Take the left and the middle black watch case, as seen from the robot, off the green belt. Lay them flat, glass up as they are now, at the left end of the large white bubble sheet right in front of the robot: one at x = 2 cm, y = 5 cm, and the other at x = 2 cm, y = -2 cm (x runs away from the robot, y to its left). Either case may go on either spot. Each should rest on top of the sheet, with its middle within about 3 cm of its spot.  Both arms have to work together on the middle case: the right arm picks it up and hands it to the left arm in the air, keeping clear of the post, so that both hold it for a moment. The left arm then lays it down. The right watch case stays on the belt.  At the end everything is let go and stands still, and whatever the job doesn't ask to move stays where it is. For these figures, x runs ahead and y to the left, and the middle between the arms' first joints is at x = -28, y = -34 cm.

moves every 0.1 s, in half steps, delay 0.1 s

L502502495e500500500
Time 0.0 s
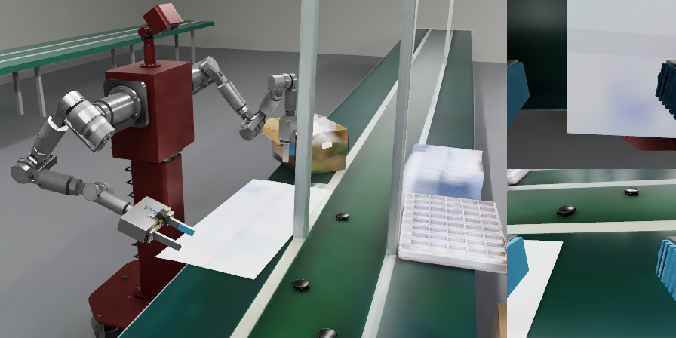C519 R455673599588534468464504407075e329640651 L538674774499600501463501407074e508643802

L512504487497500499500e504496499
L521508471495504498500e505496496
L530512454492506495500e506492493
L537516439489508494500e508492493
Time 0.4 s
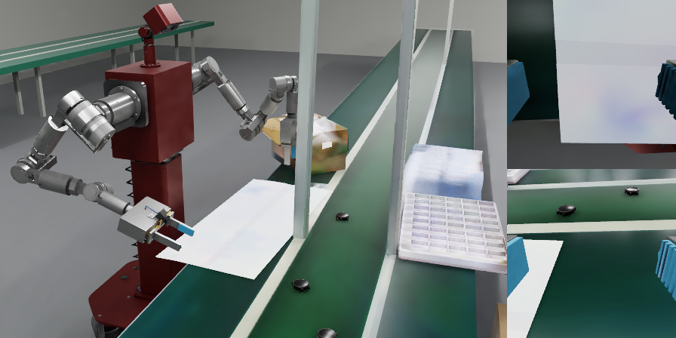C519 R455673599588534468464504407075e329640651 L541676768500600498460498408074e509643801

L543520428487510494500e509490490
L547524420486512492500e510488488
L551526414485512489500e510488486
L554526411484512487500e510488486
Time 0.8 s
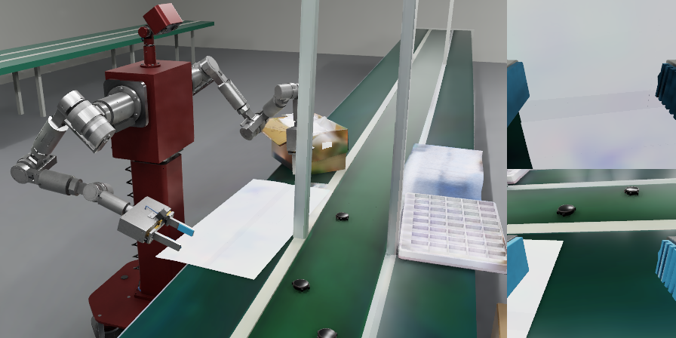C519 R455673599588534468464504407075e329640651 L549681750505599487451491413074e510641799

L556526410485514484500e511486483
L557526410485514482500e511486483
L557528414487514482500e511484483
L558524422488514481500e511484483
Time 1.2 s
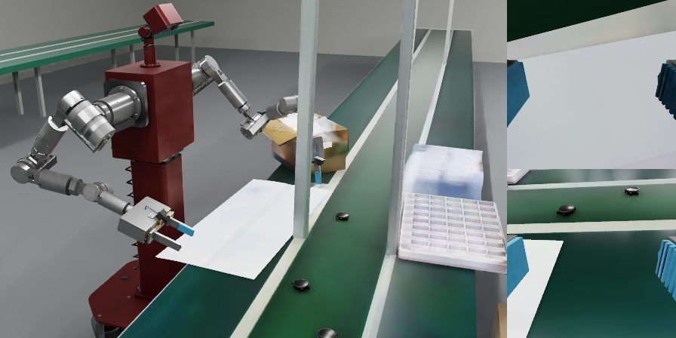C519 R455673599588534468464504407075e329640651 L560688729514595474440487421074e512639795

L558522428488514479500e511484483
L557520436490512478500e509486484
L553518443492512479500e509486484
L550512451492512479500e508486486
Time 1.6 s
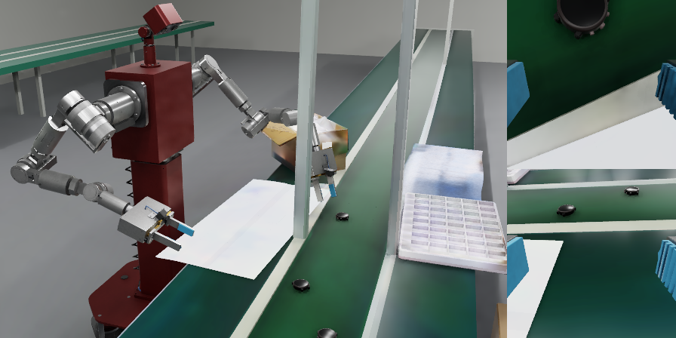C519 R455673599588534468464504407075e329640651 L572694711526589462428491431074e514636790

L545506461492510479500e506488489
L541504472495508482500e505490492
L535502478497506486500e505488490
L527500487498504490500e504492494
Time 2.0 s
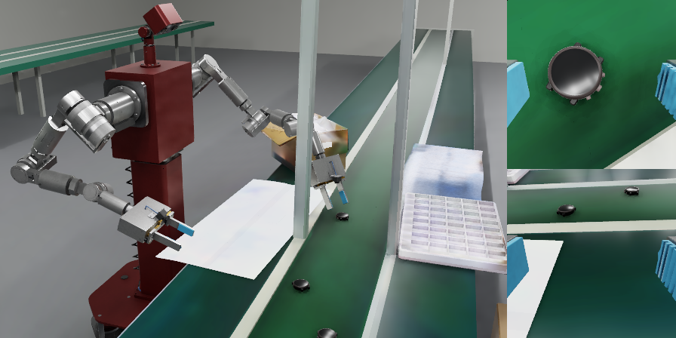C519 R455673599588534468464504407075e329640651 L578695703533584456423497437074e515634788

L519500499500502494500e504494499
L513498506e503496503
L510498509
L510498509
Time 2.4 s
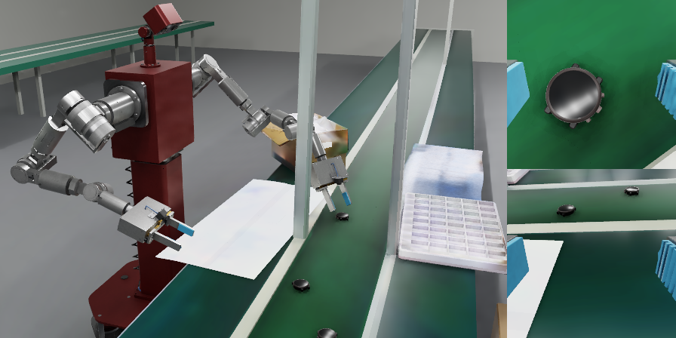C519 R455673599588534468464504407075e329640651 L580695700534582454421499439074e515633787

L510498509
L510498509
L507498506
L503500503
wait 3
R506504500e505506496
R525516503502498499500e517526489
R548530507504496500500e535548480
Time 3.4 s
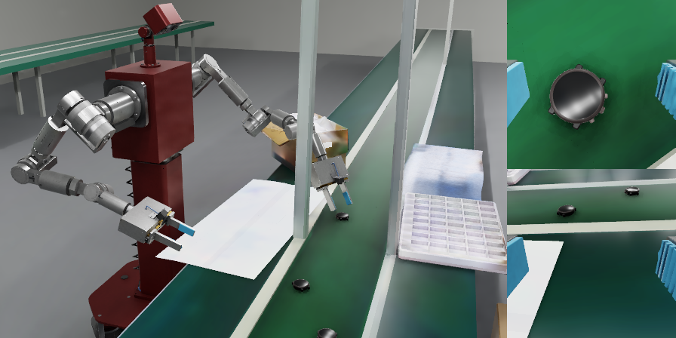C519 R457674599589534468465505406075e332643649 L580695700535582454421499439074e515633787

R569540506504496500500e553564471
R588544505504494500500e570572460
R602540504503494501500e587574452
R613530498499494503500e598570448
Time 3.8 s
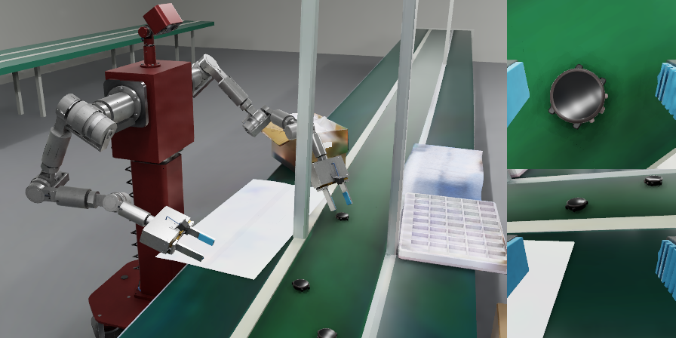C519 R475684601589536473469508405075e346656642 L580695700535582454421499439074e515633787

R612524491495494504500e603560446
R611512483495494504500e606548447
R601504479495496504500e600534449
R583498477495498504500e584520457
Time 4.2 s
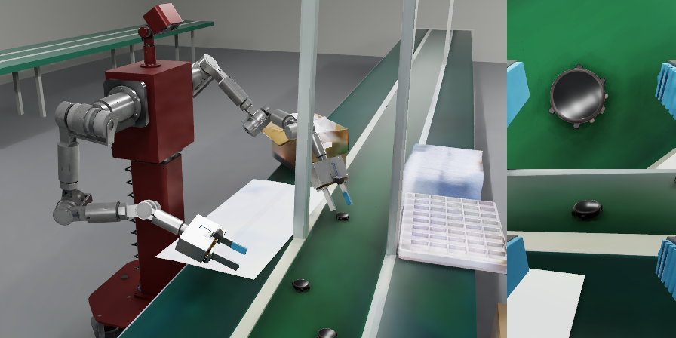C519 R495688598589538476472504404075e364667632 L580695700535582454421499439074e515633787

R560494479494500502500e564512467
R536494488496500501500e537504479
R514496497e514502492
hold
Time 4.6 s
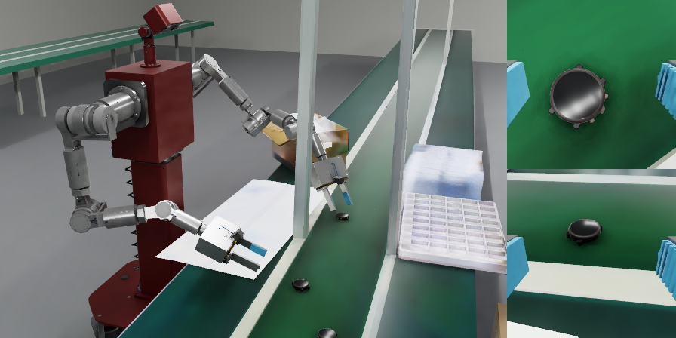C519 R506687595588539475473500404075e376669626 L580695700535582454421499439074e515633787

hold
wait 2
R508502499e505500496
R529510502499494496500e517500489
R550518502497490493500e531500480
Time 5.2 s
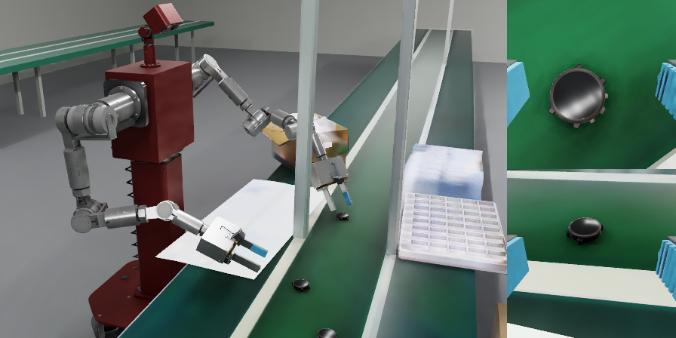C519 R509689595589539477475500403075e379669624 L580695700535582454421499439074e515633787

R564522499499488492500e544500470
R570520493499486492500e553496465
R565518486499488492500e551494466
R557514480499492492500e547492467
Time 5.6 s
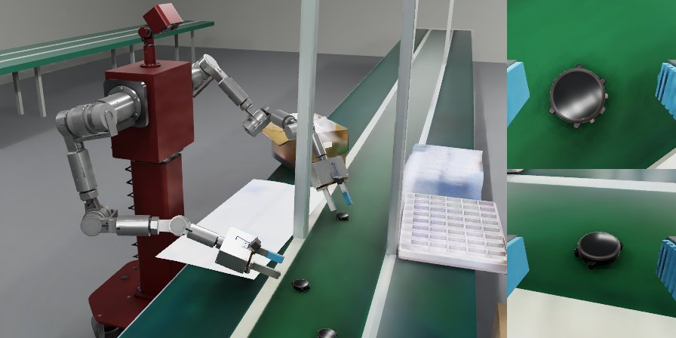C519 R522693594593534484483500402075e386669619 L580695700535582454421499439074e515633787

R542508480500494494500e537492473
R525504486499496496500e524494484
R510498494e509498495
hold
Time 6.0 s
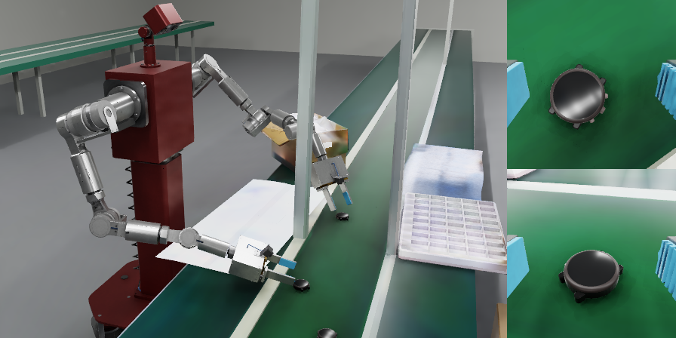C519 R529695591595530487486501401075e394668614 L580695700535582454421499439074e515633787

hold
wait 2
R508504499 L503506503500502500500
R515508499 L507514506500506500500
R513508499 L508512503
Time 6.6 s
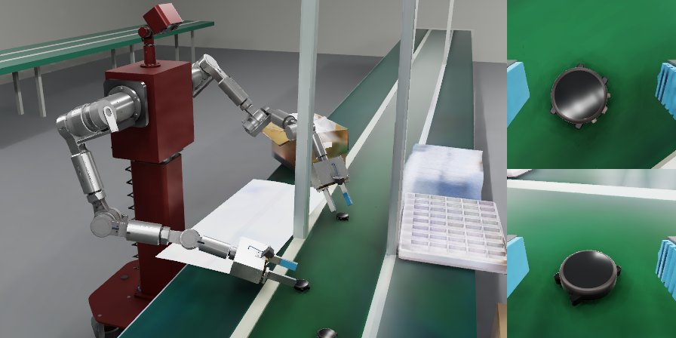C519 R530696590594530487486501401075e395667614 L581696701534582454420499440074e515633787

R511506500 L505510502500504500500
R511508500 L503512501
R511508500 L503512501500504500500
R508506499 L503510501
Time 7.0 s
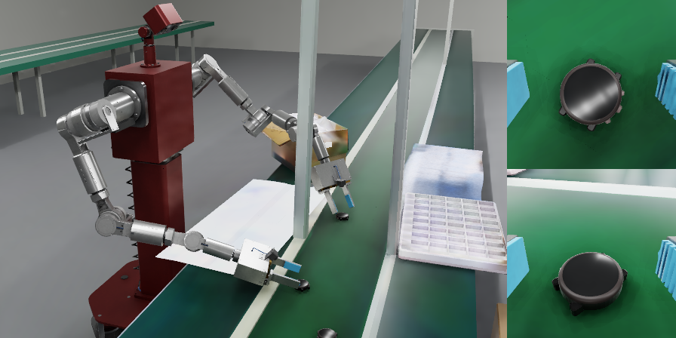C519 R533698591594530487486501401075e398667615 L582699702533582453418500442074e515633787

R506506500 L503510501500502500500
R506506500 L500508500500504500500
R506506500 L500508500
R506506500 L503508501500502500500
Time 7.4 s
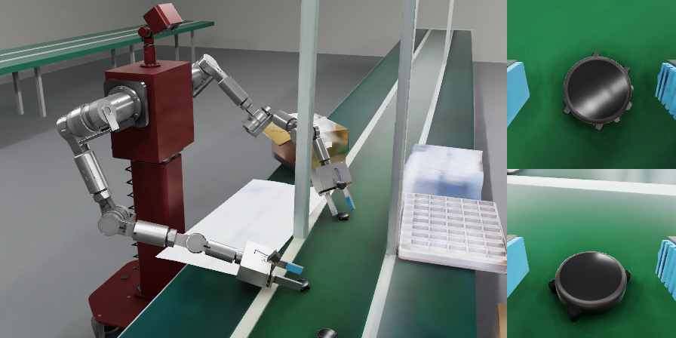C519 R534699590594530487486501401075e399667616 L583701703532582453417500444074e515633787

R504504500 L502506499
R504504500 L500504500500502500500
R502504499 L500504500
R502502499 L500504500
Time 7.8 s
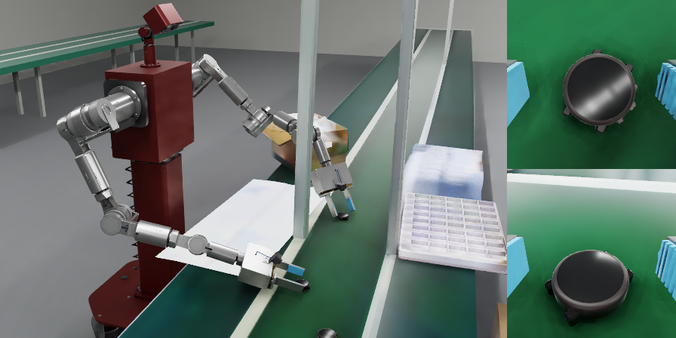C519 R535701590594530487486501401075e401667617 L583702703531582452416500445074e515633786

R503504501 L500504500
R503504501 L500504500500502500500
R502504499 L500504500
R502504499 L500504500
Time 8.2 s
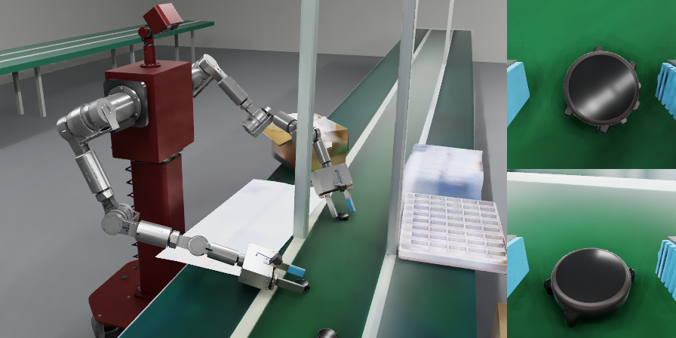C519 R535701590594530487486501401075e401667617 L583703703531582452416500446074e515633786

R503504501 L500504500
hold
R500502500 L500502500
R500504500 L500504500
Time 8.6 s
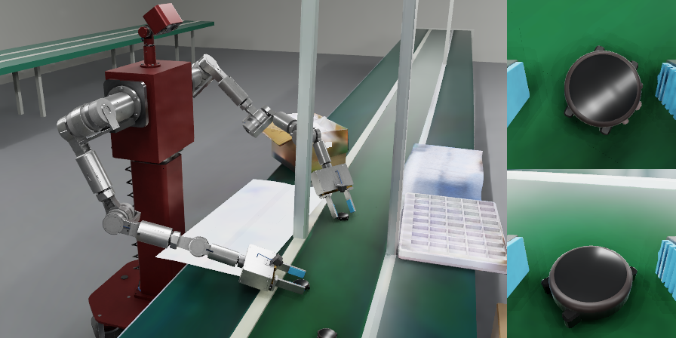C519 R536702590594530487486501401075e402667618 L584704703531582452416500446074e515633786

R502504499 L500506500
hold
R500502500
R500504500 L500502500
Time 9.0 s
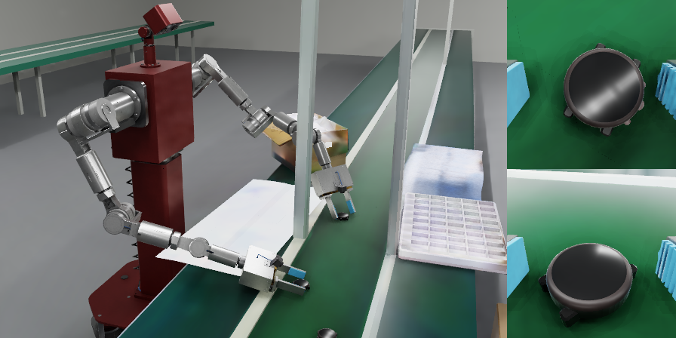C519 R536703590594530487486501401075e403667618 L584704703531582452416500446074e515633785

hold
hold
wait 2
L499502498
L499502496
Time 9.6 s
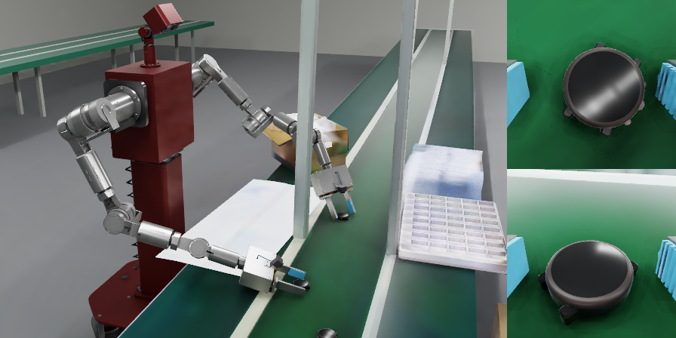C519 R536703590594530487486501401075e403667618 L583705703531582452416500446074e515633785

L499502496
L499502496
L499500496
L497502497
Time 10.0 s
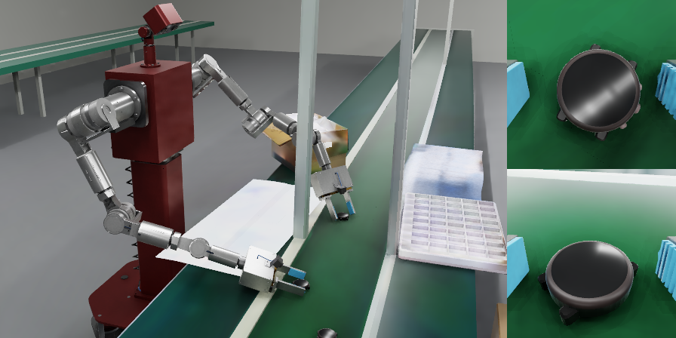C519 R536703590594530487486501401075e403667618 L583705702531582452416500446074e515633785

R500500500500500500495 L497502499500502500495
R500500500500500500495 L500502500500502500495
R500500500500500500490 L500500500500500500490
R500500500500500500490 L500500500500500500490
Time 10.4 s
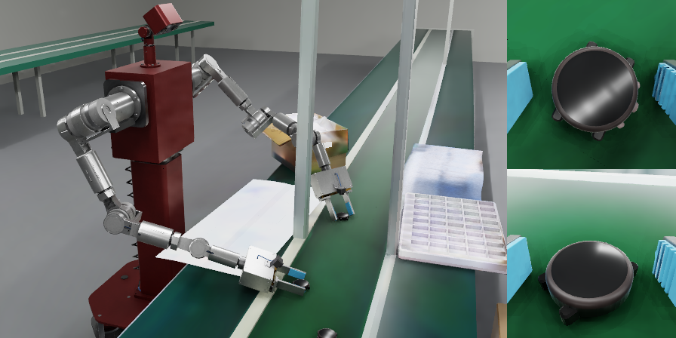C519 R536703590594530487486501401066e403667618 L583706702531582452415500447065e515633785

R500500500500500500490 L499500498500500500490
R501500502500500500490 L500500500500500500490
R500500500500500500490 L500500500500500500490
R500500500500500500490 L500500500500500500490
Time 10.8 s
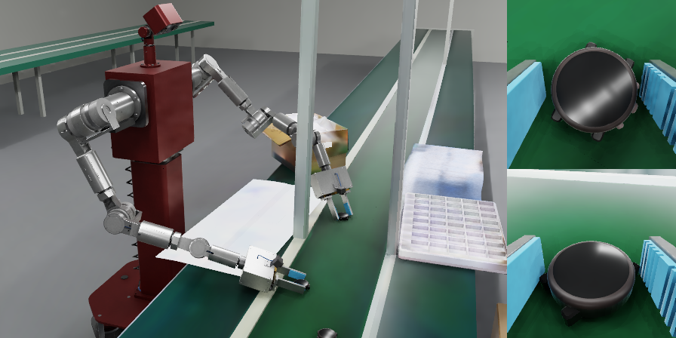C519 R536703590595530487487501401055e403667618 L583706702531582452415500447053e515633785

R500500500500500500490 L500500500500500500490
R500500500500500500495 L500500500500500500490
R500500500500500500495 L500500500500500500490
R500500500500500500495 L500500500500500500495
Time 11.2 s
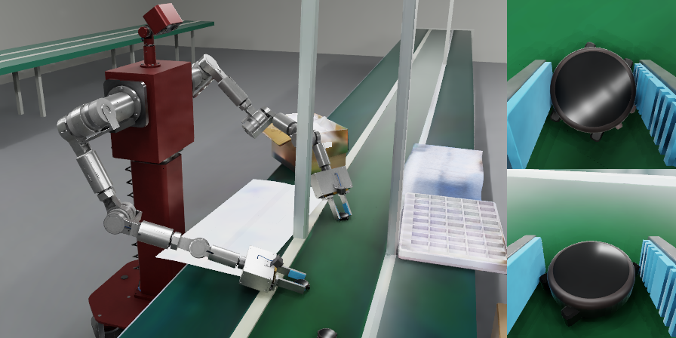C519 R536703590595530487487501401055e403667618 L583706702531582452415500447044e515633785

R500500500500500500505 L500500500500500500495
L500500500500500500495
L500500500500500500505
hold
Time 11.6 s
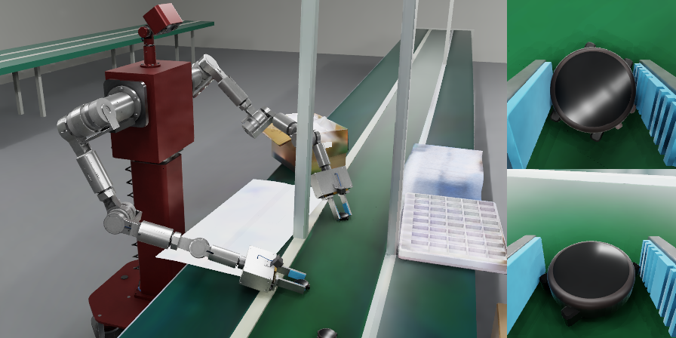C519 R536703590595530487487501401055e403667618 L583706702531582452415500447044e515633785

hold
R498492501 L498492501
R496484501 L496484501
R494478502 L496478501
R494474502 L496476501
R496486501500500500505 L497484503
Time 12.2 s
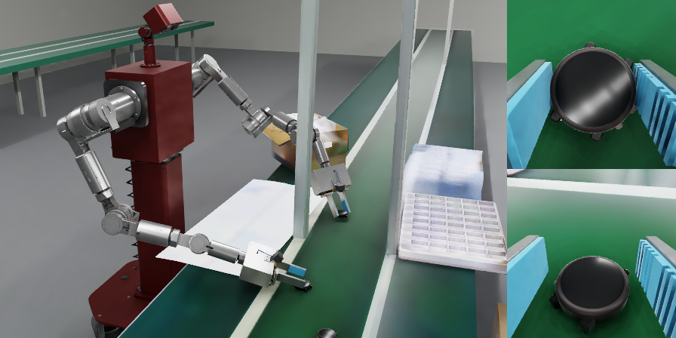C519 R536698590595529487487500401051e401667616 L581701701530582451415499447044e515633786

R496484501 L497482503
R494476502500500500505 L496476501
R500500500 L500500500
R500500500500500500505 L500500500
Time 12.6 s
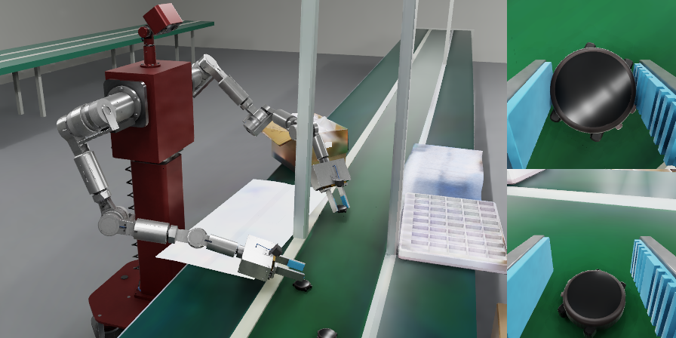C519 R535695591595529487487500401045e399667615 L581698701530582451415499447044e516632788

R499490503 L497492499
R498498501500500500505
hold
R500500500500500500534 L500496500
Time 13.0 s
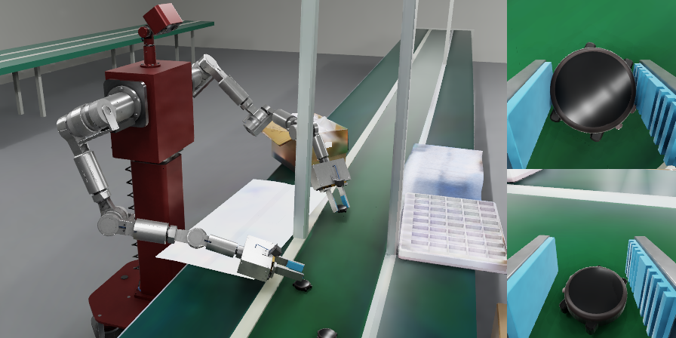C519 R535695591595530487487500401039e399667615 L580698702530582451415500447044e516632788

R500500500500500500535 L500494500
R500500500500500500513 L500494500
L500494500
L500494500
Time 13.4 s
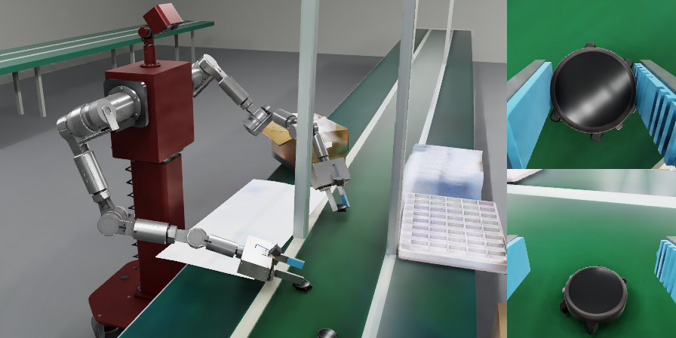C519 R535695591595530487487500401073e399667615 L580697701530582451415499447044e516632788

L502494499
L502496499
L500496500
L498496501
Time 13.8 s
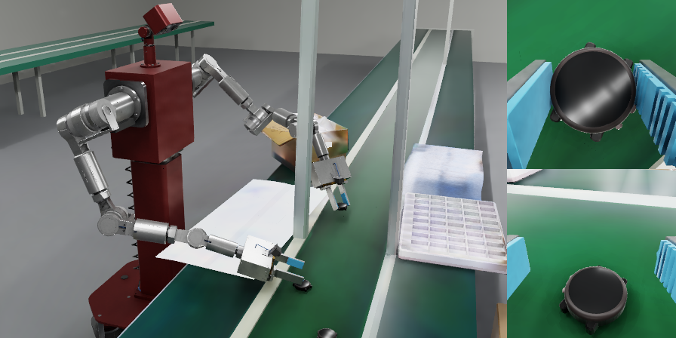C519 R535695591595530487487500401073e399667615 L580696701530582451415500447044e516632788

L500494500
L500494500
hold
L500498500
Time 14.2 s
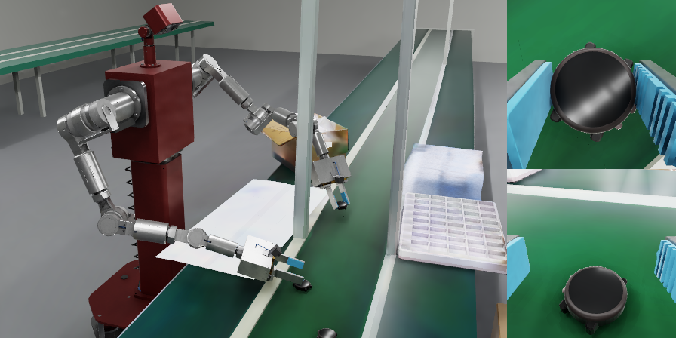C519 R535695591595530487487500401073e399667615 L580695701530582451415500447044e516631788

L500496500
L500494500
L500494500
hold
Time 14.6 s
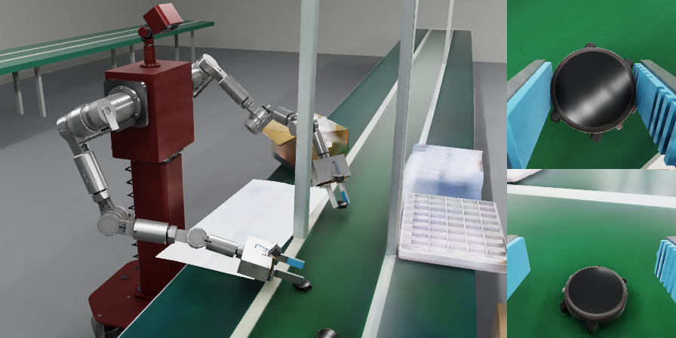C519 R535695591595530487487500401073e399667615 L580694701530582451415500447044e517631789

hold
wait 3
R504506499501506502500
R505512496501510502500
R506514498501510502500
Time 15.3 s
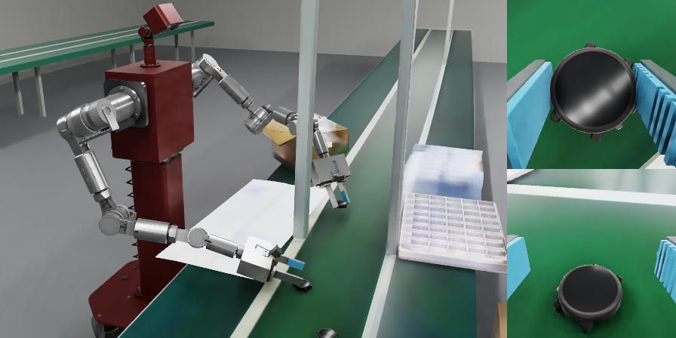C519 R535696590594530485484501401073e400667617 L580694701530582451415500447044e517631789

R507510502501508502500
R504508499501508502500e512500519
R504508499501508502500e511500517
R504508499499506503500
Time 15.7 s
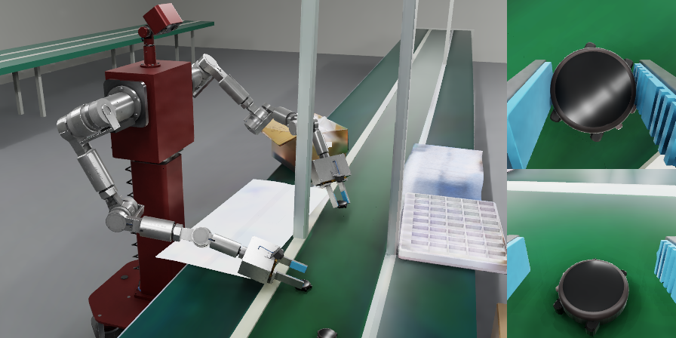C519 R536698590592532479477501403073e403668625 L580694701530582451415500447044e517631789

R503506501501506502500
R502506499
R503508501501504502500
R502508499499506503500
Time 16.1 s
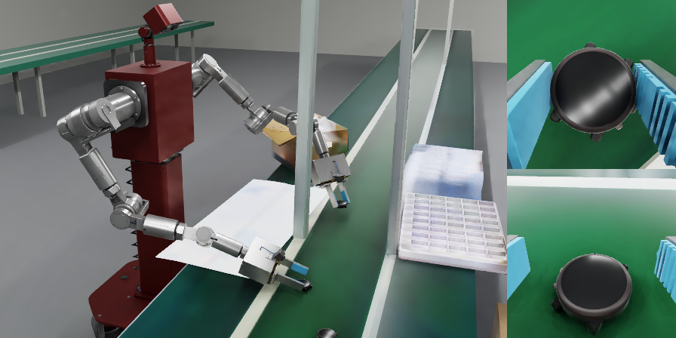C519 R536700589591533474472501404073e406668630 L580694701530582451415500447044e517631789

R502508499501508502500
R503506501501506502500
R503506501500506500500
R501508502
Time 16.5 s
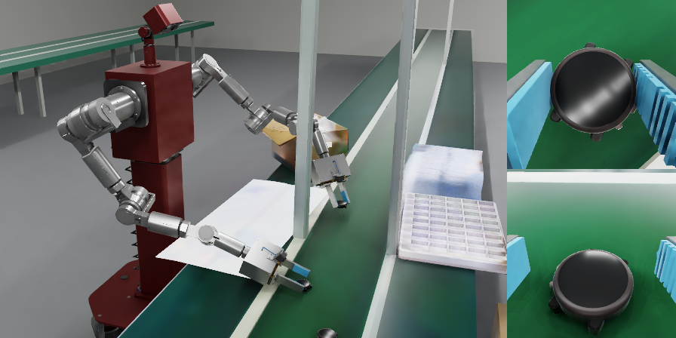C519 R537701589589534470468501405073e408667635 L580694701530582451415500447044e517631789

R501508502e502500499
R503504501e498502490
R500504500
hold
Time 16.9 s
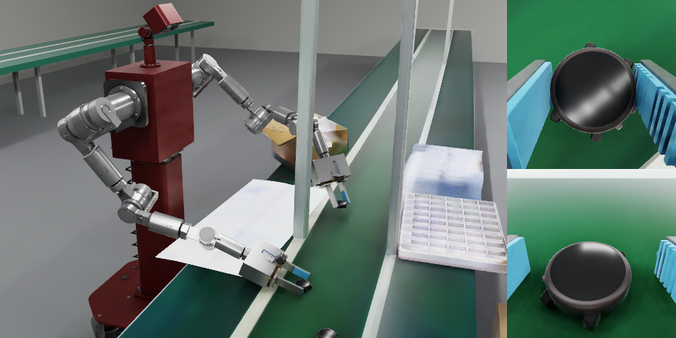C519 R537703589589534469467501406073e409667636 L580694701530582451415500447044e517631789

hold
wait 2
R500500500500500500495
R500500500500500500495
R500500500500500500490
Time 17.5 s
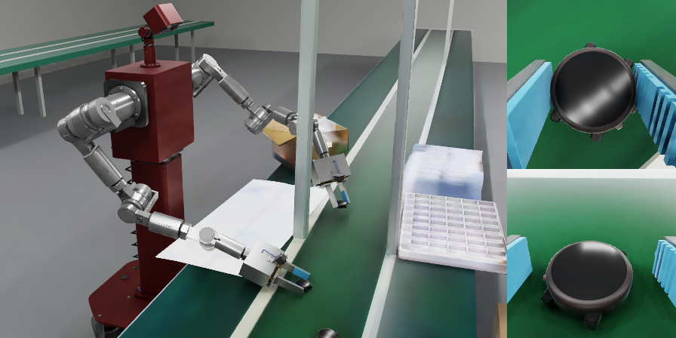C519 R537703589589534469467500406070e409667636 L580694701530582451415500447044e517631789

R500500500500500500490
R500500500500500500490
R500500500500500500490
R500500500500500500490
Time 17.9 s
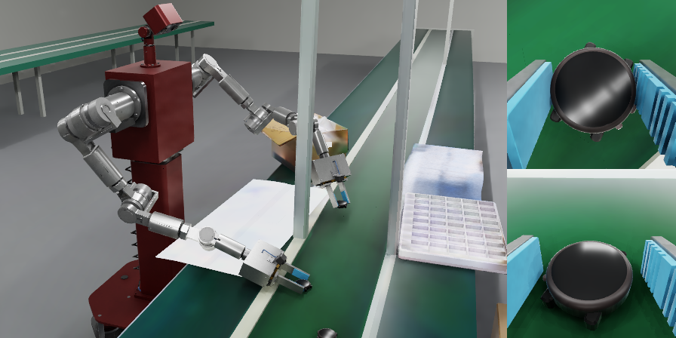C519 R537703589589534469467500406056e409667636 L580694701530582451415500447044e517631789

R500500500500500500490
R500500500500500500490
R500500500500500500490
R500500500500500500490
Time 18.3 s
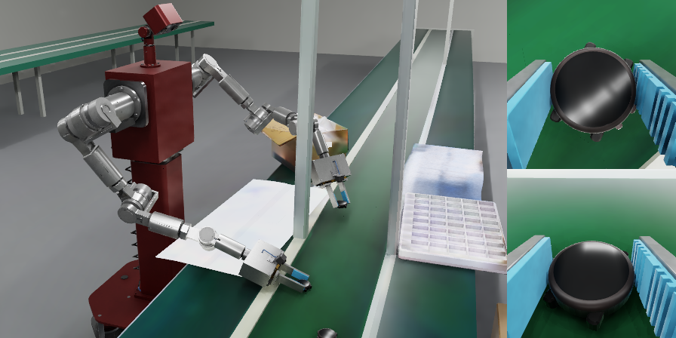C519 R537703589589534469467500406045e409667636 L580694701530582451415500447044e517631789

R500500500500500500495
R500500500500500500495
R500500500500500500495
R500500500500500500505
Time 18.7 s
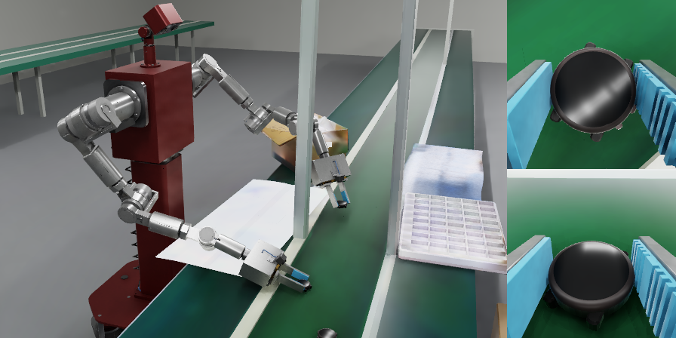C519 R537703589589534469467500406044e409667636 L580694701530582451415500447044e517631789

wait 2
R498492501
R496484501
R496480501
R494478500
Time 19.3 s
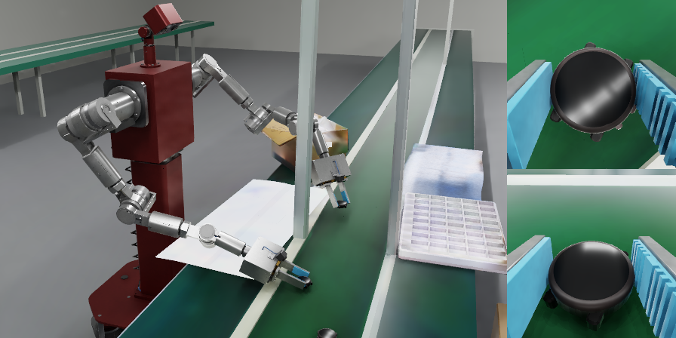C519 R537699590589534469467501406044e408667634 L580694701530582451415500447044e517631789

R496484501e485504472
R496484501e487502471
R493476498
R496484500
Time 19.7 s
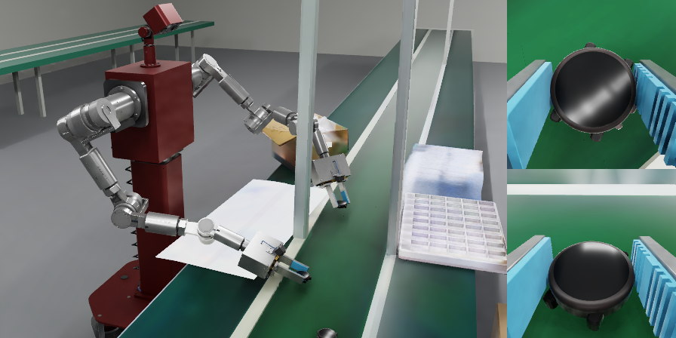C519 R536695590589534469467501406044e405668629 L580694701530582451415500447044e517631789

R496486501
R494476502
R496482501
R498496501
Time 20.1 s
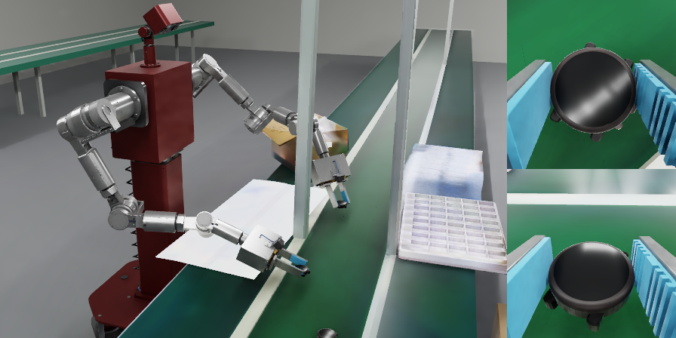C519 R535691590589534469467501406044e404668627 L580694701530582451415500447044e517631789

hold
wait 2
L497500499e500502500
L489498500499502503500e496506501
L479496502498506505500e493514503
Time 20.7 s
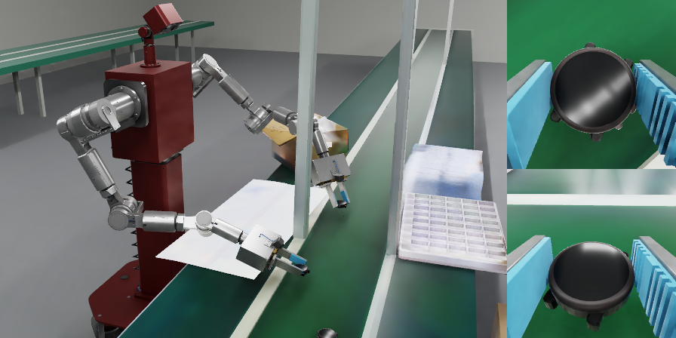C519 R535691590589534469467501406044e403668627 L580693701530582451415499447044e516632789

L470494505497510508500e487522505
L463490510495510510500e483528506
L456488515495512510500e479534508
L455484523495514508500e475538512
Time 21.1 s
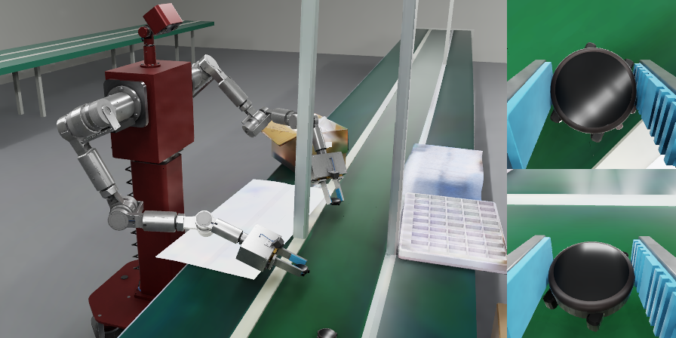C519 R535691590589534469467501406044e403668627 L572691704520582447411493455044e513637791

L455478534492516507500e469542514
L457478549490518506500e465544515
L455482562491516505500e461546515
L456484575493516503500e456544515
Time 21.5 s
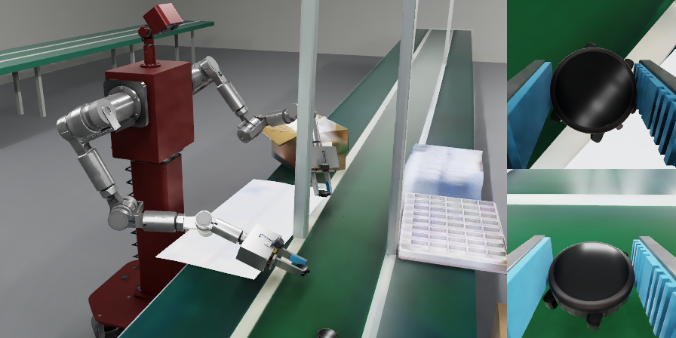C519 R535691590589534469467501406044e403668627 L563686714509579440406487468044e505646794

L454488588493516498500e453544516
L452492600494514496500e449544517
L450498609496512495500e448540516
L445504613498512494500e447536514
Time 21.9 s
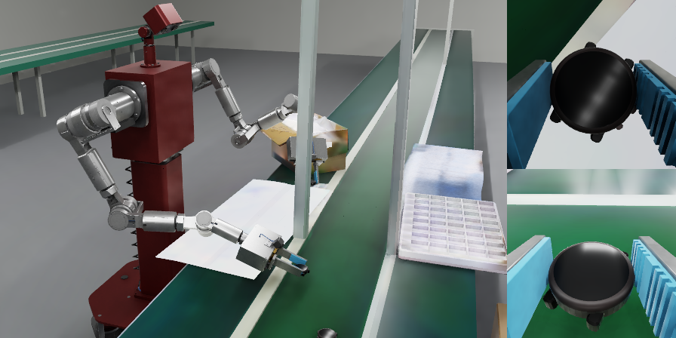C519 R535691590589534469467501406044e403668627 L552684735504576435403489481044e495655797

L440508617502510493500e447534514
L434514613503508492500e445530513
L430516608505508492500e449526511
L429516600508506493500e452522510
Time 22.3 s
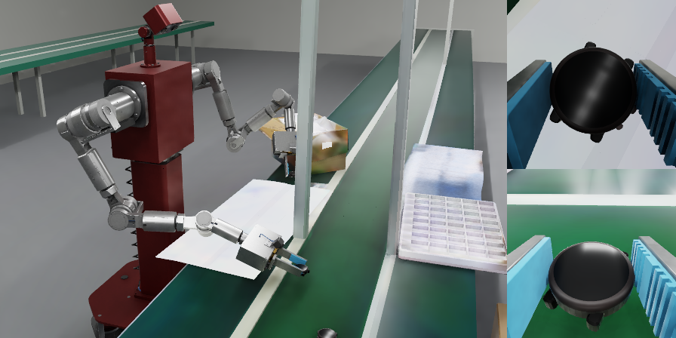C519 R535691590589534469467501406044e403668627 L540685757504577436401495488044e486661800

L432516586509506496500e460518507
L440514572509504496500e466514507
L449510556507502497500e470510505
L459506539506502498500e478508504
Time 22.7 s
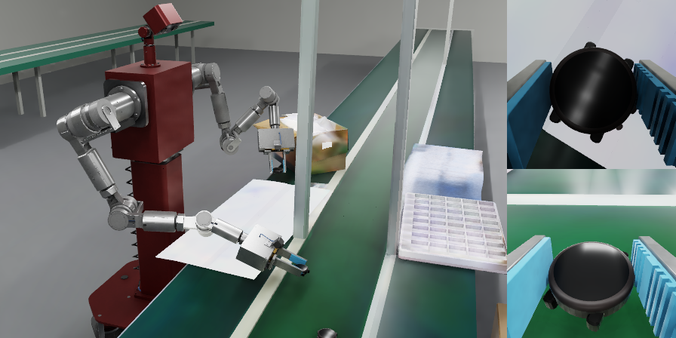C519 R535691590589534469467501406044e403668627 L526688776504581442400500493044e477665801

L477504524e488504502
L491502510e496500501
hold
hold
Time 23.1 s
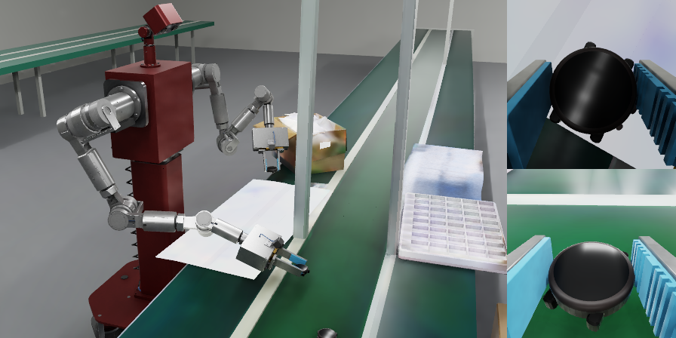C519 R535691590589534469467501406044e403668627 L523689779505582443400501493044e475665802

hold
hold
R496500500 L500512500
R491500499501498502500 L500522500
R485500501 L500526500
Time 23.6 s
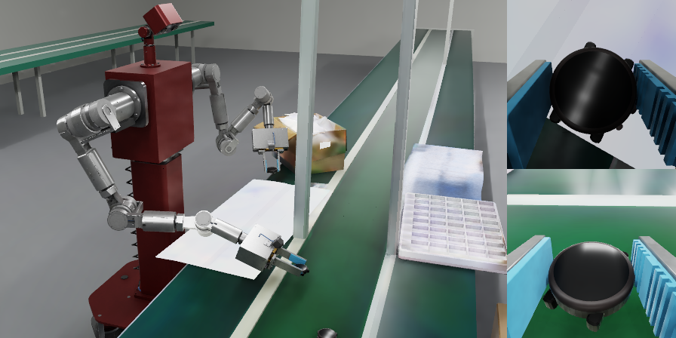C519 R534691590589534470467501405044e403668627 L523690779505582443400501493044e473666802

R481500501 L500526500
R481500501501500502500 L498526501
R481500501501498504500 L500526500
R481500501 L500526500
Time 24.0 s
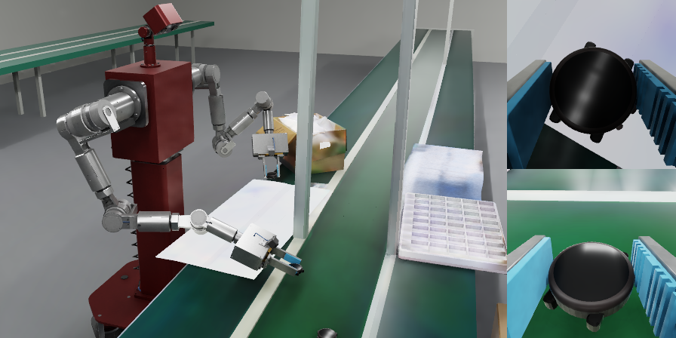C519 R531691591589535471468501405044e399669625 L523696779505582443400501493044e470667802

R483500500 L500524500
R484500502 L500520500
R481500501499498503500 L498516501
R481498501e480500482 L498512501
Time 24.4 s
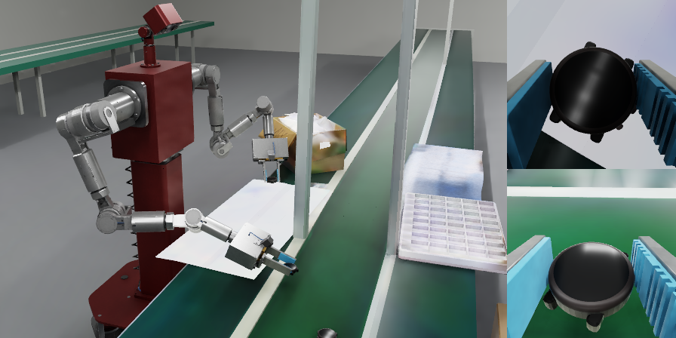C519 R526690591589537472469500405044e395669622 L523701779505582443400501493044e467668802

R481498501 L500510500e504500488
R481498501501498502500 L500506500e505500485
R483498500 L502502499
R483498500 L500502500500502500515
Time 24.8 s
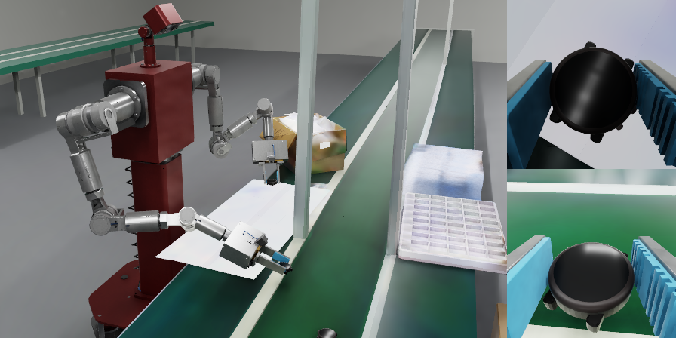C519 R522690591589537472470500405044e391669619 L522703779505582443400501493044e467668801

R481498501501498502500 L500500500500502500515
R484496502 L500492500500500500505
R483494500501500502500 L500484500
R485494501 L500482500e516496485
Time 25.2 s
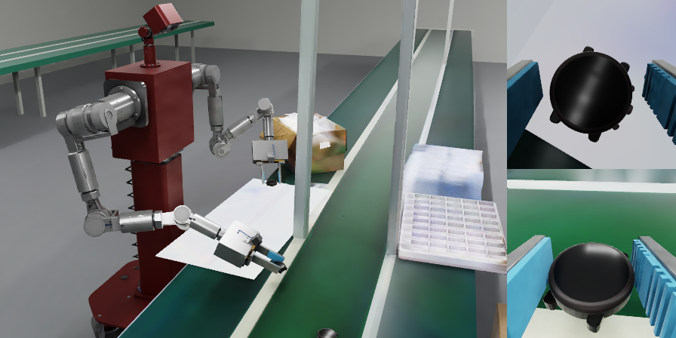C519 R519688591588539474471501404044e387669618 L522701778504582442400500493058e468667800

R490496502 L501484502e516496485
R492496501501498502500 L502484499
R494496500 L502486499
R494496500 L500488500500500500511
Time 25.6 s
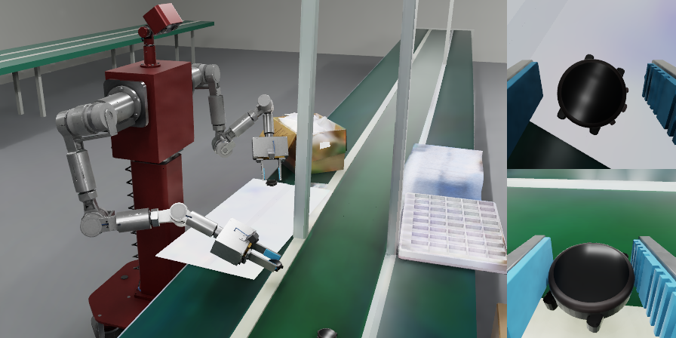C519 R517688591588539474472501404044e386668617 L522698779504582443400500493058e470667799

R494496500 L500490500500500500511
R496496500 L500490500
R496496501 L500490500
R496498501 L500492500
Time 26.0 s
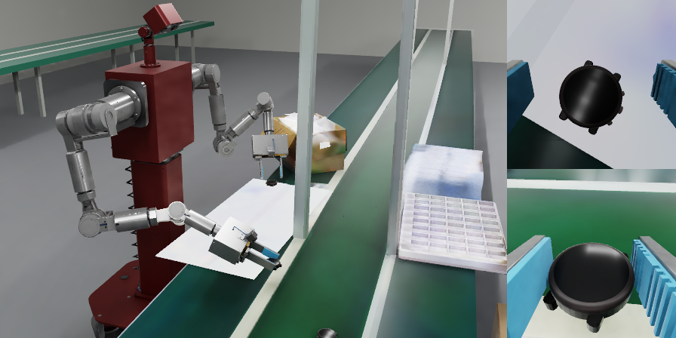C519 R516687591588539474472501404044e385668616 L522696778504582442400500493069e471666798

R496498501 L500494500
L500494500
R496494501501498502500 L500484500500500500505
R492488501 L501476502500500500505
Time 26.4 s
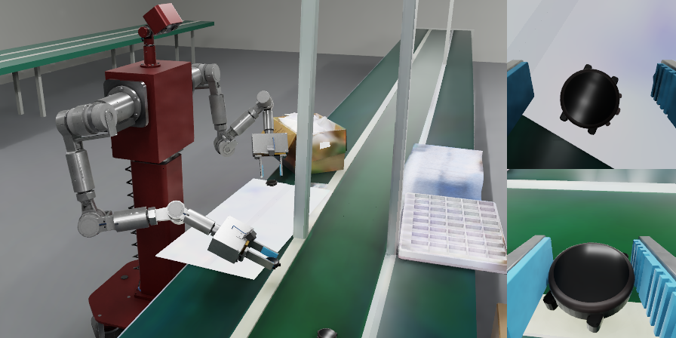C519 R515686592588540475472501404044e384668616 L522694778504582442400500493070e472666798

R494492500 L503484501
L502494499
hold
hold
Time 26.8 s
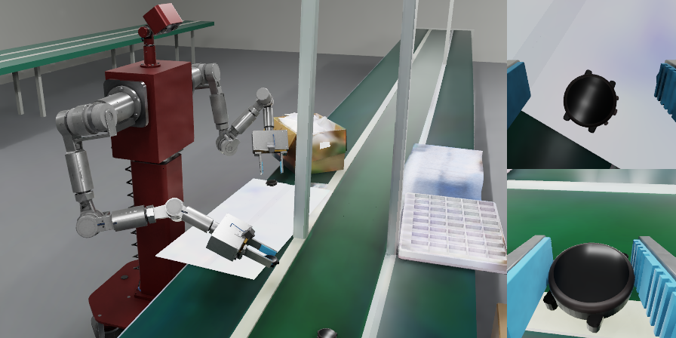C519 R514685592588540475472501404044e384668614 L522691778504581442400500493073e474665797

hold
R507498519501496502500e506500500
R523496572503484501500e520500501
R540496639505470502500e532500505
R545490695507460502500e546498508
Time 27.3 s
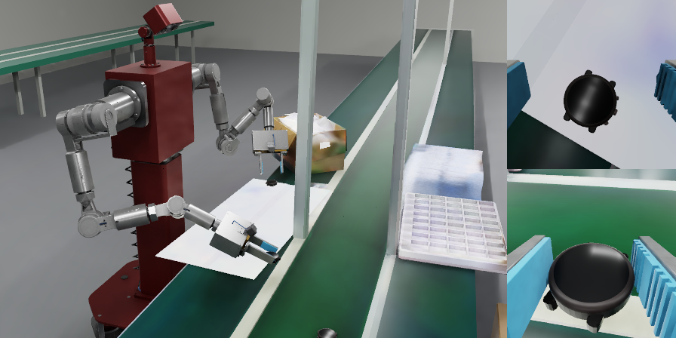C519 R517685603589542483481501402044e386668614 L522691778504581442400500493073e474665797

R535488737505450502500e556496511
R512488761502442506500e561494513
R484490767500438506500e563492514
R456498754496440506500e560490516
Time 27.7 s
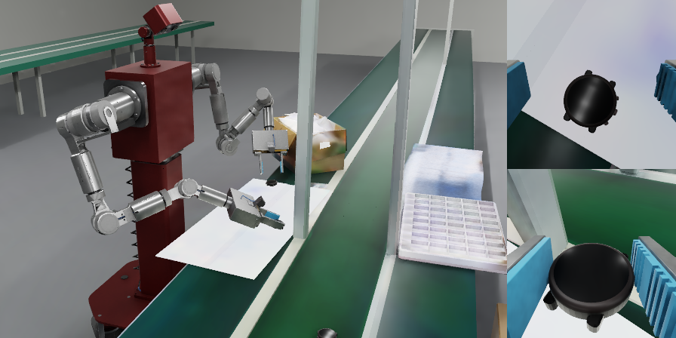C519 R522683655587545520520504402044e398667617 L522691778504581442400500493073e474665797

R435504722492444507500e555488515
R429510677491452505500e546488514
R435512628493464505500e532490511
R461508571494478502500e520494507
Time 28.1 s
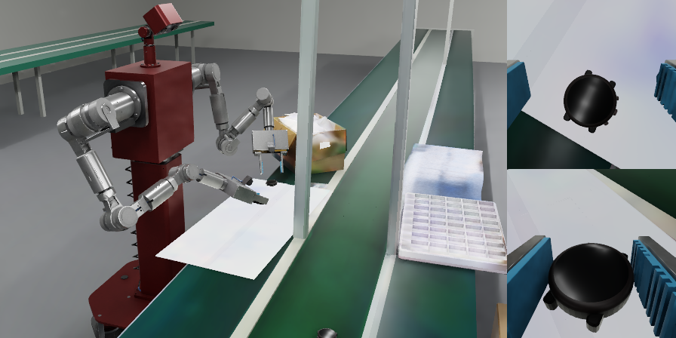C519 R506685702569552551559501419044e409665620 L522691778504581442400500493073e474665797

R486504525498492501500e508498503
hold
hold
hold
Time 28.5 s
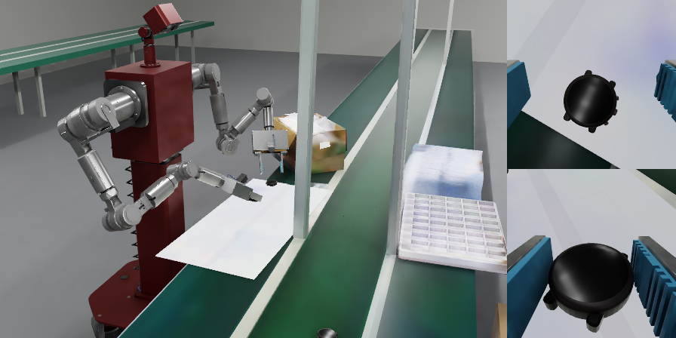C519 R504685705567552553562500421044e410664621 L522691778504581442400500493073e475665797

hold
L501500497e500500500
L505498490499500503500e504498499
L507494478498500505500e509496496
L512490465496500506500e513496495
L515488456497498508500e517494494
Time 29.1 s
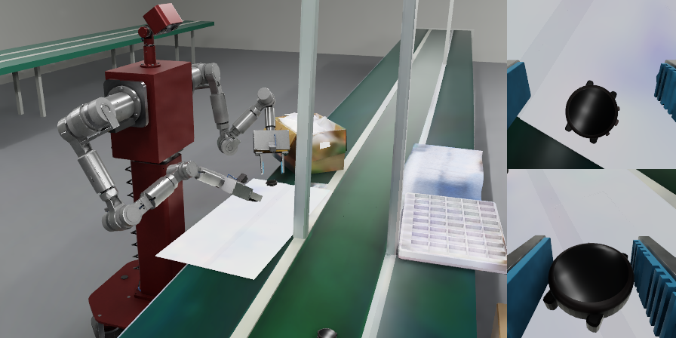C519 R504685705567552553562500421044e410664621 L523690775502581441400497493073e476665797

L515484445495498510500e520492490
L516480436494500513500e525490488
L514478430497500514500e527488487
L511476423497500514500e529488487
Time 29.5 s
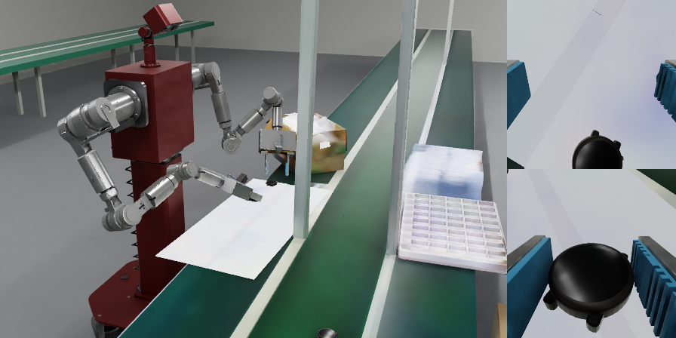C519 R504685705567552553562500421044e410664621 L527687763496579439401488491073e481663795

L507474418498500516500e530486484
L501474418501498519500e532482483
L495472414503498518500e534480483
L491472416505498519500e535478480
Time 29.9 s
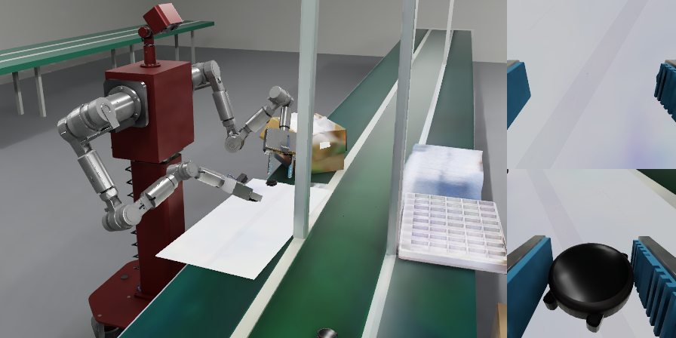C519 R504685705567552553562500421044e410664621 L528681745486578438404474489073e488659792

L484474418510498520500e535476480
L479476422512498519500e533474481
L473480425513496518500e533474481
L469484430515494516500e531474480
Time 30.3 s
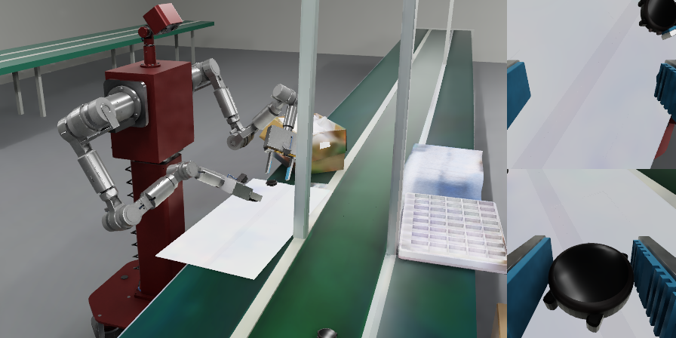C519 R504685705567552553562500421044e410664621 L524676728476579444410460484073e496654788

L466488438518494514500e531472480
L464492445520494514500e530470478
L465496453521492511500e528470479
L465500460523490510500e526470479
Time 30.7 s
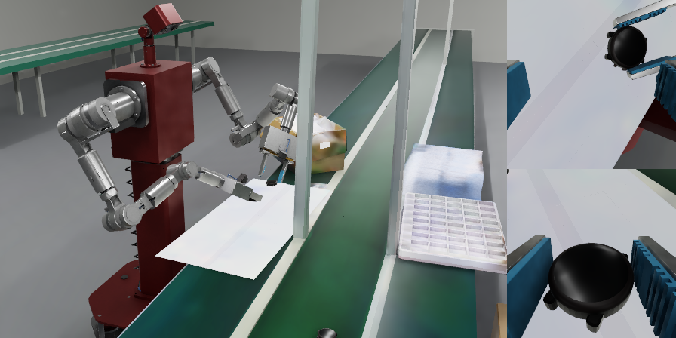C519 R504685705567552553562500421044e410664621 L516674715469583454416453472073e502648784

L468504467523490509500e523470481
L471504475521490505500e521472483
L473508480520490503500e518474485
L476510483520490501500e515476484
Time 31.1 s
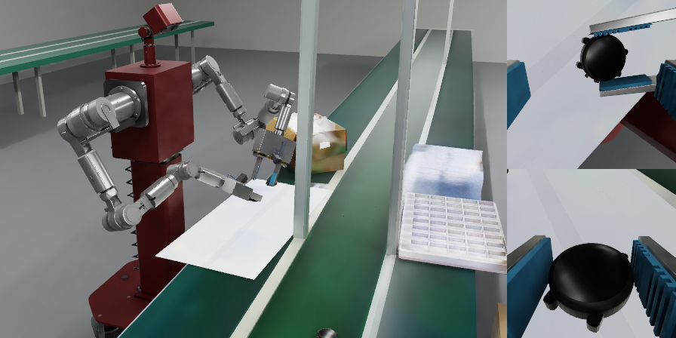C519 R504685705567552553562500421044e410664621 L510675709468588465422454457073e507642780

L482508487517490500500e512478487
L485508493513492501500e511482489
L488508496511494500500e508486493
L492506497508494499500e506490493
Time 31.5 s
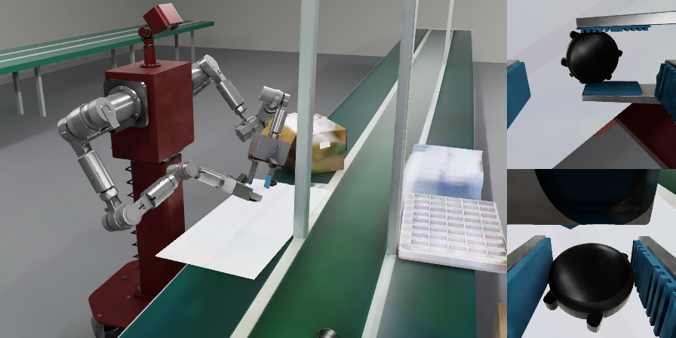C519 R504685705567552553562500421044e410664621 L506677706469592475426460445073e509638777

L497502497e502494495
Le501498497
hold
hold
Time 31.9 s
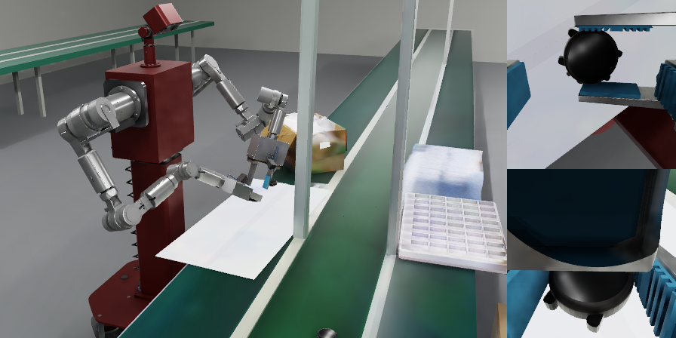C519 R504685705567552553562500421044e410664621 L505677706470592476427461443073e510637777

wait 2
L497510497499496503500
L496518495500492504500
L499518496500494504500
L499516496498494505500
L496516495498494505500
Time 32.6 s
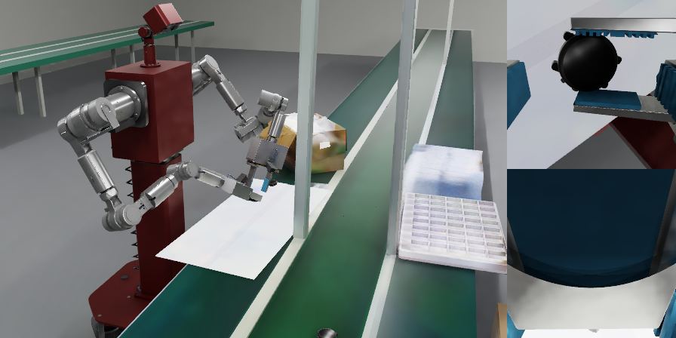C519 R504685705567552553562500421044e410664621 L504680705468591474431458441073e508639777

L495514498499494503500
L497512497499494503500
L497510497
L497510497
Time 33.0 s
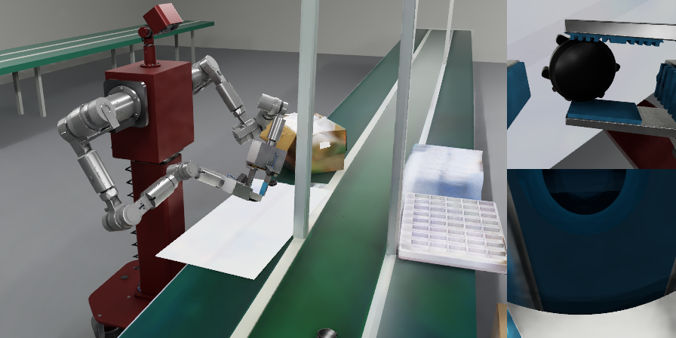C519 R504685705567552553562500421044e410664621 L503683703466590471434456439073e507642778

L497510497
L497508499498498501500
L497508499
L497508497
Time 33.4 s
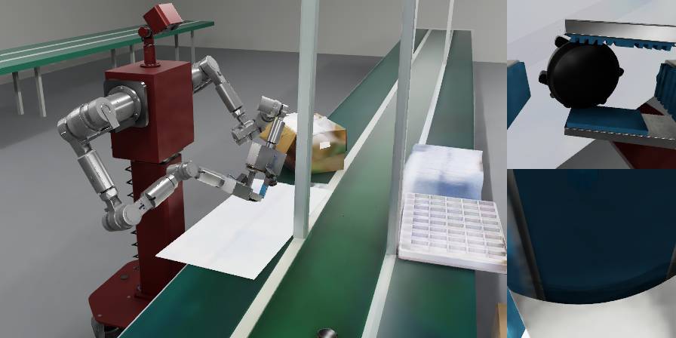C519 R504685705567552553562500421044e410664621 L502685703466589470435455439073e506643778

L499504498501498502500
L499504498
L497506499
L497504499
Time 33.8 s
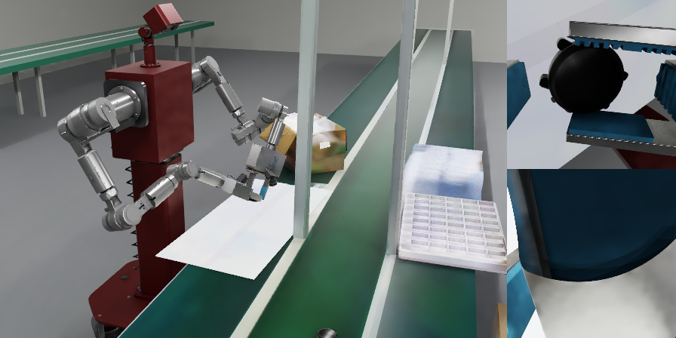C519 R504685705567552553562500421044e410664621 L502686703466589470436455438073e506643779

L499504498
L499504498
L497504499
L497504499
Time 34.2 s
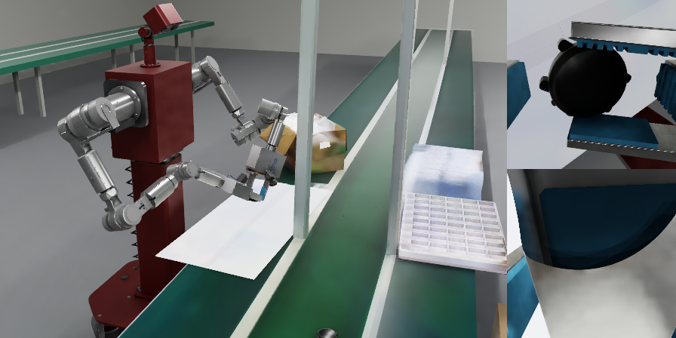C519 R504685705567552553562500421044e410664621 L502687703466589470436455438073e505644779

L500504500
L500504500
L497506499
L497506499
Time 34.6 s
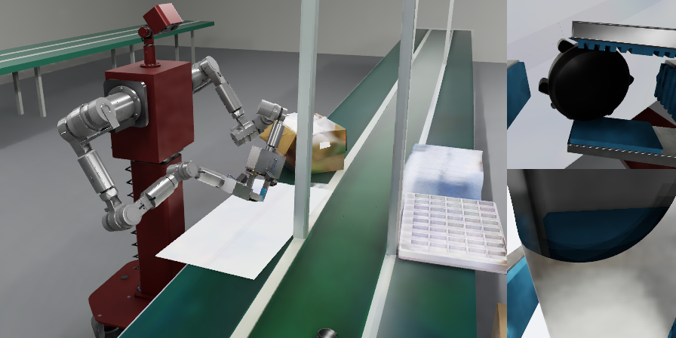C519 R504685705567552553562500421044e410664621 L502688703466589470436455437073e505644779

hold
L499502498
L499502498500500500495
L500502500500500500495
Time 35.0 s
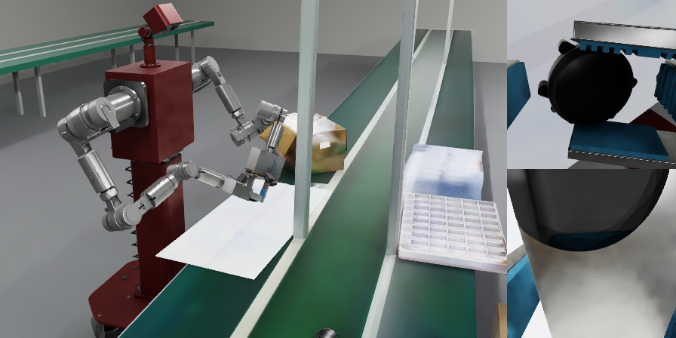C519 R504685705567552553562500421044e410664621 L502688702466589470436455437071e505645779

L500500500500500500490
L500500500500500500490
L500500500500500500490
L500500500500500500490
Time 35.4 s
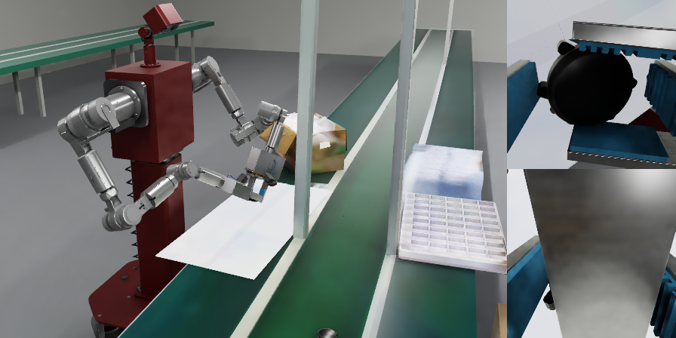C519 R505685705567552553562500421044e410664621 L502689703467589470436455437057e505645779

L500500500500500500490
L500500500500500500490
L500500500500500500495
L500500500500500500495
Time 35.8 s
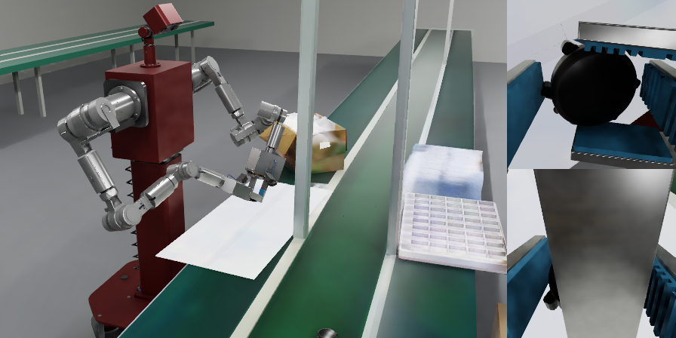C519 R504686705567552553562500421044e410664621 L502689703467589470436455437055e505645779

L500500500500500500495
L500500500500500500505
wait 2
L500500500500500500514
L500500500500500500507
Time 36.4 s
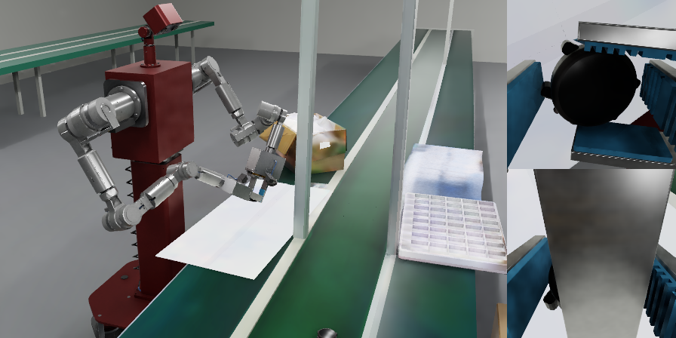C519 R504686705567552553562500421044e410664621 L502689703466589470436455437064e505645779

hold
hold
hold
hold
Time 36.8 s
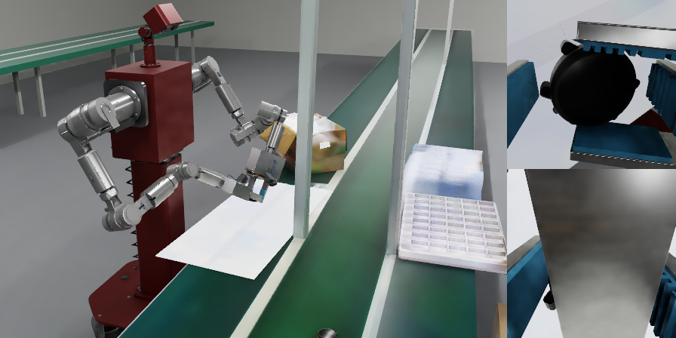C519 R504686705567552553562500421044e410664621 L502689703466589470436455437063e505645779

hold
L500502500
L499504498
L499504498
L497504499
L497504499
L500502500500500500495
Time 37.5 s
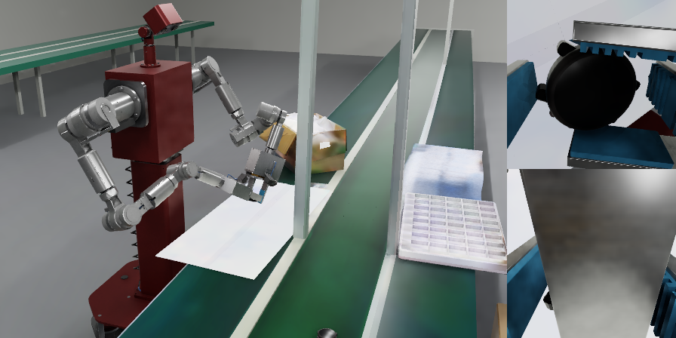C519 R504686705567552553562500421044e410664621 L501689702466589470436455437063e504645779

L500500500500500500495
L500500500500500500490
L500500500500500500490
L500500500500500500490
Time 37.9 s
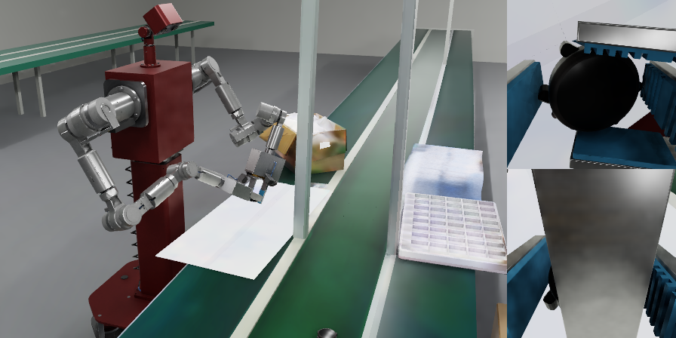C519 R504686705567552553562500421044e410664621 L502690702467589470436455437056e504645779

L500500500500500500495
L500500500500500500495
L500500500500500500495
L500500500500500500505
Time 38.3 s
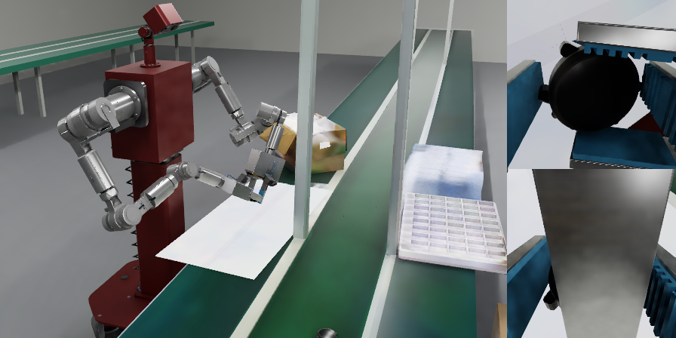C519 R504686705567552553562500421044e410664621 L502690702467589470436455437056e504645779

hold
hold
R500500500500500500524
R500500500500500500524
R500500500500500500507
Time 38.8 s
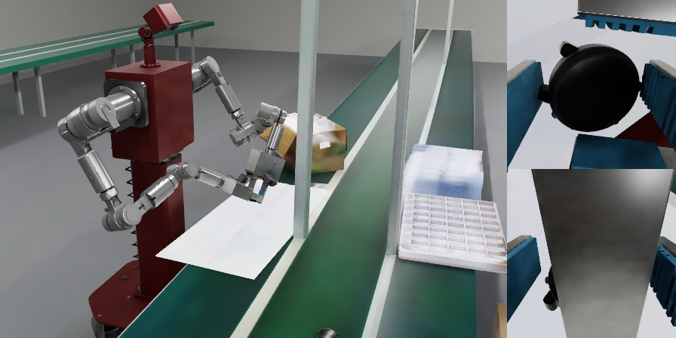C519 R504686705567553553562500421067e410664620 L502690702466589470436455437056e504645779

hold
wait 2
R491496493
R484496487
R490498491
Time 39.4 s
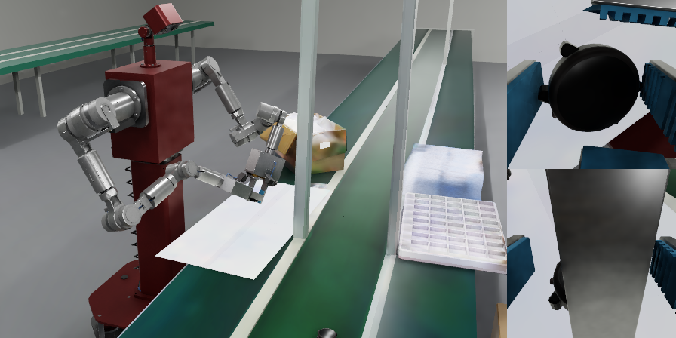C519 R504684705567552553562500421067e410664619 L502690702466589470436455437056e504645779

R491498493e520486462
R488494492e523482455
R489496489
R491494488
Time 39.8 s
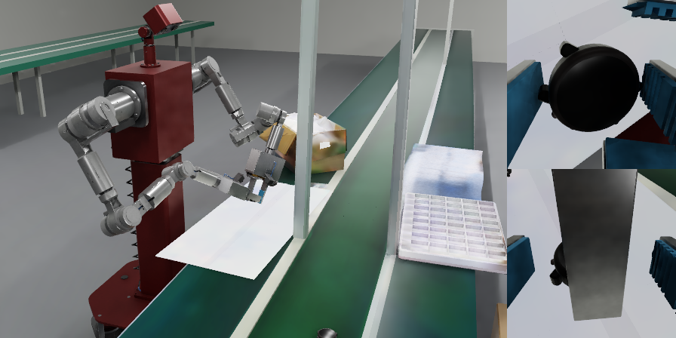C519 R501684702567552553562501421067e412662613 L502690702466589470436455437056e504645779

R491494493
R491494493e507492480
R491494493e509490479
R490492491
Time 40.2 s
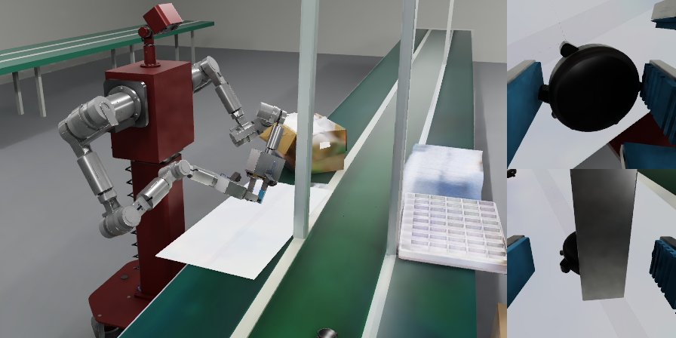C519 R499682701567552553562501421067e411661610 L502690702466589470436455437056e504645779

R487488488
R488484490
R488480492
R494488496
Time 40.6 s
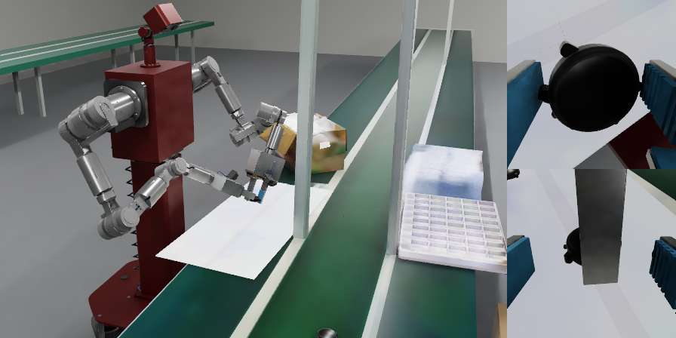C519 R496679699567552553562501421067e411661608 L502690702466589470436455437056e504645779

hold
hold
hold
L503502507499504498500e499504503
L513506527499510492500e494512511
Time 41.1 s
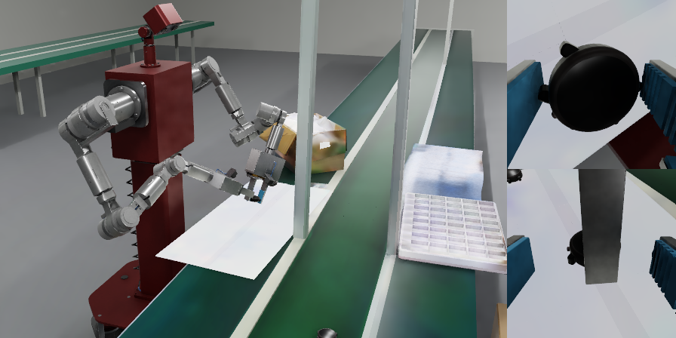C519 R496678699567552553562501421067e411661608 L502690703466589470435455438056e504646780

L523512555501516485500e485522523
L533514581503522480500e477530530
L541518606506524476500e472536539
L542520625508522476500e466538545
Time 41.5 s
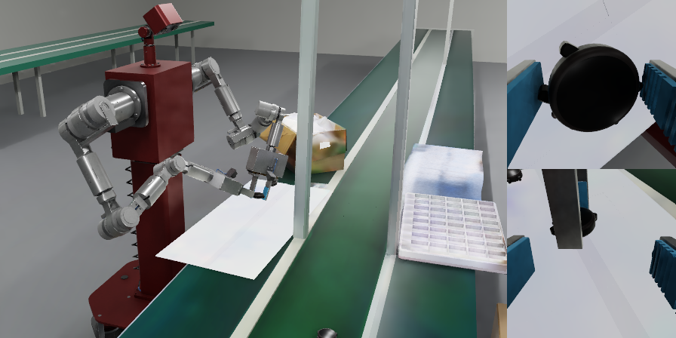C519 R496678699567552553562501421067e411661608 L507692716474593475422464449056e500650784

L538516640512522476500e464538546
L529512643516520481500e463532544
L519510638518516485500e466526541
L509506625517512487500e469522537
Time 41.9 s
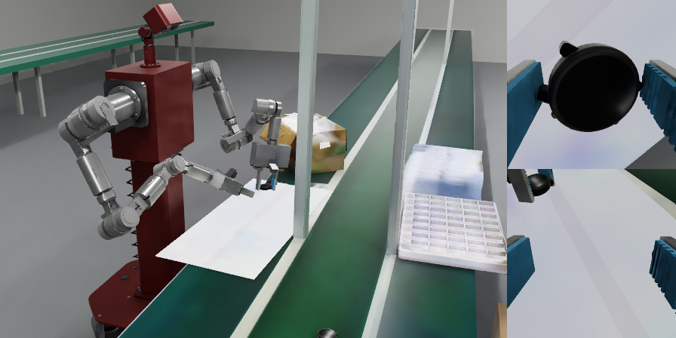C519 R496678699567552553562501421067e411661608 L515695749488599489409485462056e492658794

L501502598514508492500e475516529
L498500556509504496500e487508516
L499500520e495502504
hold
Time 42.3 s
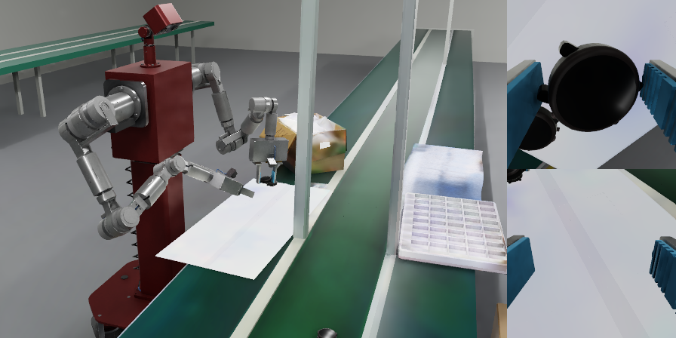C519 R496678699567552553562501421067e411661608 L515695763492600496407491465056e488661798

hold
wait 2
L500510500
L500522500
L499526503
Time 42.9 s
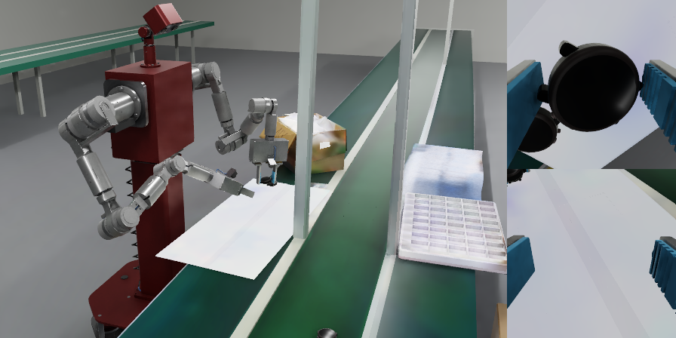C519 R496678699567552553562501421067e411661608 L515697762492600496407491465056e488661799

L499526503
L500522500
L500516500e500500517
L500512500e502498516
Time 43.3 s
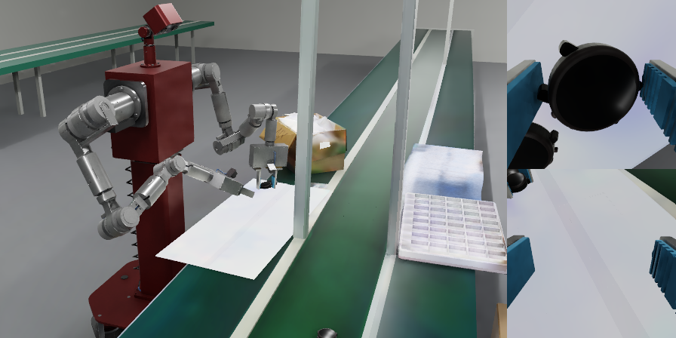C519 R496678699567552553562501421067e411661608 L516702763492600496407491464056e485662802

L500510500
L500506500
hold
L500502500500500500514
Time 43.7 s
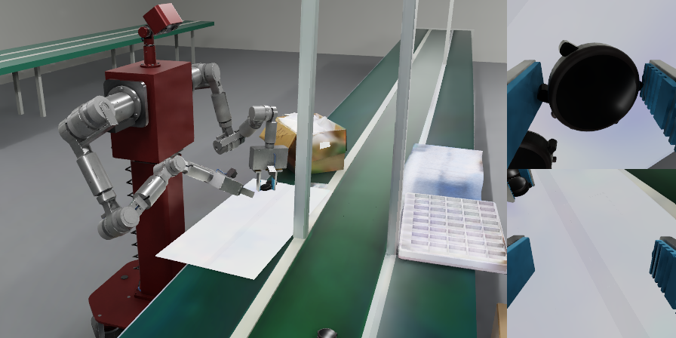C519 R496678699567552553562501421067e411661608 L515703762492600496407491465056e486662804

L500502500500500500514
L500500500500500500506
hold
hold
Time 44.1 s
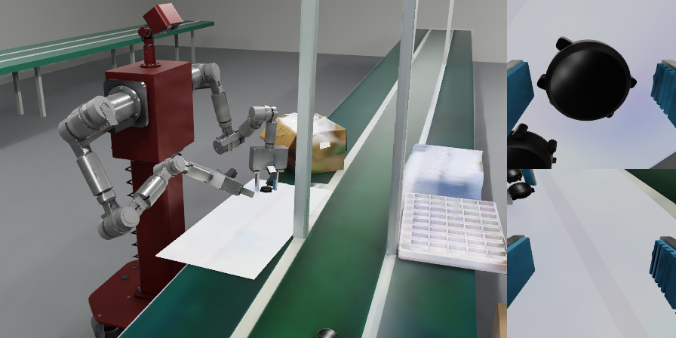C519 R496678699567552553562501421067e411661608 L515703762492600496407491464069e486662804

hold
L500492500
L500484500
L500478500
L500474500
L500484500
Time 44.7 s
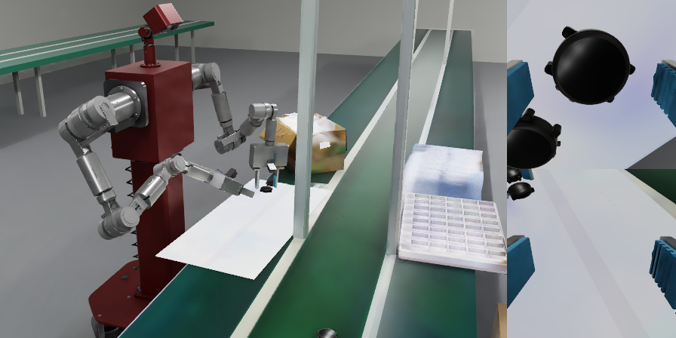C519 R496678699567552553562501421067e411661608 L516700764492600497407492464069e487661803

L500482500
L500474500e520488503
L501484497e519488510
L502484499
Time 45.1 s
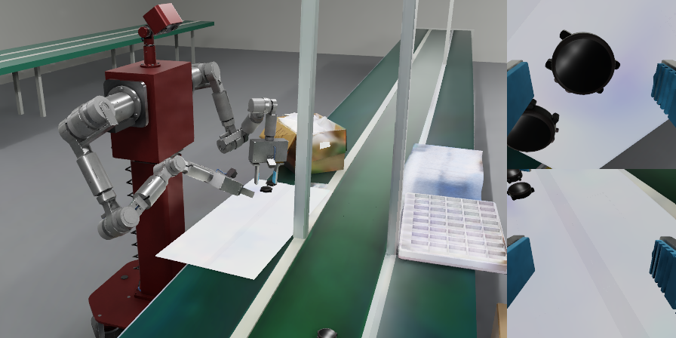C519 R496678699567552553562501421067e411661608 L515696763492600496407491464069e490660802

L500474500
L499482498
L500496500e511492511
Le509494512
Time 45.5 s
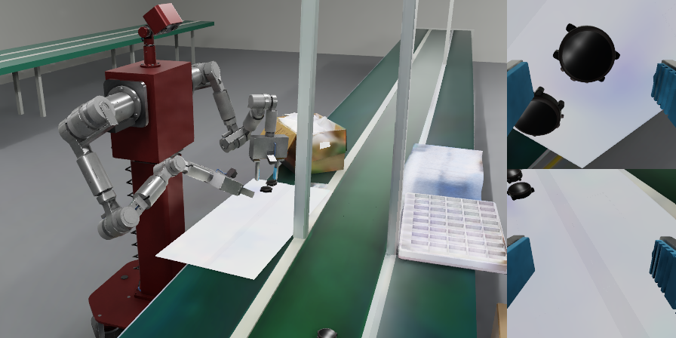C519 R496678699567552553562501421067e411661608 L515692763492600497407491465069e492659802

hold
hold
hold
hold
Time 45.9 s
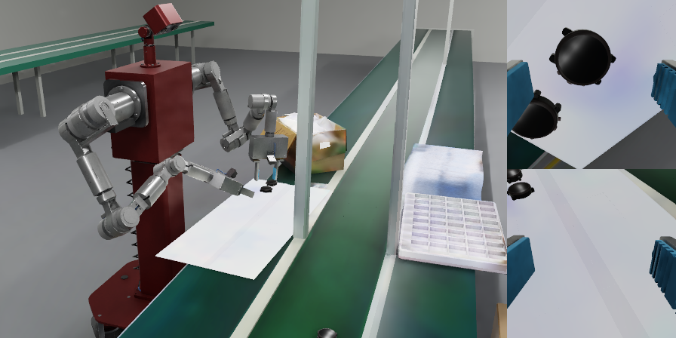C519 R496678699567552553562501421067e411661608 L515692763492600497407491465069e493658802

hold
hold
hold
hold
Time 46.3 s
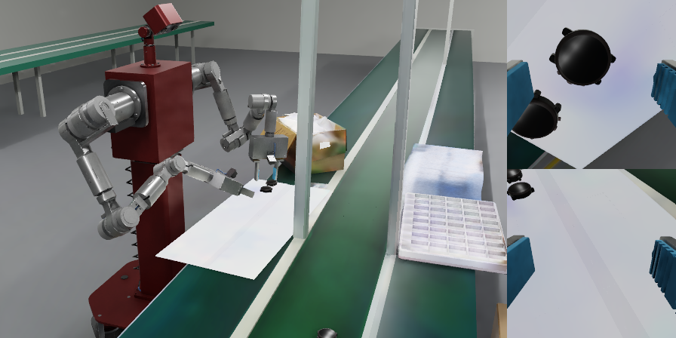C519 R496678699567552553562501421067e411661608 L515692763492600497407491465069e493658802

hold
hold
hold
hold
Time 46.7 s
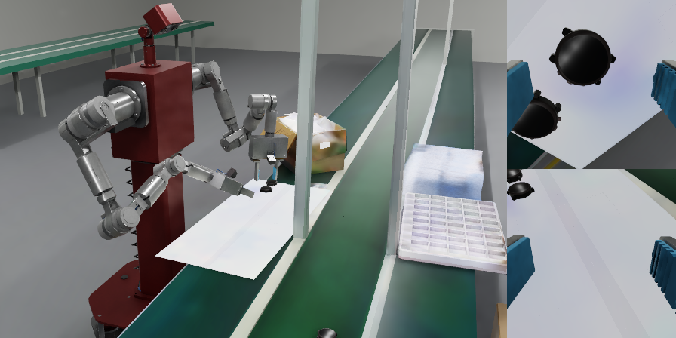C519 R496678699567552553562501421067e411661608 L515692763492600497407491465069e493658802

hold
hold
hold
hold
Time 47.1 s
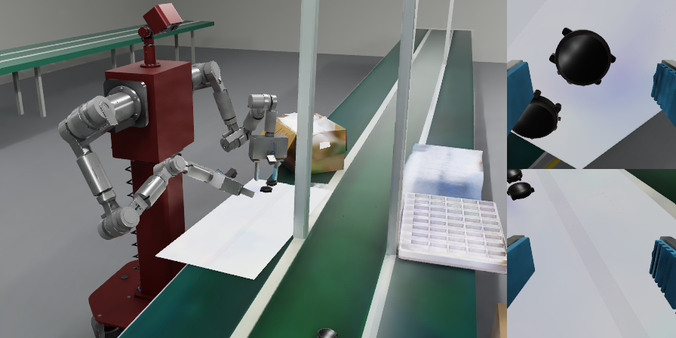C519 R496678699567552553562501421067e411661608 L515692763492600497407491465069e493658802

done
